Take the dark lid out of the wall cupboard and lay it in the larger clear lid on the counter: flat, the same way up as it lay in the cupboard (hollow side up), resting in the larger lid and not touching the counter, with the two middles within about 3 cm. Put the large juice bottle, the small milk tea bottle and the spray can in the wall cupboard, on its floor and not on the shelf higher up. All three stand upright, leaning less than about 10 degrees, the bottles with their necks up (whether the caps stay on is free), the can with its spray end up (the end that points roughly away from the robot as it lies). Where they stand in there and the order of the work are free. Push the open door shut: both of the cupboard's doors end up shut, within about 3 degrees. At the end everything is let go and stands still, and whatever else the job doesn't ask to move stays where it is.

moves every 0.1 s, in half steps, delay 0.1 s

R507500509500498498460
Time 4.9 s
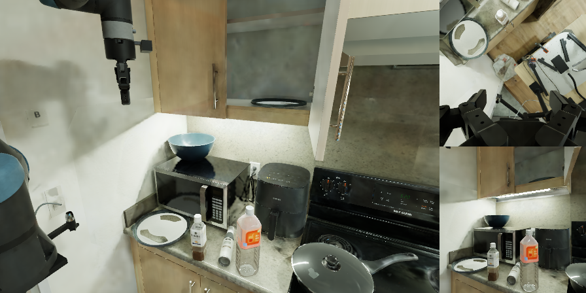C518 R434519412498600501537501407085

R517498517502494496460
R540496539504488494460
R555496554507482490460
R579494581511474487474
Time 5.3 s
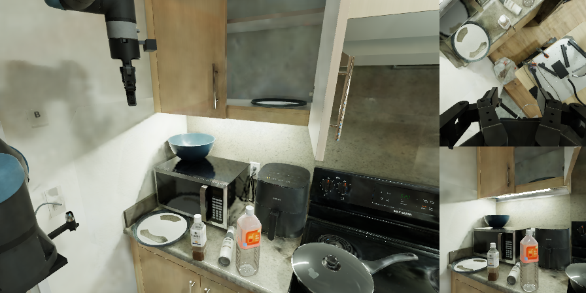C518 R440518417501600503543502410043

R592494594513470483485
R605492605513466483500
R605494607513466481500
R605492609513466481500
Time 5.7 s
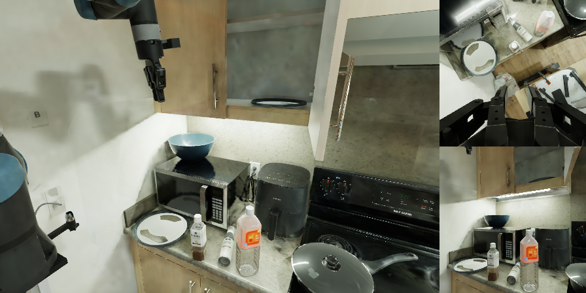C518 R458517435511599512560503420028

R603492609513466481500
R603492609513466483500
R603494609513466483500
R605492609513466483500
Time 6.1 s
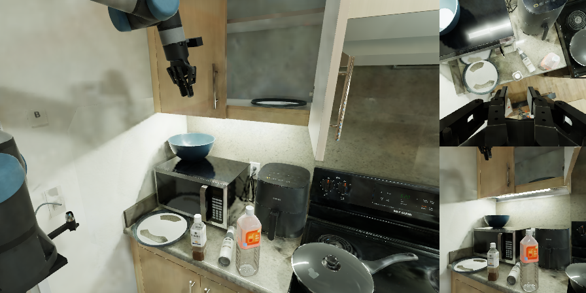C518 R477515455519595524576502435028

R607494607513466481500
R607494607513466481500
R607494607513466481500
R607492607513466481500
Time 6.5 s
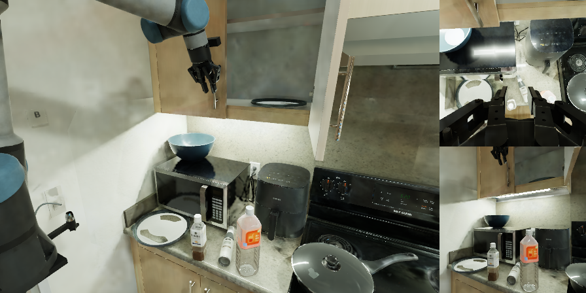C518 R497513475524590537588497452028

R607494607513466483500
R607496605513466483500
R607496605513466483500
R607496605513468481500
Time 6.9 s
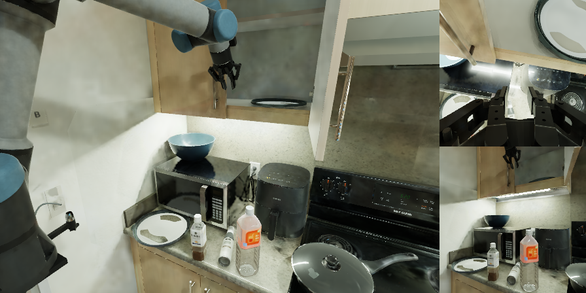C518 R516511494524583550595489471028

R606496603513468481500
R590496588511472485500
R577500575509476487500
R551502549507484492500
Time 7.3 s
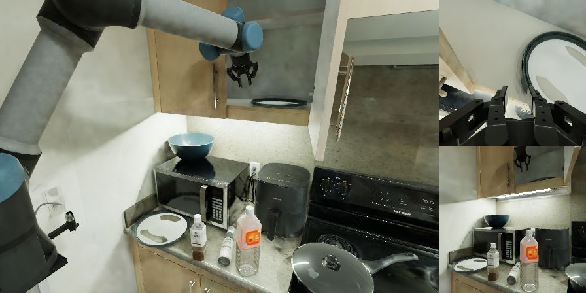C518 R532509511523576560597481488028

R536504534504490494500
R517504513
R510506505
R502508498
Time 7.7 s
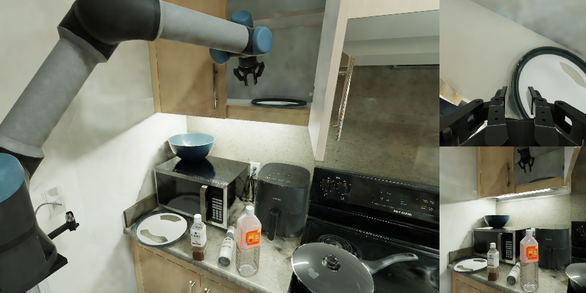C518 R537509516522574563597478491028

R502506498
R502506498
R502508498
R500506498
R500504500
hold
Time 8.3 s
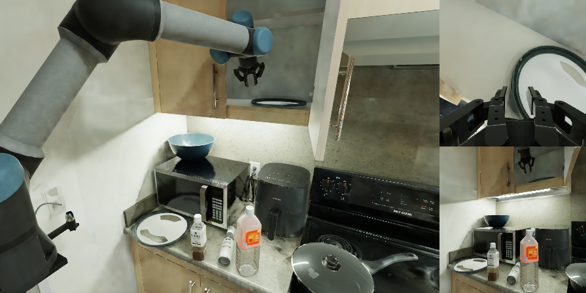C518 R537509515522575563597478491028

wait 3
R502506506
R503514514
R508532535
R509542551500502500500
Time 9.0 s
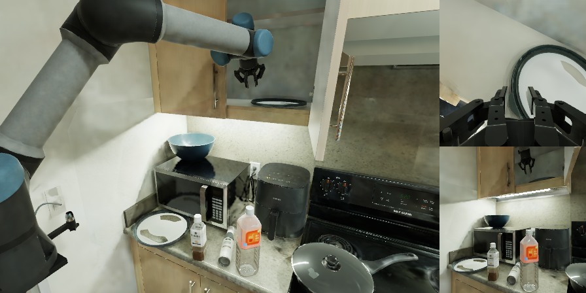C518 R538512517522575563597478491028

R512552561500504500500
R510554563
R507548551500504500500
R504538536
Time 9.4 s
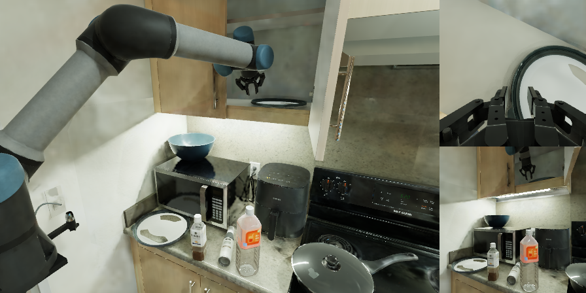C518 R540522527523575562597479489028

R501528518
R499524514
R497520510
R495520508
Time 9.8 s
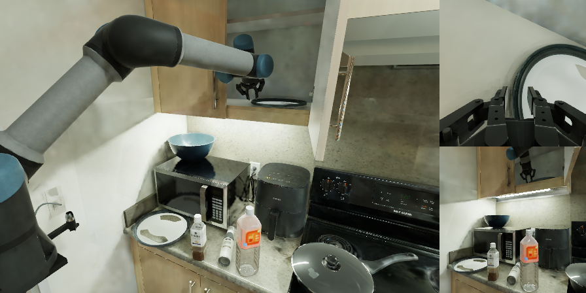C518 R541526529524575562597478489028

R496516506
R494510504
R496508504500500500479
R494510504500500500479
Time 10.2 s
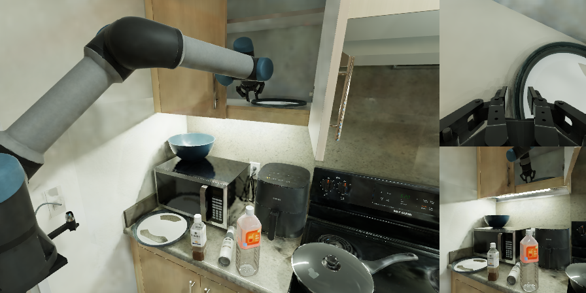C518 R541528530524575562597478489027

R496506504500500500480
R494504504498500500495
R496502504
R496502504
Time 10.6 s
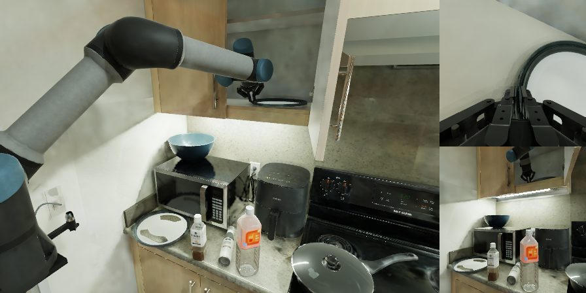C518 R541529530524575562597478488007

R496502504500500500493
R496500504500500500493
R498500502500500500493
hold
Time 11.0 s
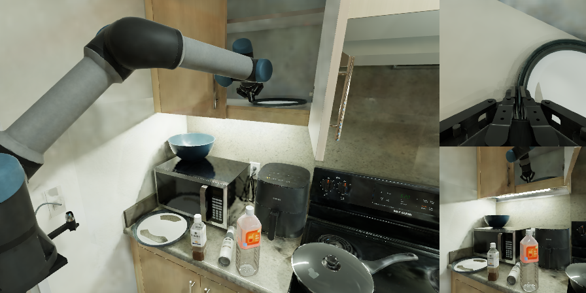C518 R541529530524575562597478489004

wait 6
R500490500
R500482500
R492462495
R484446493
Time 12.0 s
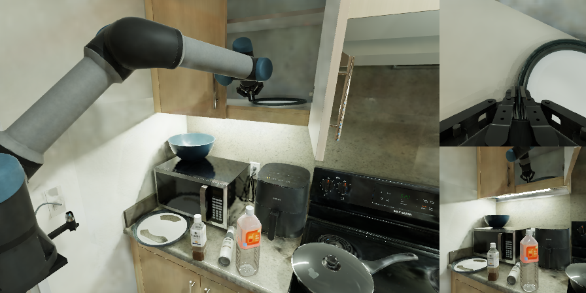C518 R540527530524575561597479489004

R467438484
R455444479
R457458479
R469464484
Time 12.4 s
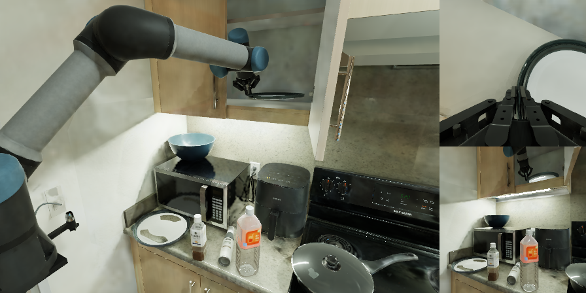C518 R534519527524575561597479489004

R486478493
R494484496
R498490500
R498492498
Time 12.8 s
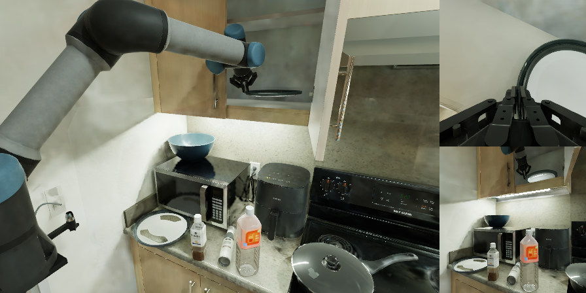C518 R532517526524575561597478489004

R498492498
R498492498
R500492498
R500494498
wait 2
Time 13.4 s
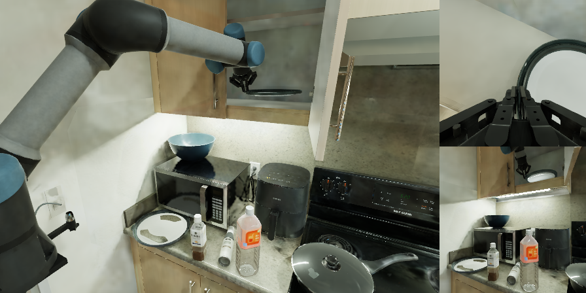C518 R532517526524575562597478489004

hold
hold
R495500490
R489500481
R475500452
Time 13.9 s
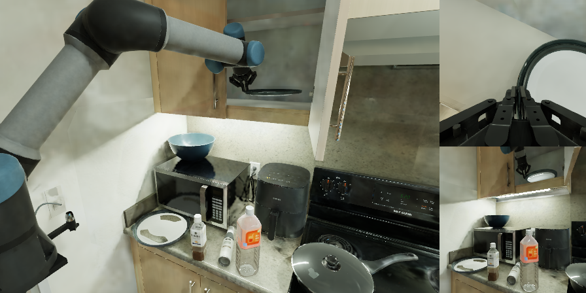C518 R531517525524575561597478489004

R466498434
R448496400
R439494386
R430496371
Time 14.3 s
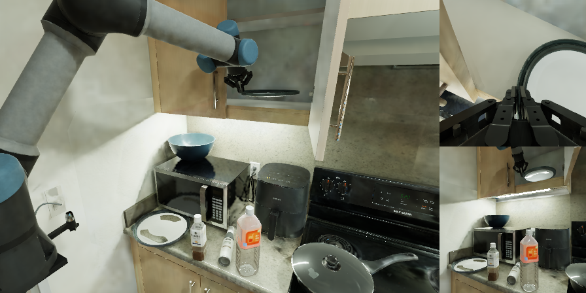C518 R522516509524575561597478489004

R430494371
R428498371
R426502371
R418518380500496500496
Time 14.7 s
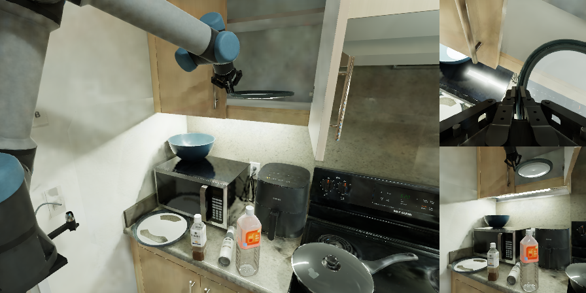C518 R509516486524575561597478489004

R411530386500492500496
R404554406500488500496
R401568419500486502496
R397588447500482502496
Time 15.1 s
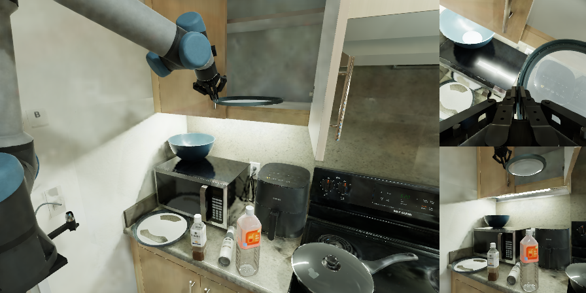C518 R492524468520575563598479495004

R398598463500480502496
R403610488500478500496
R406614500500478502496
R407620512500476502496
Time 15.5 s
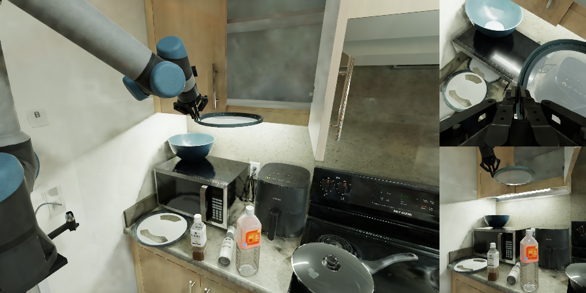C518 R474543464511575565598479507004

R407622514500476502496
R407624514498476502496
R405624514498476502496
R405624514498476502496
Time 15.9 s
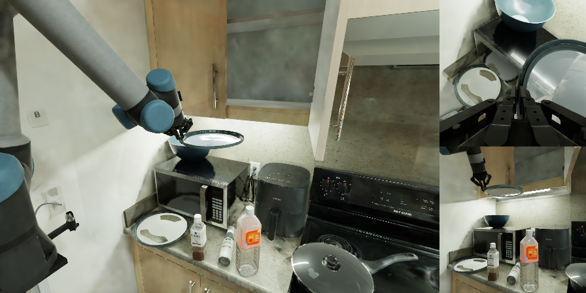C518 R460561466503576565596480519004

R405624514500476502496
R405624514498476504496
R405624512498476504496
R403624512498474504496
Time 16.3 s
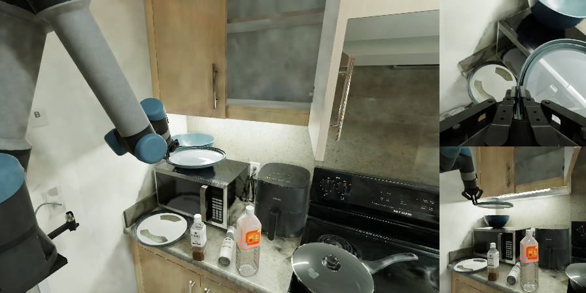C518 R441585469491576564592481535004

R405626512500476502496
R405624512500476502496
R405626512498476502496
R405624512498476502496
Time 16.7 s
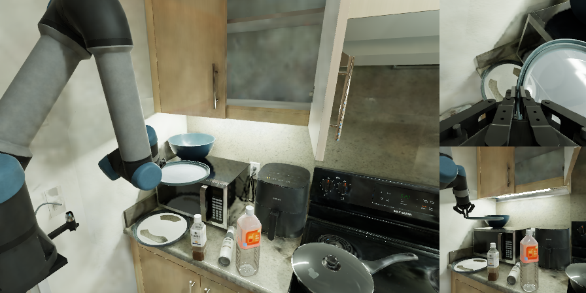C518 R425607471481576562586482548004

R407626514498476502496
R413628514500478502496
R419630515500478502496
R427636517500482502496
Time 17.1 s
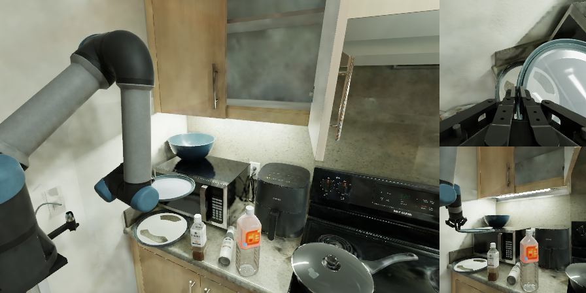C518 R409629473472576559579483560004

R435640518498484502496
R447644519498486502496
R457642519500488502496
R471626518500492502496
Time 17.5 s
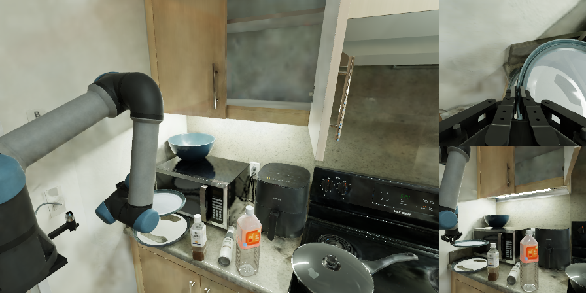C518 R400653477466576555573484566004

R479610515
R489576509
R492554505
R496524502
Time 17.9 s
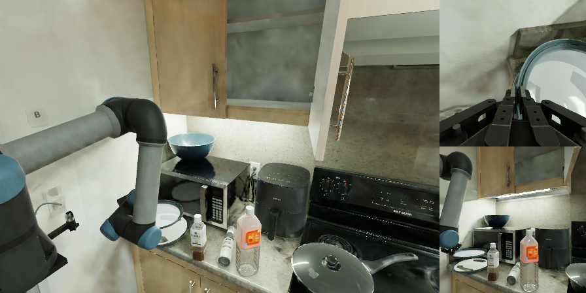C518 R397668479465576555572484567004

R496514500
R496506498
R496506498
R496506498
R496506498
R498504498
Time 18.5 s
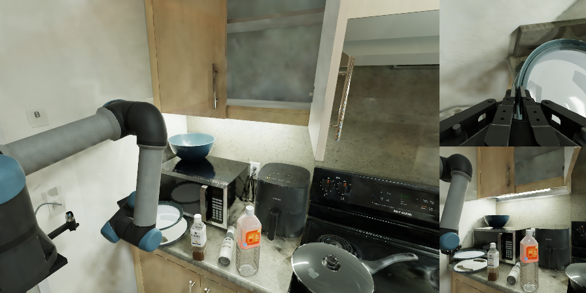C518 R397669479465576555572484568004

hold
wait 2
R500510502
R502520504
R503542510
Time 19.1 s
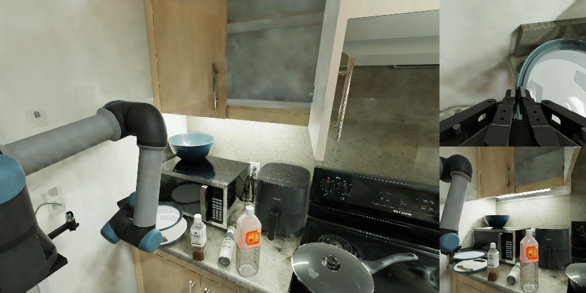C518 R397671480465576555572485568004

R503556514
R503560512
R501554508500500498496
R502542504
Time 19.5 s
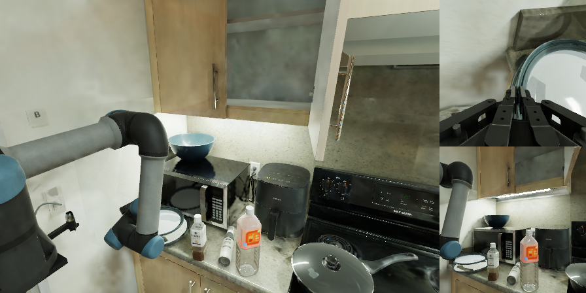C518 R397680481465576555572484568004

R502536504
R500526502
R500524502
R500514502
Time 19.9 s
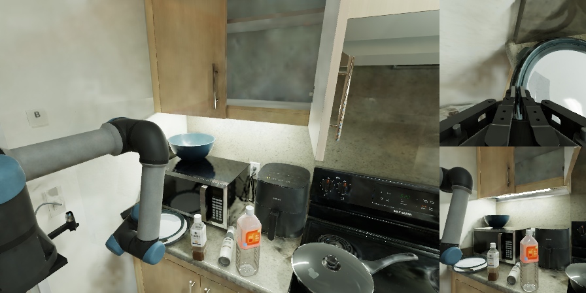C518 R398686482466576555572484568004

R500506502
hold
hold
R500500500500500500515
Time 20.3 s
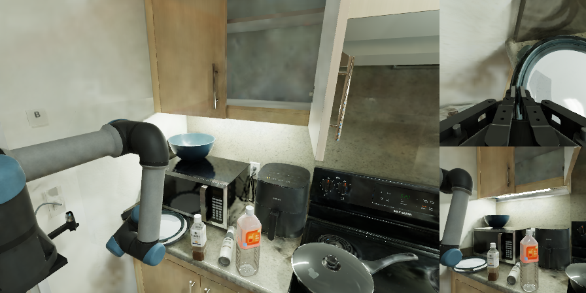C518 R398687482466576555572484568004

R500500500500500500515
R500500500500500500515
R500500500500500500505
hold
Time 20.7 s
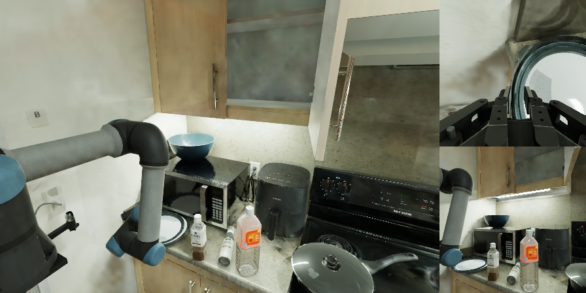C518 R398687482466576555572484568019

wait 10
R500488500
R500476500
R508446495502502500500
R517426491504504500500
R548414475510514503540
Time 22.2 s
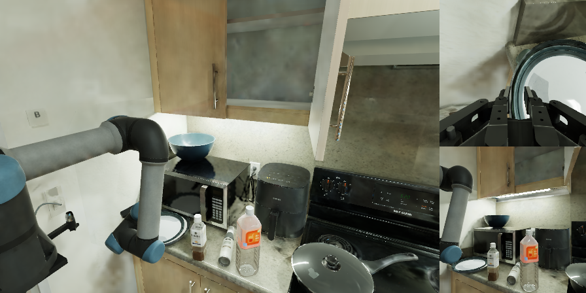C518 R398680481466576556573483567019

R573420461516522503540
R604428443522532505540
R617434433524536506528
R623440428524540508516
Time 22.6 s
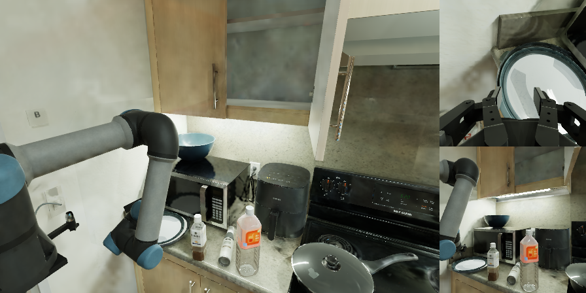C518 R414666473475568569583478552056

R623442426524540506500
R621442426526540506500
R621442424526538506500
R621442424526538508500
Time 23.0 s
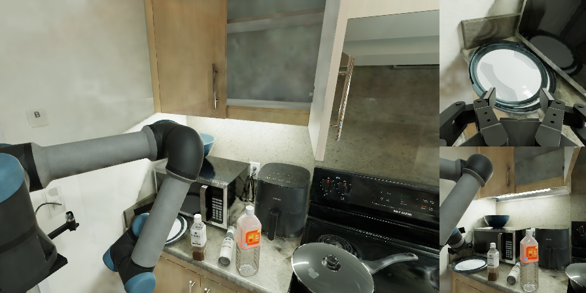C518 R436656460492555583593475526060

R621442424524538508500
R621442426526540508500
R621442424526540508500
R621442424526538508500
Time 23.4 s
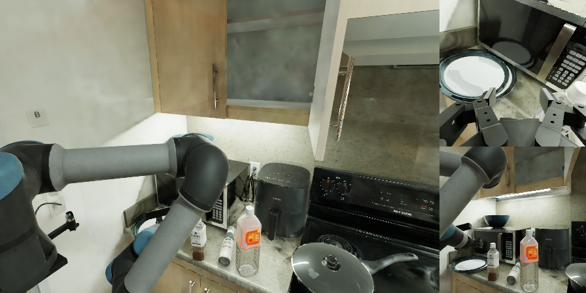C518 R458645446511541591597477499060

R621440424524538508500
R619440424524538508500
R621440424526540506500
R623442424526538506500
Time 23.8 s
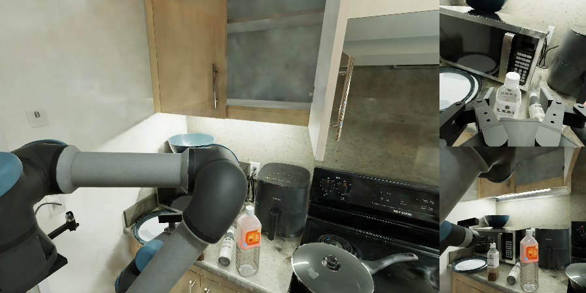C518 R479635433531528591595484473060

R625440424526538506500
R625440424524538506500
R623440424524538504500
R606448435522534503500
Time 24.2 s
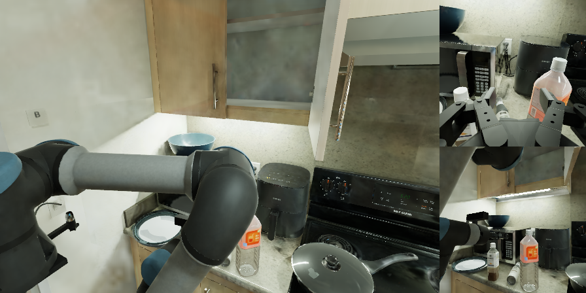C518 R501625420551516584586493449060

R592454442518528503500
R563468462512520503500
R546476471508514501500
R521488487504506498500
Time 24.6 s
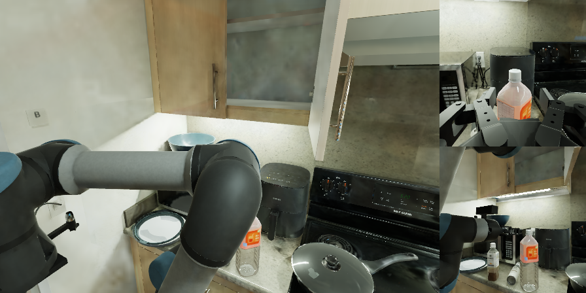C518 R513619412562510578578500437060

R512492493
R504496496
R504498496
R504498496
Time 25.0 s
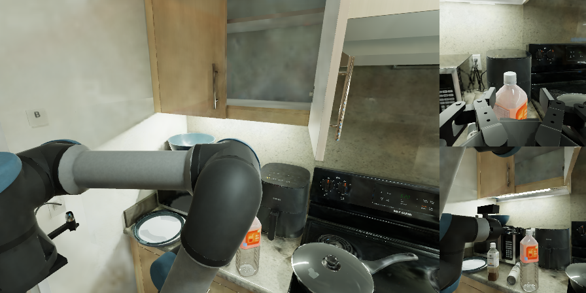C518 R514618411563509577577500437060

R504498496
R502498498
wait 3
R505502510
R511504521
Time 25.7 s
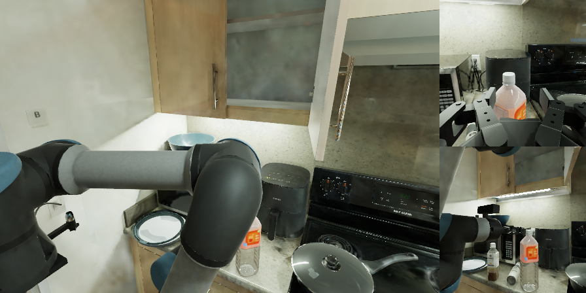C518 R515618411563509577577500437060

R523512548
R534518568
R540522587
R542522589
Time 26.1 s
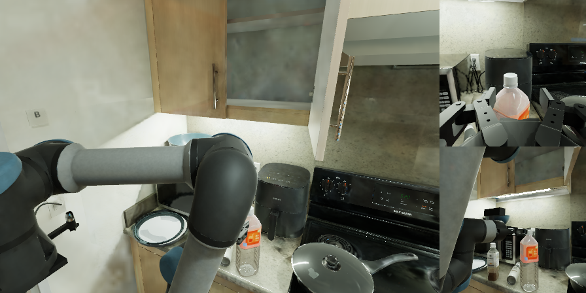C518 R520621422563509577577500436060

R537516575
R532510558
R529504546
R529502544
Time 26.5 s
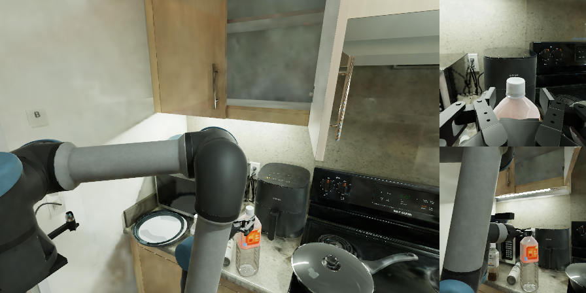C518 R527623433563509577577500437060

R526500536
R520500529
R511500519
R505500510
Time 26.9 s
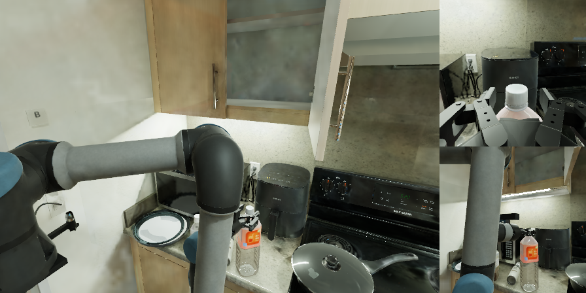C518 R531623438563509577577500437060

R500500504500500502460
R498500502500500502460
R498498502500500502460
R498500502500500500460
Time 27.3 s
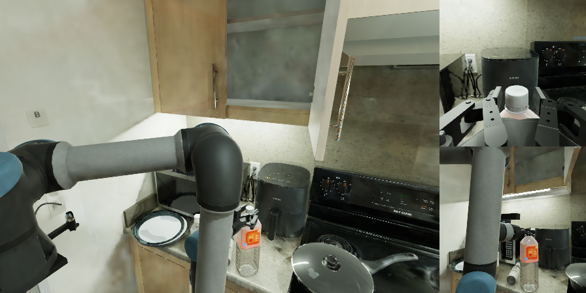C518 R531623438563509577577500436030

R498500502500500500470
R498500502500500500470
R498502500500500500471
hold
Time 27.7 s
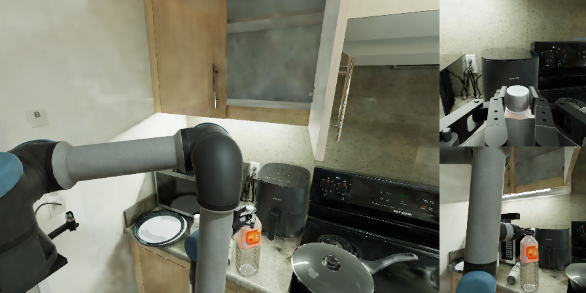C518 R531623439563509577577500436029

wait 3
R498490498
R498480496
R497452492
R497432488
R495414486
R495412484
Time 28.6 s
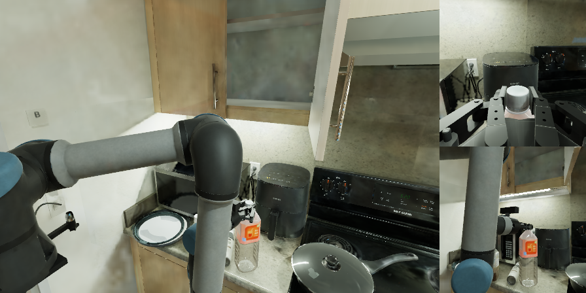C518 R530613437563509577577500437029

R499432486
R501452490
R502480494
R502488496
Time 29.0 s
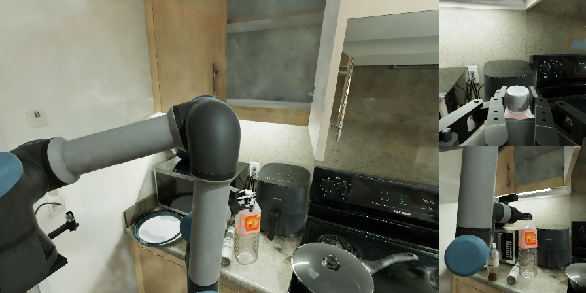C518 R529604436563509577577500437029

R502496496
R502496498
R502496498
R502496498
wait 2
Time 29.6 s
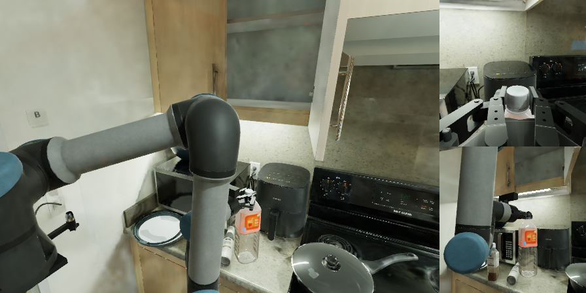C518 R529603435563509577577500436029

hold
R500488502
R498478506
R493446514500498500490
R489424521
R482388531500494500490
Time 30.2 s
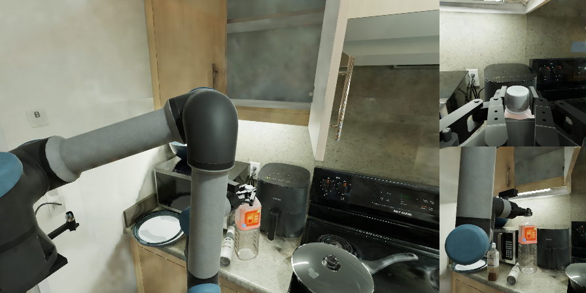C518 R528595437563509577578500437029

R480370535
R477356539500494500490
R477354541500494500490
R475354542500494500490
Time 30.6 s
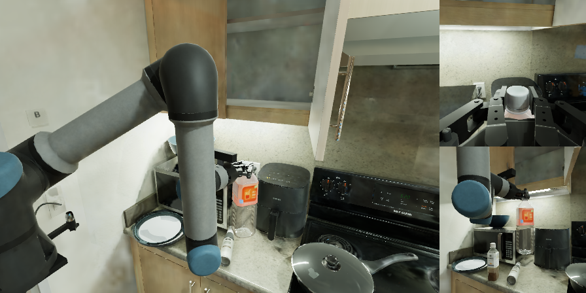C518 R525571443560509579580499439029

R475352540500494500490
R475354540500494502490
R477354541
R475354540502494500490
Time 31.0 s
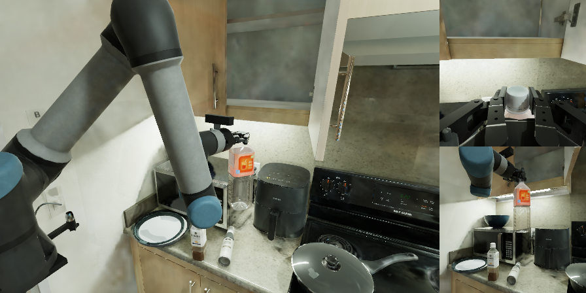C518 R521544450558509581582500442029

R475352540
R475354540500494500490
R477352543
R477352541500494500490
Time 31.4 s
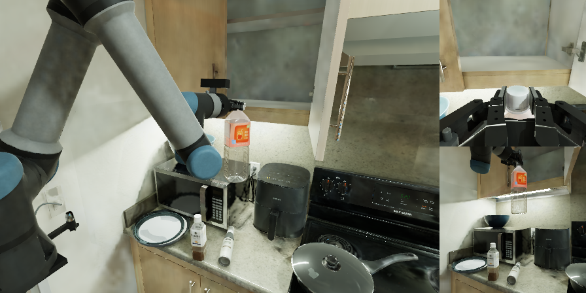C518 R517518457555510583583500445029

R477350541502494500490
R477350541502494500490
R477348543500494500490
R479350543
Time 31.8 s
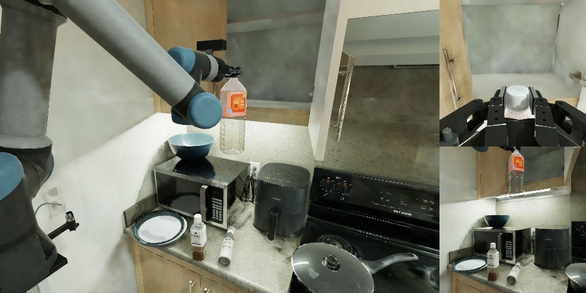C518 R514492464553509585585501447029

R479350547500494498490
R488358561
R497364574502494498490
R516384597
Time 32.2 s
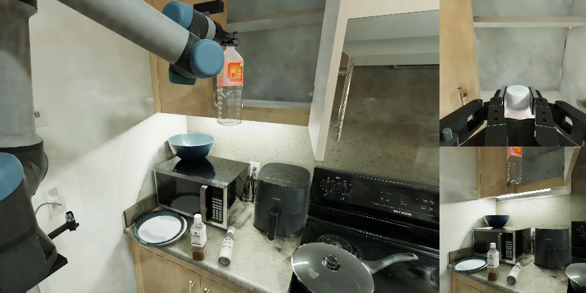C518 R512469471550509586586500449029

R529402612500494500490
R547438633
R557462638
R567492643
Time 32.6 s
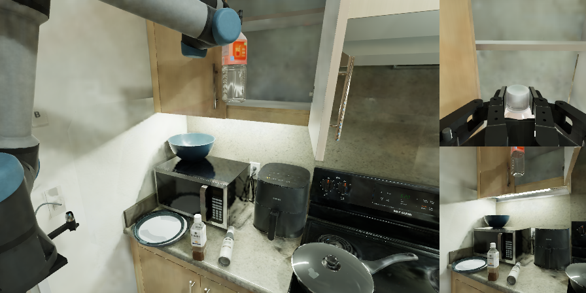C518 R519452494548509587588499452029

R571506639
R571516639
R571520639
R560518622
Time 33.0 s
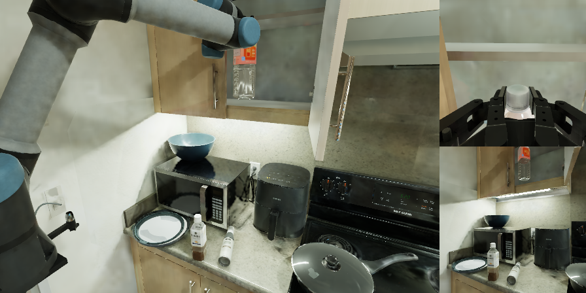C518 R532452518548509587588499452029

R553518606
R535524572
R523528552
R508534527
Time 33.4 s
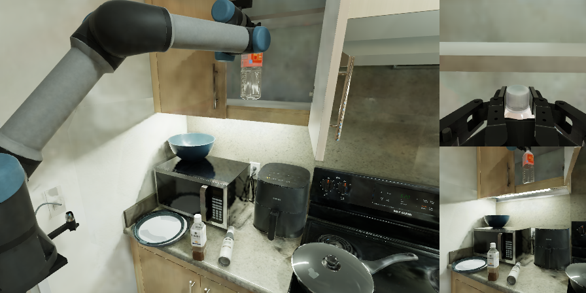C518 R540455532548509587588499452029

R503532516
R499522508
R499516508
R499510508
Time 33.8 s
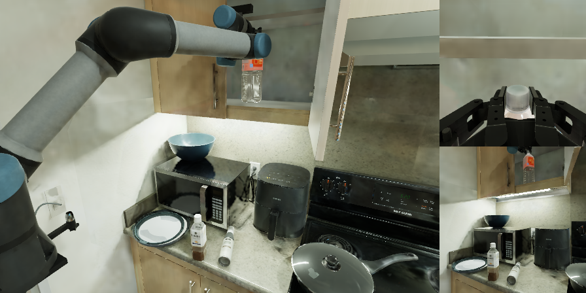C518 R540458534548508587588499452029

R499512508
R497510508500500502523
R498506504500500502523
R498502502500500500523
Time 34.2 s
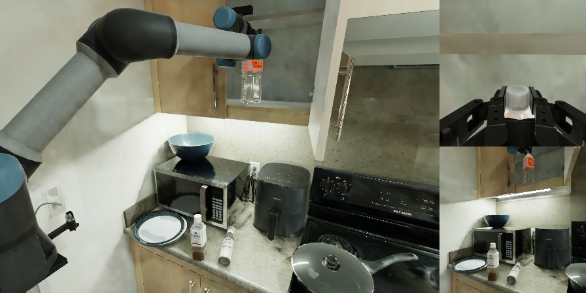C518 R540459534548509587588500452036

R500502502500500500516
hold
hold
hold
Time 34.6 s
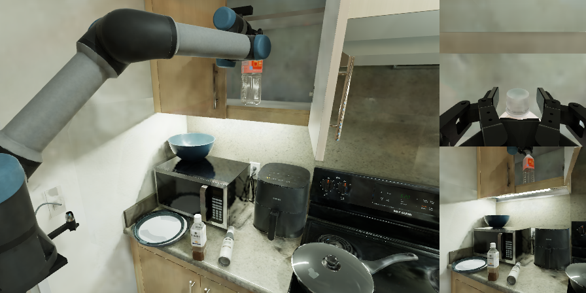C518 R540459535548509587588500452052

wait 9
R495500490
R489500479
R475498452
R465494430
R448492398
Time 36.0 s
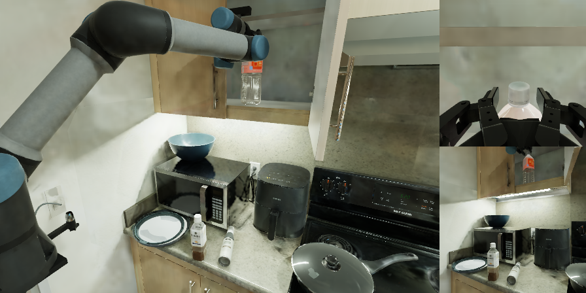C518 R536461528548510587588500452052

R440490380
R431490365
R429488363
R429502365
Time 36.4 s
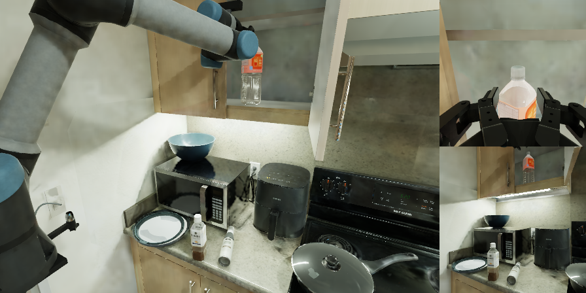C518 R524461507548510587588500452052

R428510367
R428532371
R428544375
R433568389500504500508
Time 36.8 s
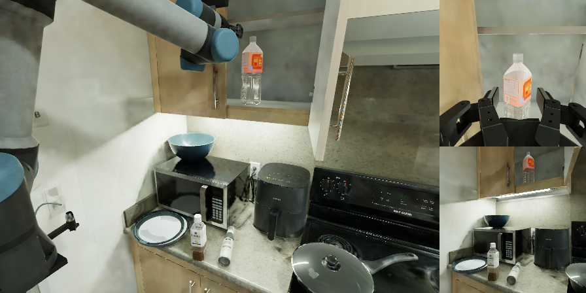C518 R511466484548509587588500452052

R437582398498504500508
R443602416498504500508
R447612426498504500500
R453624445
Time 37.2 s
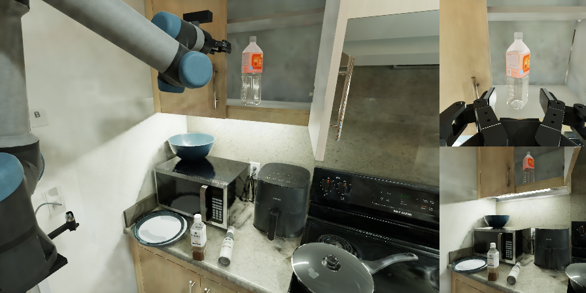C518 R500484469550511586587500450060

R459630453498506502500
R466636464
R468640470498506502500
R470642472498504500500
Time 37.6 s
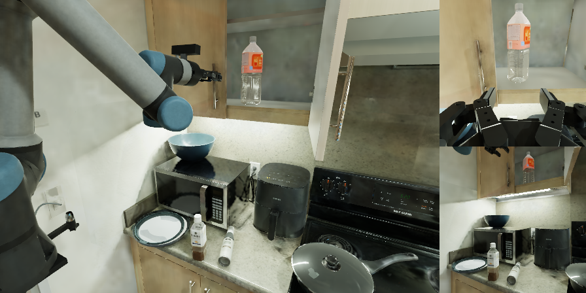C518 R493508462552512585585501448060

R470644472496506502500
R468644472496506502500
R468644474498506502500
R468644474498504502500
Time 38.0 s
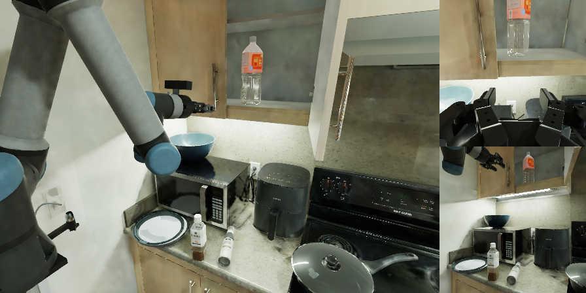C518 R487534457555514582583500445060

R468646474498504502500
R468644474498504502500
R468646474498506502500
R466644474498504502500
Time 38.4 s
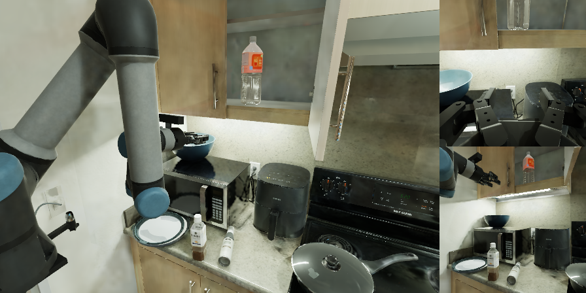C518 R482560453557515581582500443060

R466644474496504502500
R468642474498504502500
R470642474498506502500
R468644474498506502500
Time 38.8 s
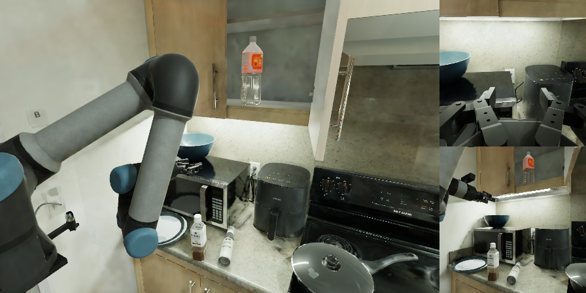C518 R475586448559517579580500440060

R468644476
R468644476498504502500
R468644476498504502500
R470640474498506502500
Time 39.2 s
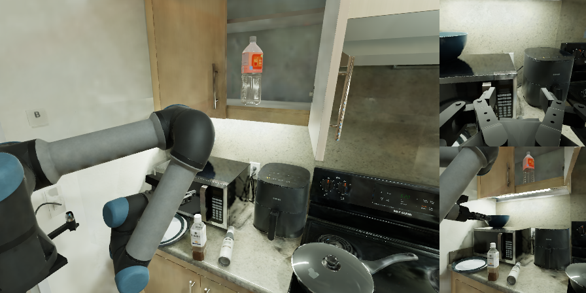C518 R469612444561519577579500438060

R469638476
R473618478498504502500
R477602482
R485566489
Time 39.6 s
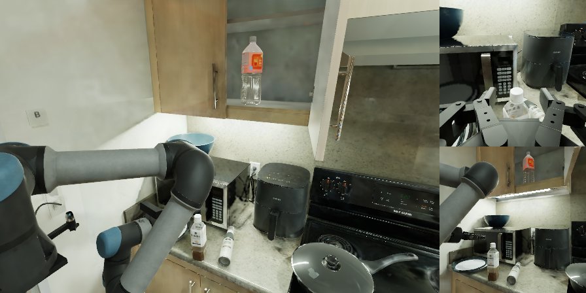C518 R464634439562521575577500436060

R490546493
R496518496
R500508498
hold
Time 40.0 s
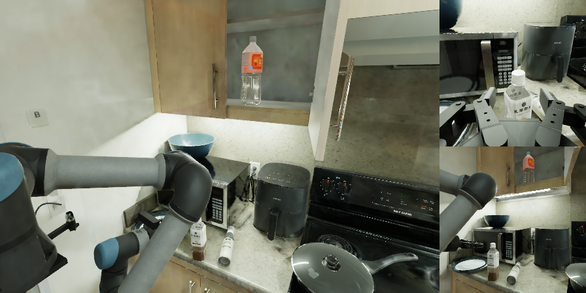C518 R462640439562521575577500436060

hold
R508502507
R513506513
R528514530
R541518543
R549518551
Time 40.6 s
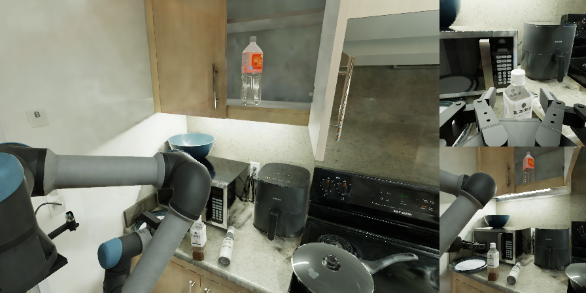C518 R466643443562521575577500436060

R547516551
R539508545
R535504540
R532498536
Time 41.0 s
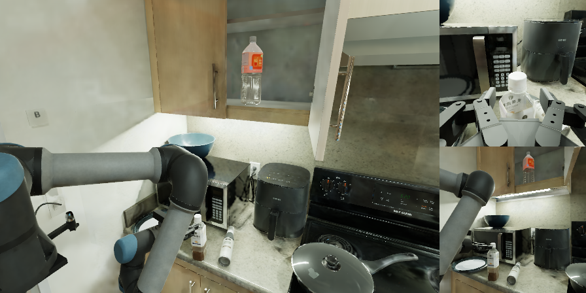C518 R473646450562521575577500436060

R532496536
R526494530
R522494526
R513494515
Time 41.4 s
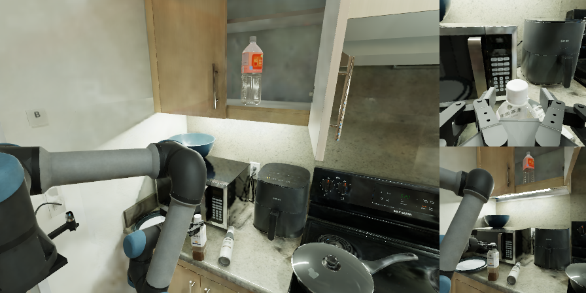C518 R477646455562521575577500436060

R507494509
R504494504500502498460
R504494504500502498460
R504494504500502500460
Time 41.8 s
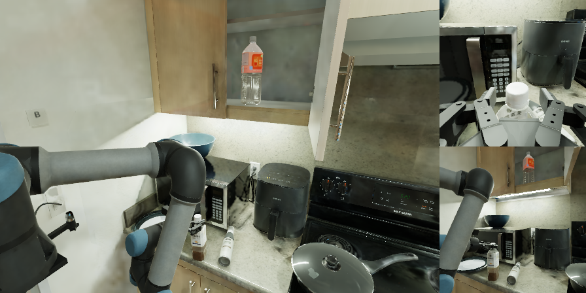C518 R478646456563521575576500435044

R502496502500500500460
R502498500500500500470
R500500500500500500470
R500500500500500500470
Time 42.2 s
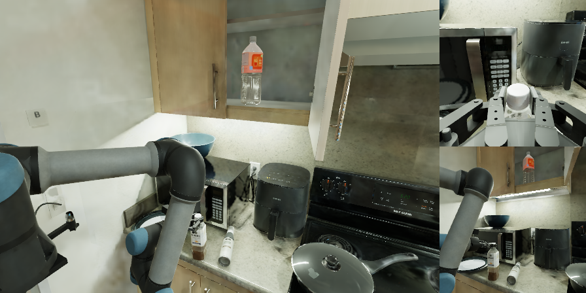C518 R478645457563521575577500436030

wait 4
R500490498
R498480496
R497452492
R495432488
R495416486
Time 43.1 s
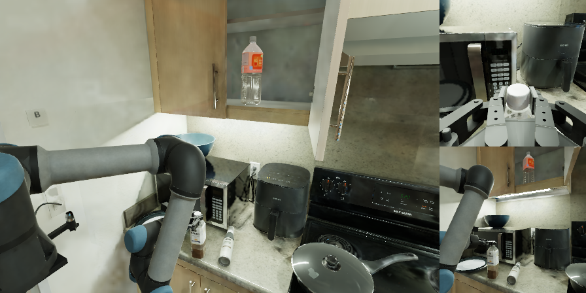C518 R478639456563521575577500436030

R495416486
R497434488
R499454492
R500480496
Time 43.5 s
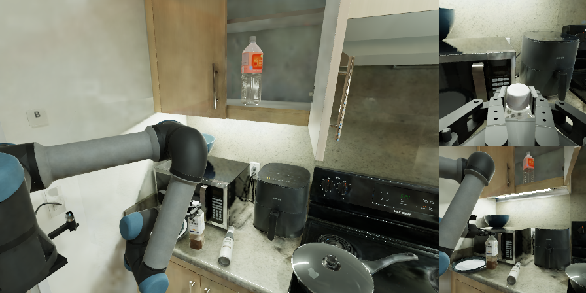C518 R477627454563521575577500436030

R500490498
hold
hold
R504488498
R508478501
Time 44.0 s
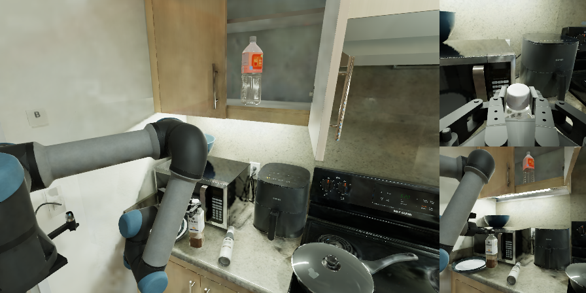C518 R477625453563521575577500436030

R518448503500502500490
R526426506
R538390506500506500490
R544374507
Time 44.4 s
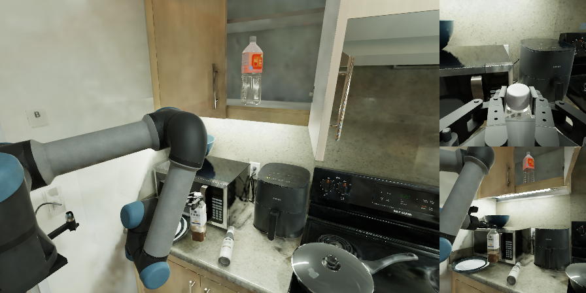C518 R481613454564521574576500435030

R548358507500506500490
R548356509500506500490
R548354509500506500490
R548354509500506500490
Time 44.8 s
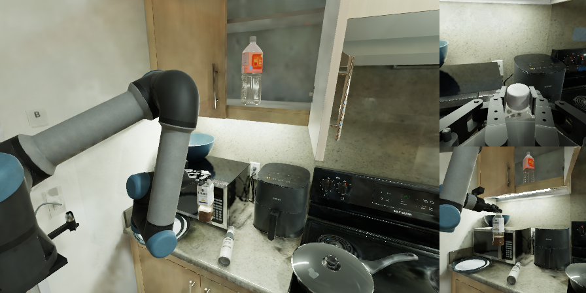C518 R489588456567521571573500432030

R548356509500506500490
R548356509500506500490
R550356507500506500490
R548356507500506500490
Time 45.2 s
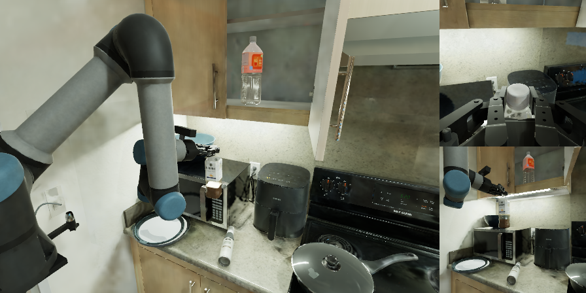C518 R497565458569521570571500430030

R548354507502506500490
R550354509502506500490
R550354509502506500490
R550354509500506500490
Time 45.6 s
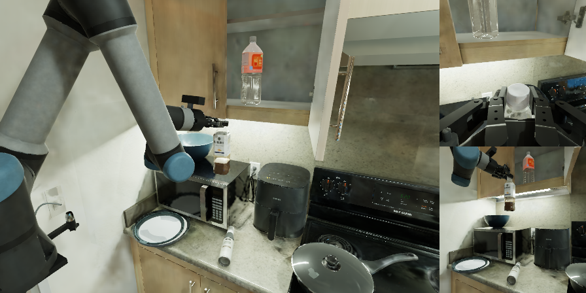C518 R506536460571521567569500427030

R550352507500506500490
R552352507500506500490
R552352509500506498490
R553354511500506498490
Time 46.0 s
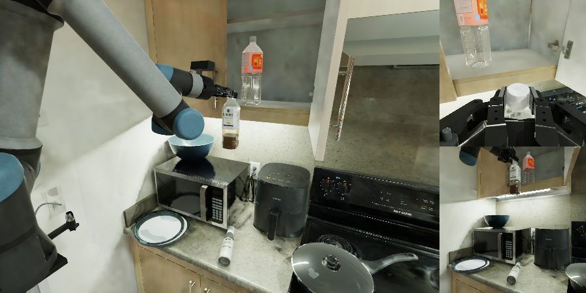C518 R515510461573521564566500425030

R561358518500506498490
R569362525502506500490
R586378540
R595392550500506500490
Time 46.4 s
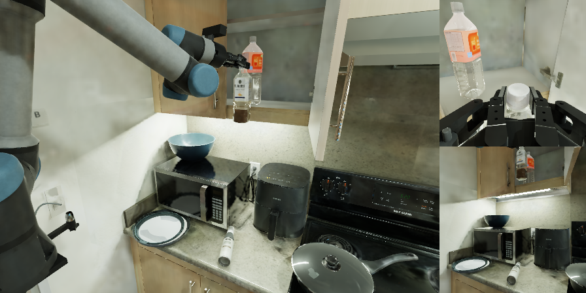C518 R525489465575521562564500423030

R610422567
R615444576
R623476588
R622492592
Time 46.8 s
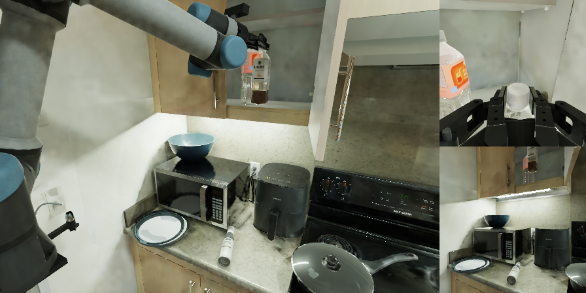C518 R547474479577521561562499422030

R620506596
R618514596
R618518598
R616520596
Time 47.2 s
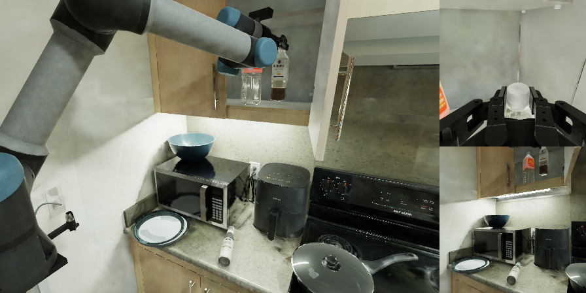C518 R569474495577521561562499422030

R603516585
R587518574
R557524552
R538526537
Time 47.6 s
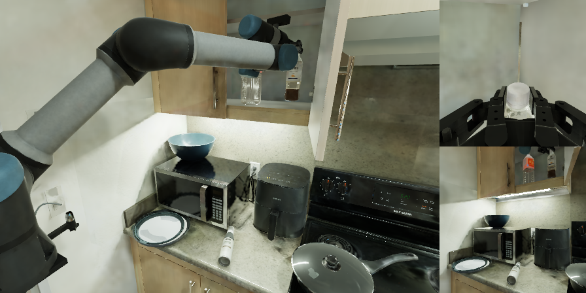C518 R585476508577521561562499422030

R517532519
R509530513
R502524506
R500516506
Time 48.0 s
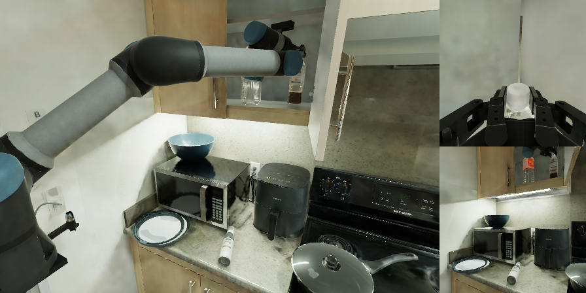C518 R588480510577521561562499422029

R498512506
R498510506
R500510504500500502522
R500506504500500502522
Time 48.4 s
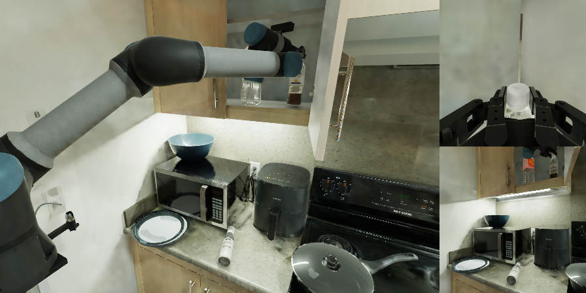C518 R588481510577521561562499422029

R500504504500500500522
R500502502500500500516
hold
hold
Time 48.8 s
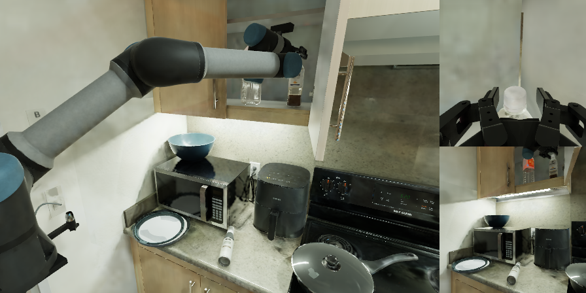C518 R588481511577521561562500422052

hold
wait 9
R490500493
R481500485
R454498463
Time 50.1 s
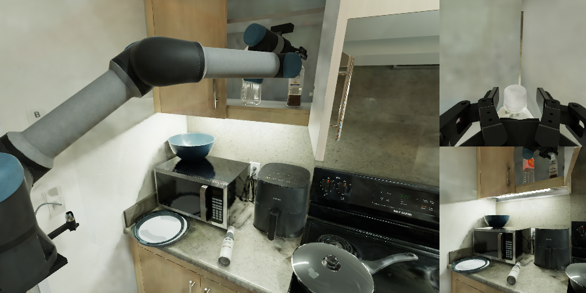C518 R586482510577522560562500422052

R435494448
R407492424
R391490413
R378490402
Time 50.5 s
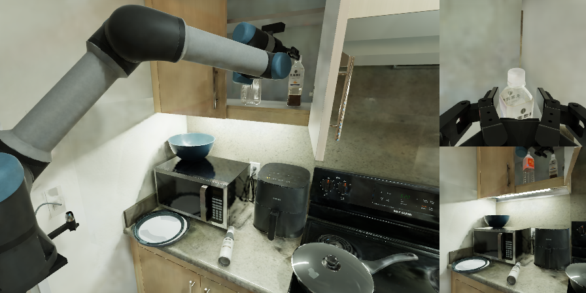C518 R572483499576522561562500422052

R378490400
R378496400
R378502400
R382524404496498502500
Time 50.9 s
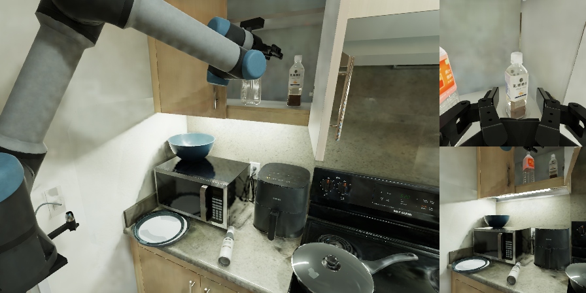C518 R553483484576522561562500422052

R384540406492496503500
R395570417488492507528
R403588426485490509528
R424614443481488511528
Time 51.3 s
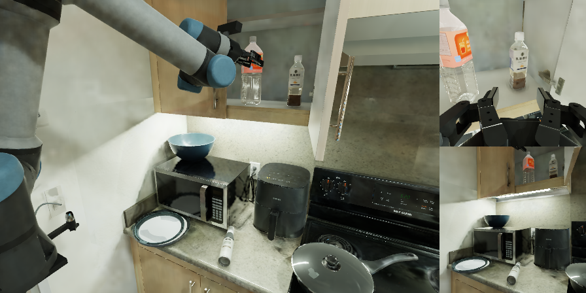C518 R530495467573529562566498425065

R435628454477488513515
R458642469477486513500
R467648478475486514500
R481652489475484514500
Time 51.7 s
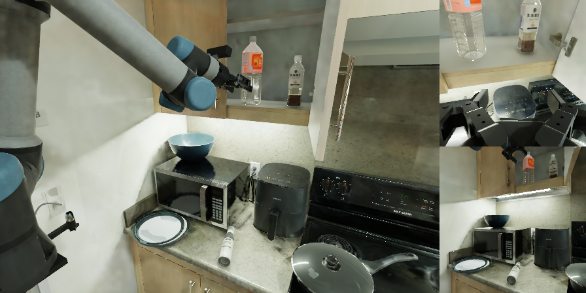C518 R521520461564544563572493431080

R484654493473486514500
R488658495475484514500
R486660495475486516500
R486660495475484516500
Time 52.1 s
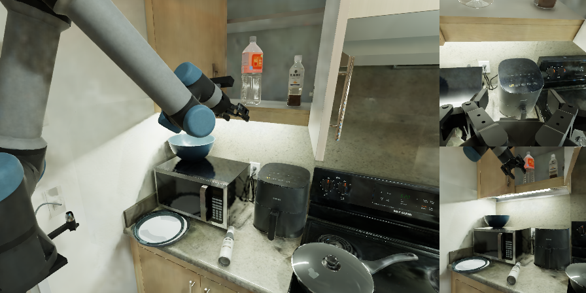C518 R519547460554559561579489440080

R486660493473486516500
R484660493473484516500
R484660493473484516500
R484658497475484516500
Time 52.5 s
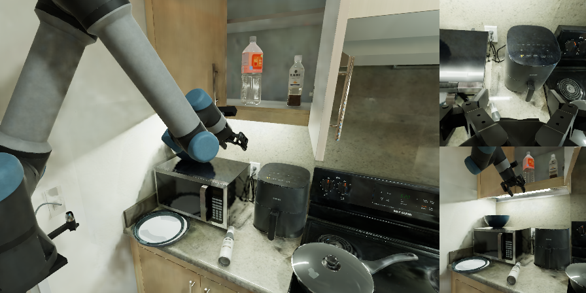C518 R516576459541573554586489450080

R486658497475484514500
R486656499475484514500
R486656497475484514500
R486654499475484516500
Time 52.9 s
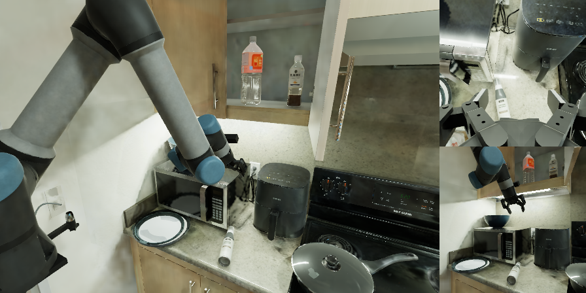C518 R514604459529584545591490460080

R486656497473484516500
R486656497473484514500
R486656497475484514500
R484654497475484514500
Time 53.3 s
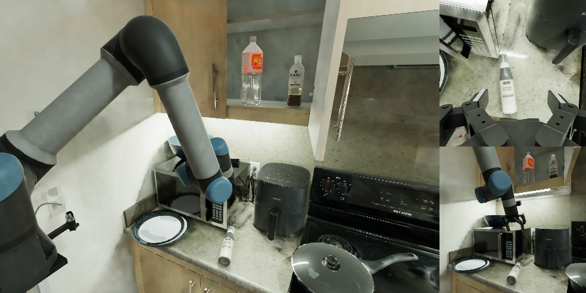C518 R512632458516593533595494471080

R486652497475484514500
R486632497477486513500
R488614497481488511500
R492576499488492507500
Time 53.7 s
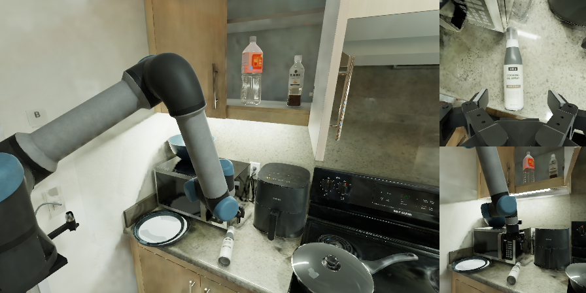C518 R510656458506598521598499479080

R494552500492494505500
R496522500
R496510500
hold
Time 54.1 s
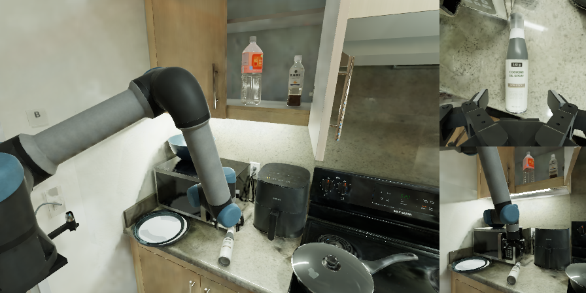C518 R509663457503598517598500482080

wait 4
R500512502
R500522504
R501552508
R503572510
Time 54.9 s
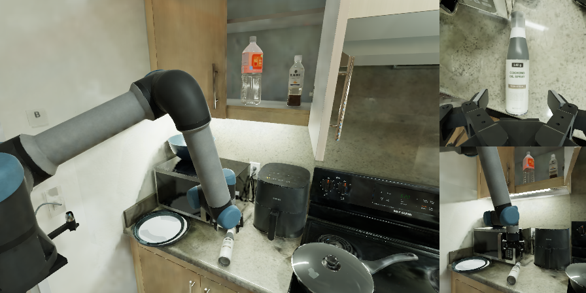C518 R509667458503598517598500482080

R503588512
R503582514
R501570512
R503560510
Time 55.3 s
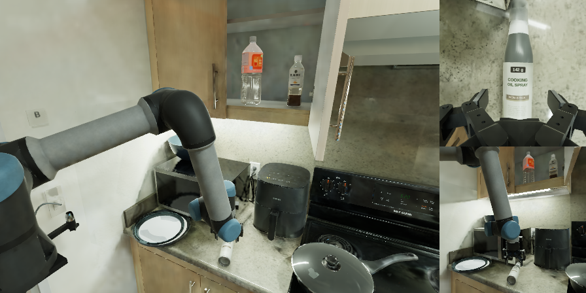C518 R509682460503598517598500482080

R503552508
R503552510
R501542508
R501536508
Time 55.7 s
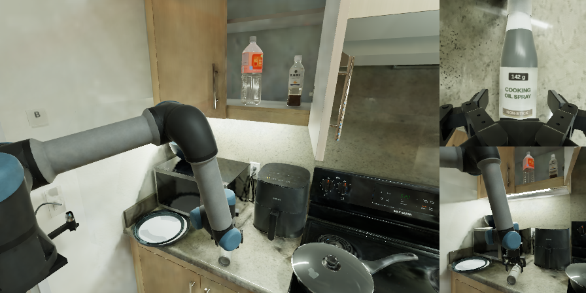C518 R509691462503598517598500482080

R502518504
R502508502
hold
hold
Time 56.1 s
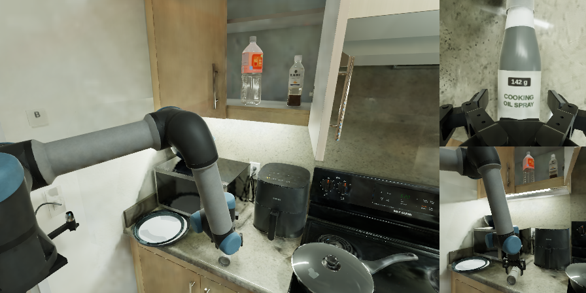C518 R509693462503598517598500482080

R502498500500502500460
R502498500500502500460
R502498500500500500460
R502498500500500500460
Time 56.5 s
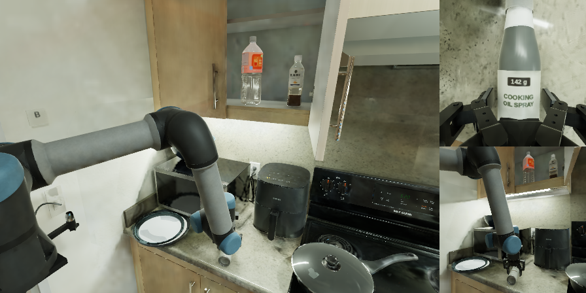C518 R510693462503598517598500482050

R500498500500500500460
R500498502500500500460
R500498502500500500460
hold
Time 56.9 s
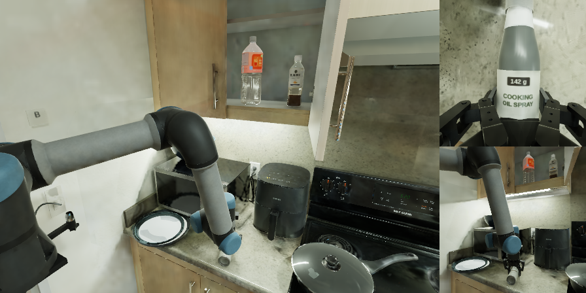C518 R510693462503599517598500482051

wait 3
R500488496
R499476490
R496446476
R496424466
R497406460
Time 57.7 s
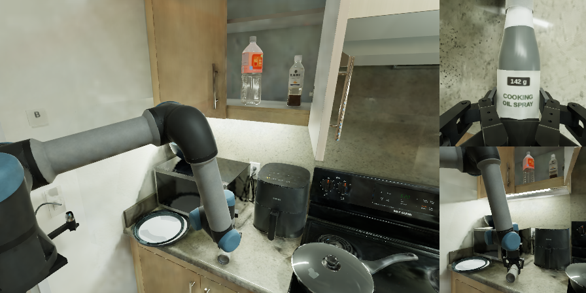C518 R508686459503599517598500482051

R499404460
R498426468
R502450476
R501480488
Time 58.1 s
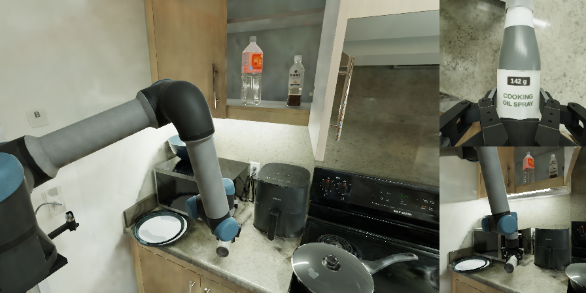C518 R507672453503599517598500482051

R502492494
hold
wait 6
R502488500502500498490
R502476500506502496490
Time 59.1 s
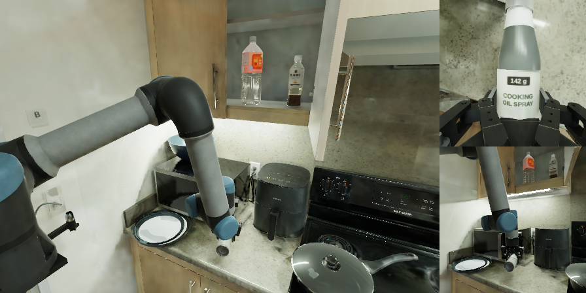C518 R508670453503598517598500482051

R506444504512504493490
R507420509519506491490
R511384513527508486490
R511364513533510484490
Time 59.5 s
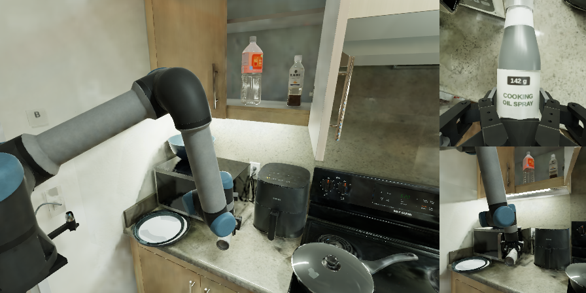C518 R509658454509596527598497479051

R513348513537512482490
R513344515537512482490
R513344515537512480490
R513344515537510480490
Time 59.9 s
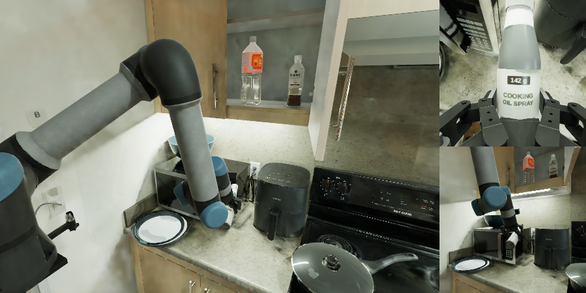C518 R511630457522585547595492470051

R513346513537510482490
R513344515537510482490
R511344513537512482490
R511344515537512482490
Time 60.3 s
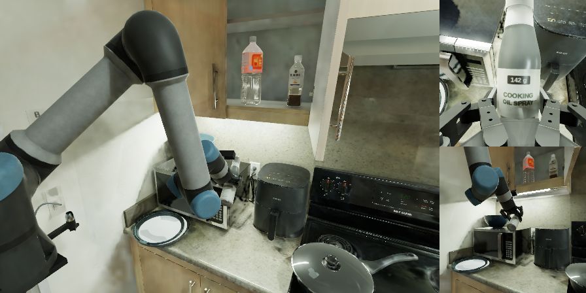C518 R513602459535569564592489462051

R511346513537512482490
R513344513537512482490
R513344513537512480490
R511344513537512482490
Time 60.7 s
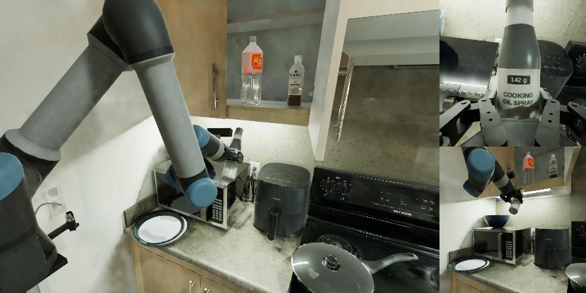C518 R516574462547548574587489452051

R511346513537510482490
R509344513537510482490
R511342515537510480490
R511342515537512480490
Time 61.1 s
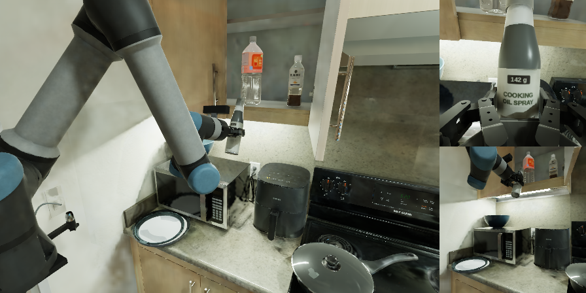C518 R518547464556524579582491444051

R519344523537512480490
R522344530537510482490
R541356549535510482490
R552368562533508484490
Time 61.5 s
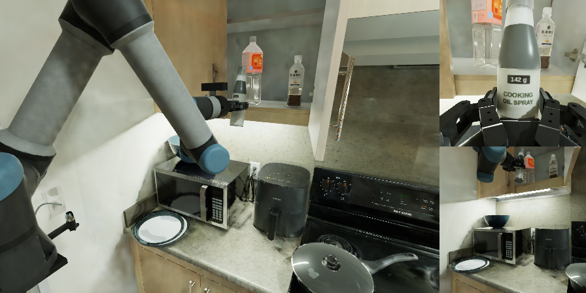C518 R523520468563499578577496437051

R573402587527508488490
R582428600521504491490
R595466612512504495490
R597486615506502496490
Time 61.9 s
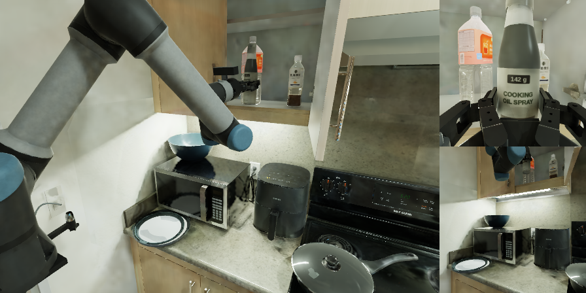C518 R537504485565483574575499434051

R599510617
R597516617
R586518602
R572516589
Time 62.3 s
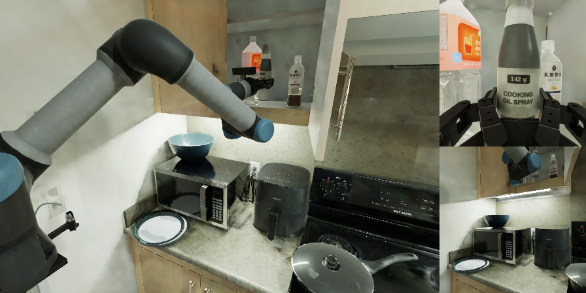C518 R555505504566482573574500433051

R546522561
R529530542
R511534521
R505532514
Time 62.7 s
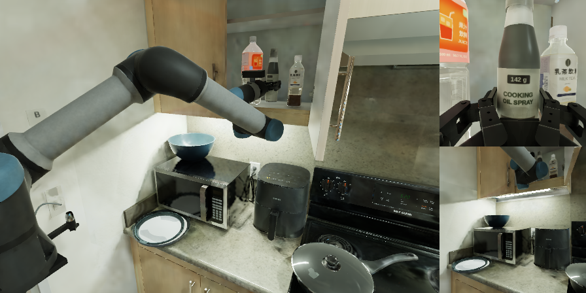C518 R562509512566482573574500433051

R499522508
R498512506
R498504506
R498504506
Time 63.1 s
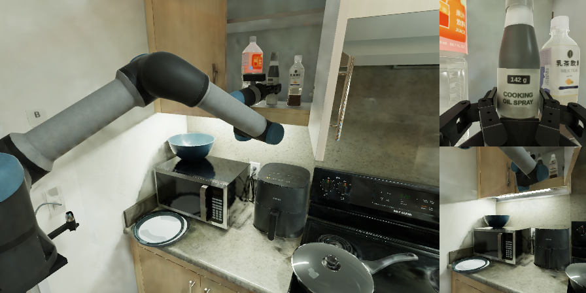C518 R563511513566483573574500433051

R498504506500500500517
R498506504500500500517
R498504504500500500517
R498502502500500500513
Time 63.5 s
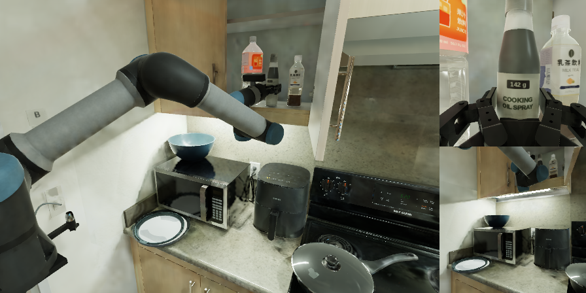C518 R562511513566482573574500433067

hold
hold
hold
hold
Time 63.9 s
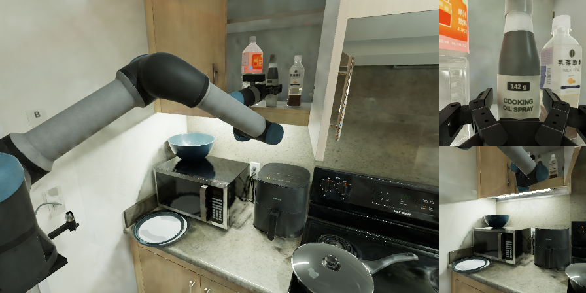C518 R562511513566482573574500433068

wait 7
R493502491
R485502483
R463500457
R448492438
R424490409
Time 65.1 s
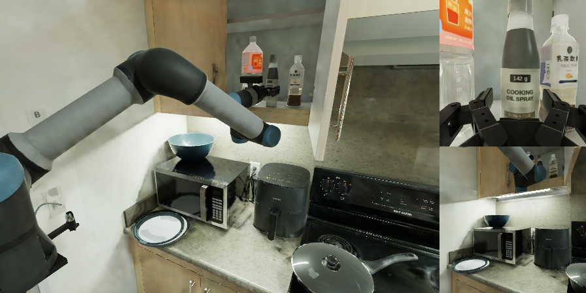C518 R556513508566483573574500433068

R413486394
R408484378
R414478372500500500500
R425472365498498502500
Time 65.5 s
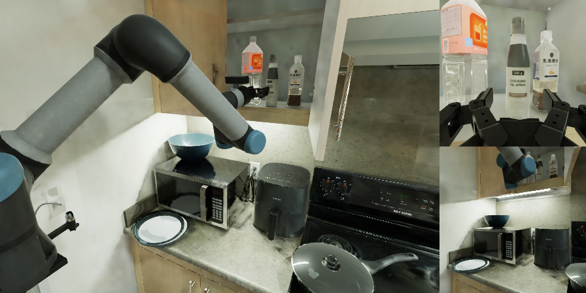C518 R540512488566483573574500433068

R433468361496498504500
R449460356494498506517
R459456353491500507517
R478450350490498507516
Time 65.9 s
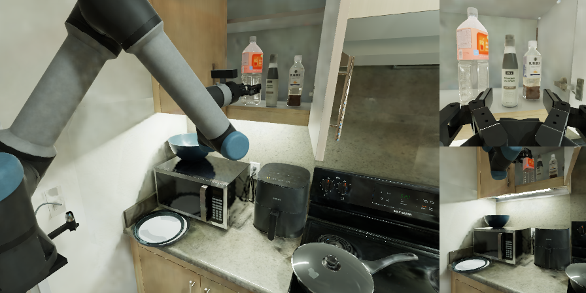C518 R530507463565489575575500434080

R488446351490498507500
R504442354487498509500
R509438354487498511500
R515436355485498511500
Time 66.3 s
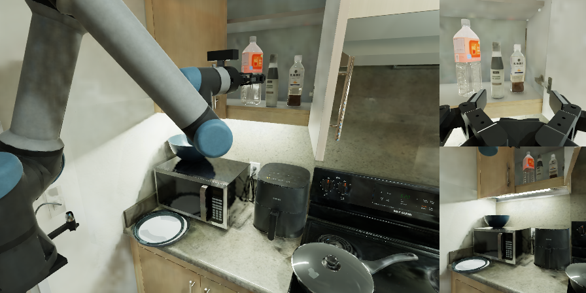C518 R529498437565499576576500435085

R515436355487498511500
R517438355485498509500
R519438355487498509500
R531440360485498509500
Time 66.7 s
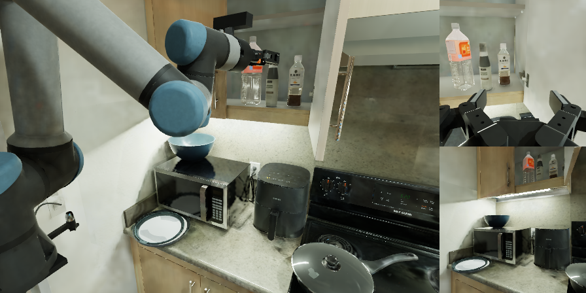C518 R533488412563511577578500437085

R541440362487498509500
R556446375488498507500
R563450388490498505500
R576456407492500505500
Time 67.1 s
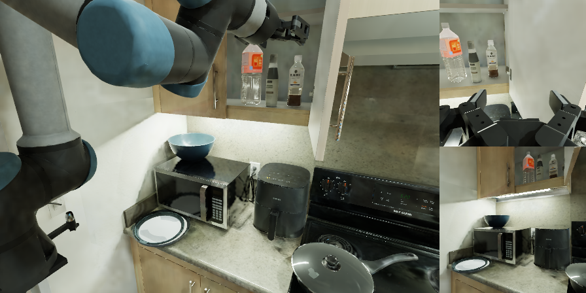C518 R542480389561520577579500438085

R580458415492500503500
R583466429494500504500
R580472437
R561480458498500502500
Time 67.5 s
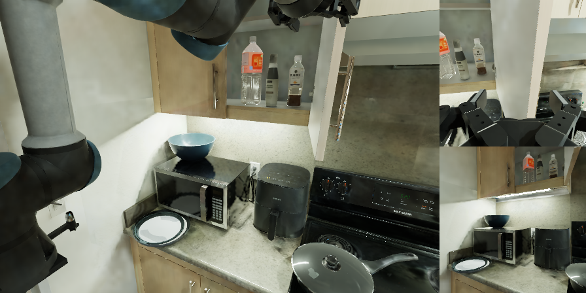C518 R555475378560525576579500438085

R542486471
R517492487
R509494491
R500496496
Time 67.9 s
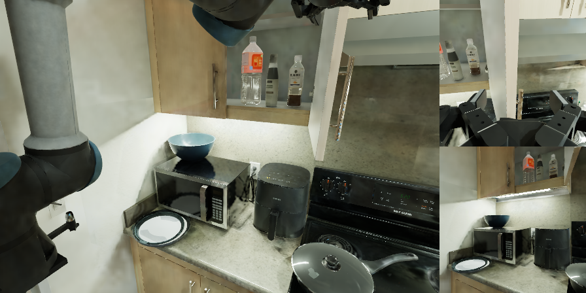C518 R562473373559526576579500438085

R500496496
R500496496
R500496496
R500496498
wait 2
R501498510500498500500
R505498522
R512500555500494500500
R517500579500492500500
R516502595500490500500
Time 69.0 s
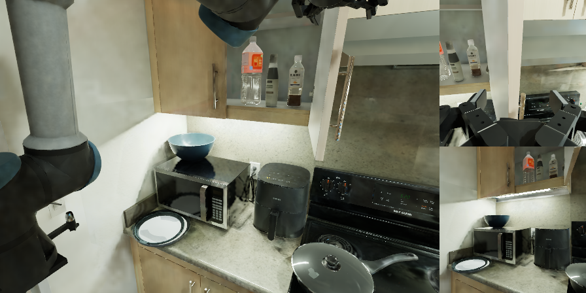C518 R564472380557526578580500441085

R510502595500490500500
R485502571498492500500
R465502552498494500500
R446502531
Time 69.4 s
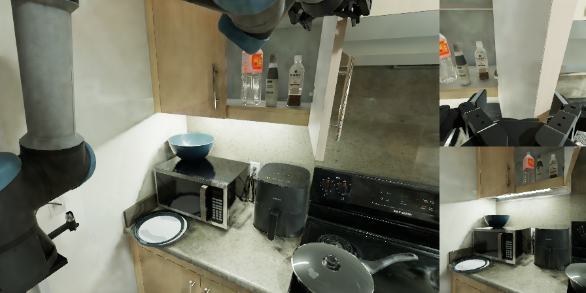C518 R562472393554526580583499444085

R442502528500496500500
R434500528
R428500533500494500500
R407500548500494500500
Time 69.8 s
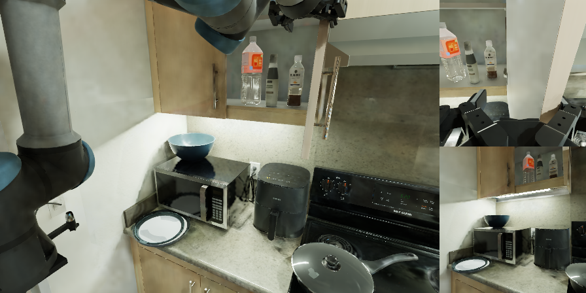C518 R553472397552526581584499446085

R392502559500492500500
R383502573500492500500
R385500579500490500500
R390500589500490500500
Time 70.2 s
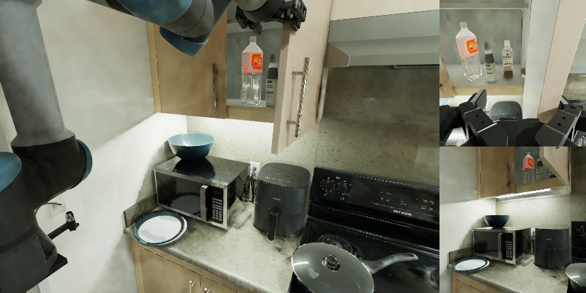C518 R533472409548526584587499450085

R396502593500490500500
R403502602500492500500
R409504604500492502500
R416502613500490502500
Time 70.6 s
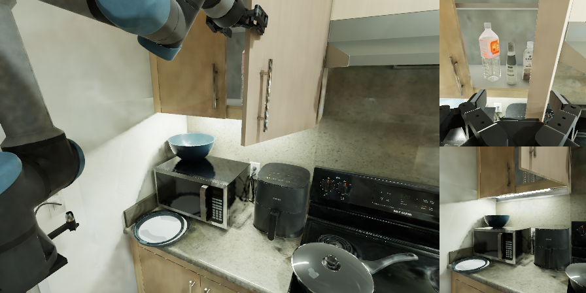C518 R516472426544526586589499455085

R422504617500490500500
R434502624500490500500
R442504624500492500500
R454502629500490502500
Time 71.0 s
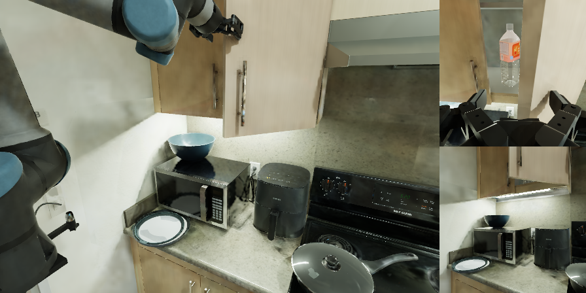C518 R504472447539526588592499460085

R459502630500490500500
R471502632500490500500
R477502633500492500500
R488502619500492500500
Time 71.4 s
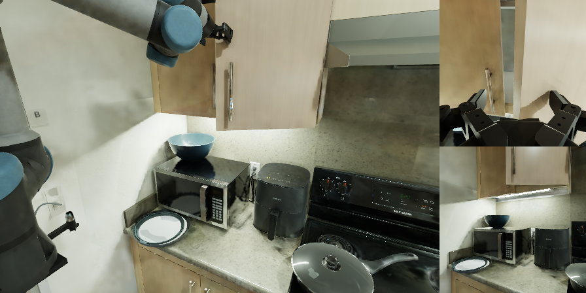C518 R498473470534526590594499465085

R495502608500494500500
R502502594500494500500
R504502592500494502500
R507502583500494502500
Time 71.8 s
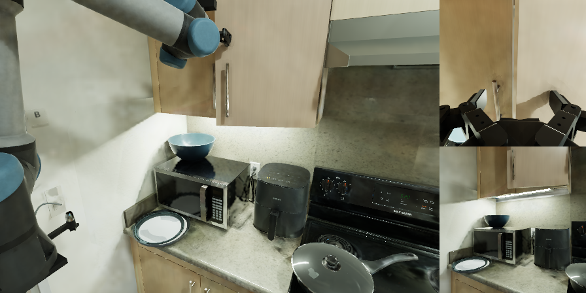C518 R499472488531526592595499468085

R509504577500494500500
R510504567
R510504561500496500500
R510504557
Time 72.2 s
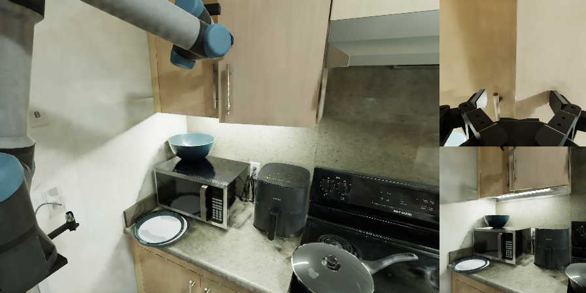C518 R501473500528526592596499471085

R512504557500496502500
R511502547
R508504537500496500500
R504504524
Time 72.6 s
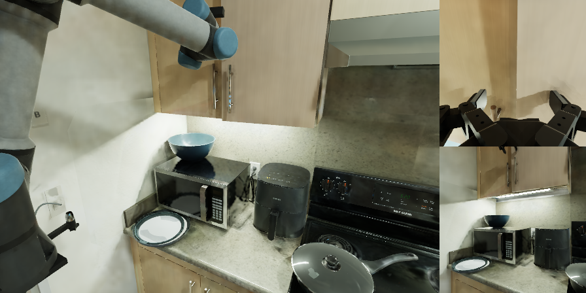C518 R503472508527526593596500472085

R503504522
R501502518
R501502518
R499504512
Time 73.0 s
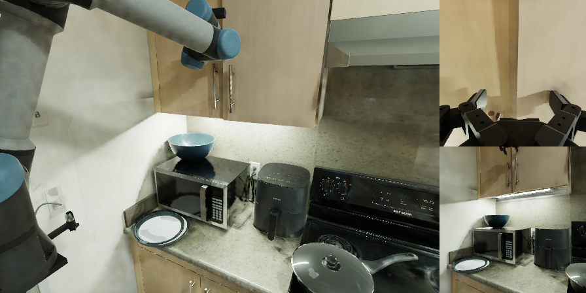C518 R504472511526526593596499473085

R497504508
R498504504
R498504504
R496504504
R498502504
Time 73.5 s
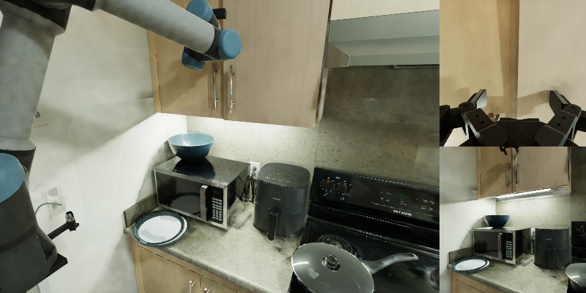C518 R504473512526526593596500473085

hold
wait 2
R497500490
R493500482
R487500455
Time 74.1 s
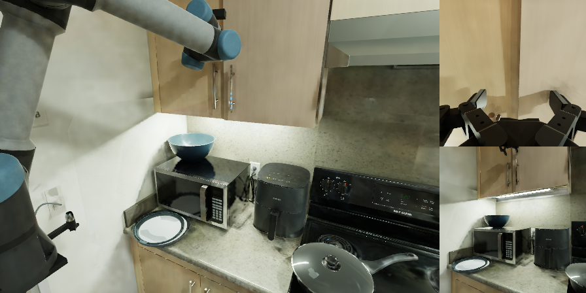C518 R504473511526526593596500473085

R484498435
R476496404
R473494390
R473494394
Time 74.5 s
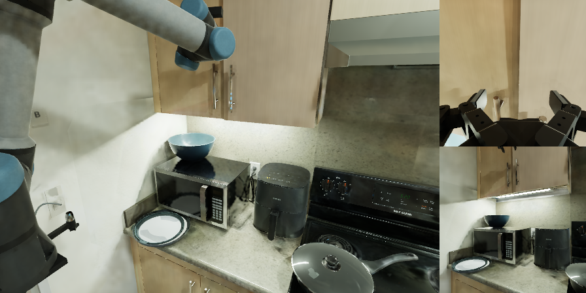C518 R500474497526526593596500474085

R478494408
R486494437
R491494455
R497496480
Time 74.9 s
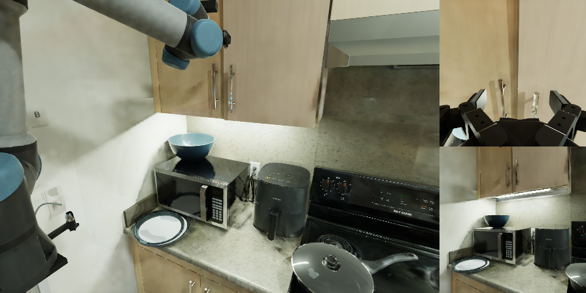C518 R496473484526526593596500474085

R499496488
R500498496
R500498496
R500498496
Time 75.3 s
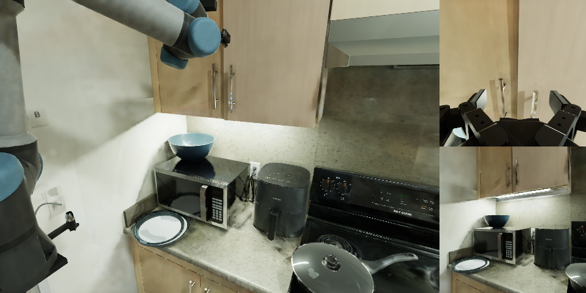C518 R496473484526526593596500473085

R500500496
hold
hold
hold
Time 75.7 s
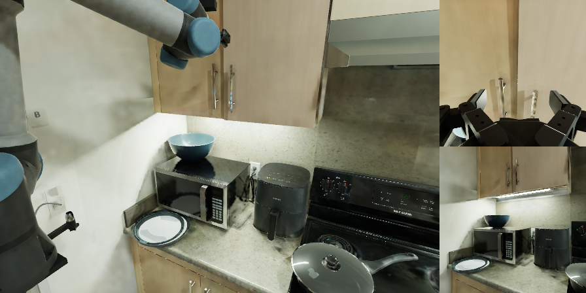C518 R496473483526526593596500473085

hold
hold
hold
hold
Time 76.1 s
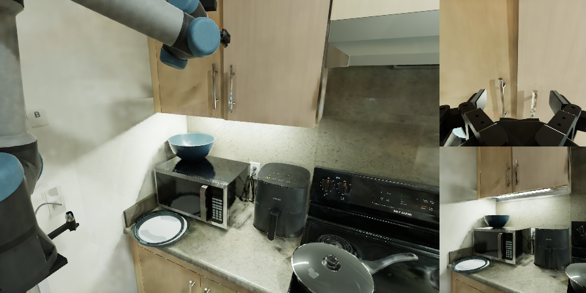C518 R496473483526526593596500473085

hold
hold
hold
hold
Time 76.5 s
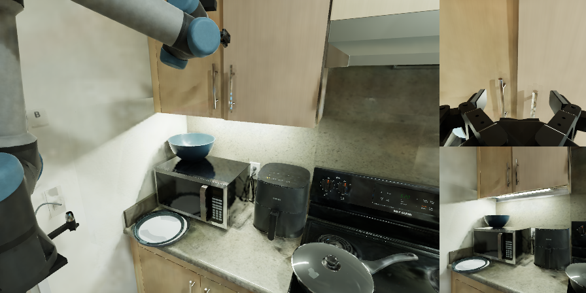C518 R496473483526526593596500473085

done
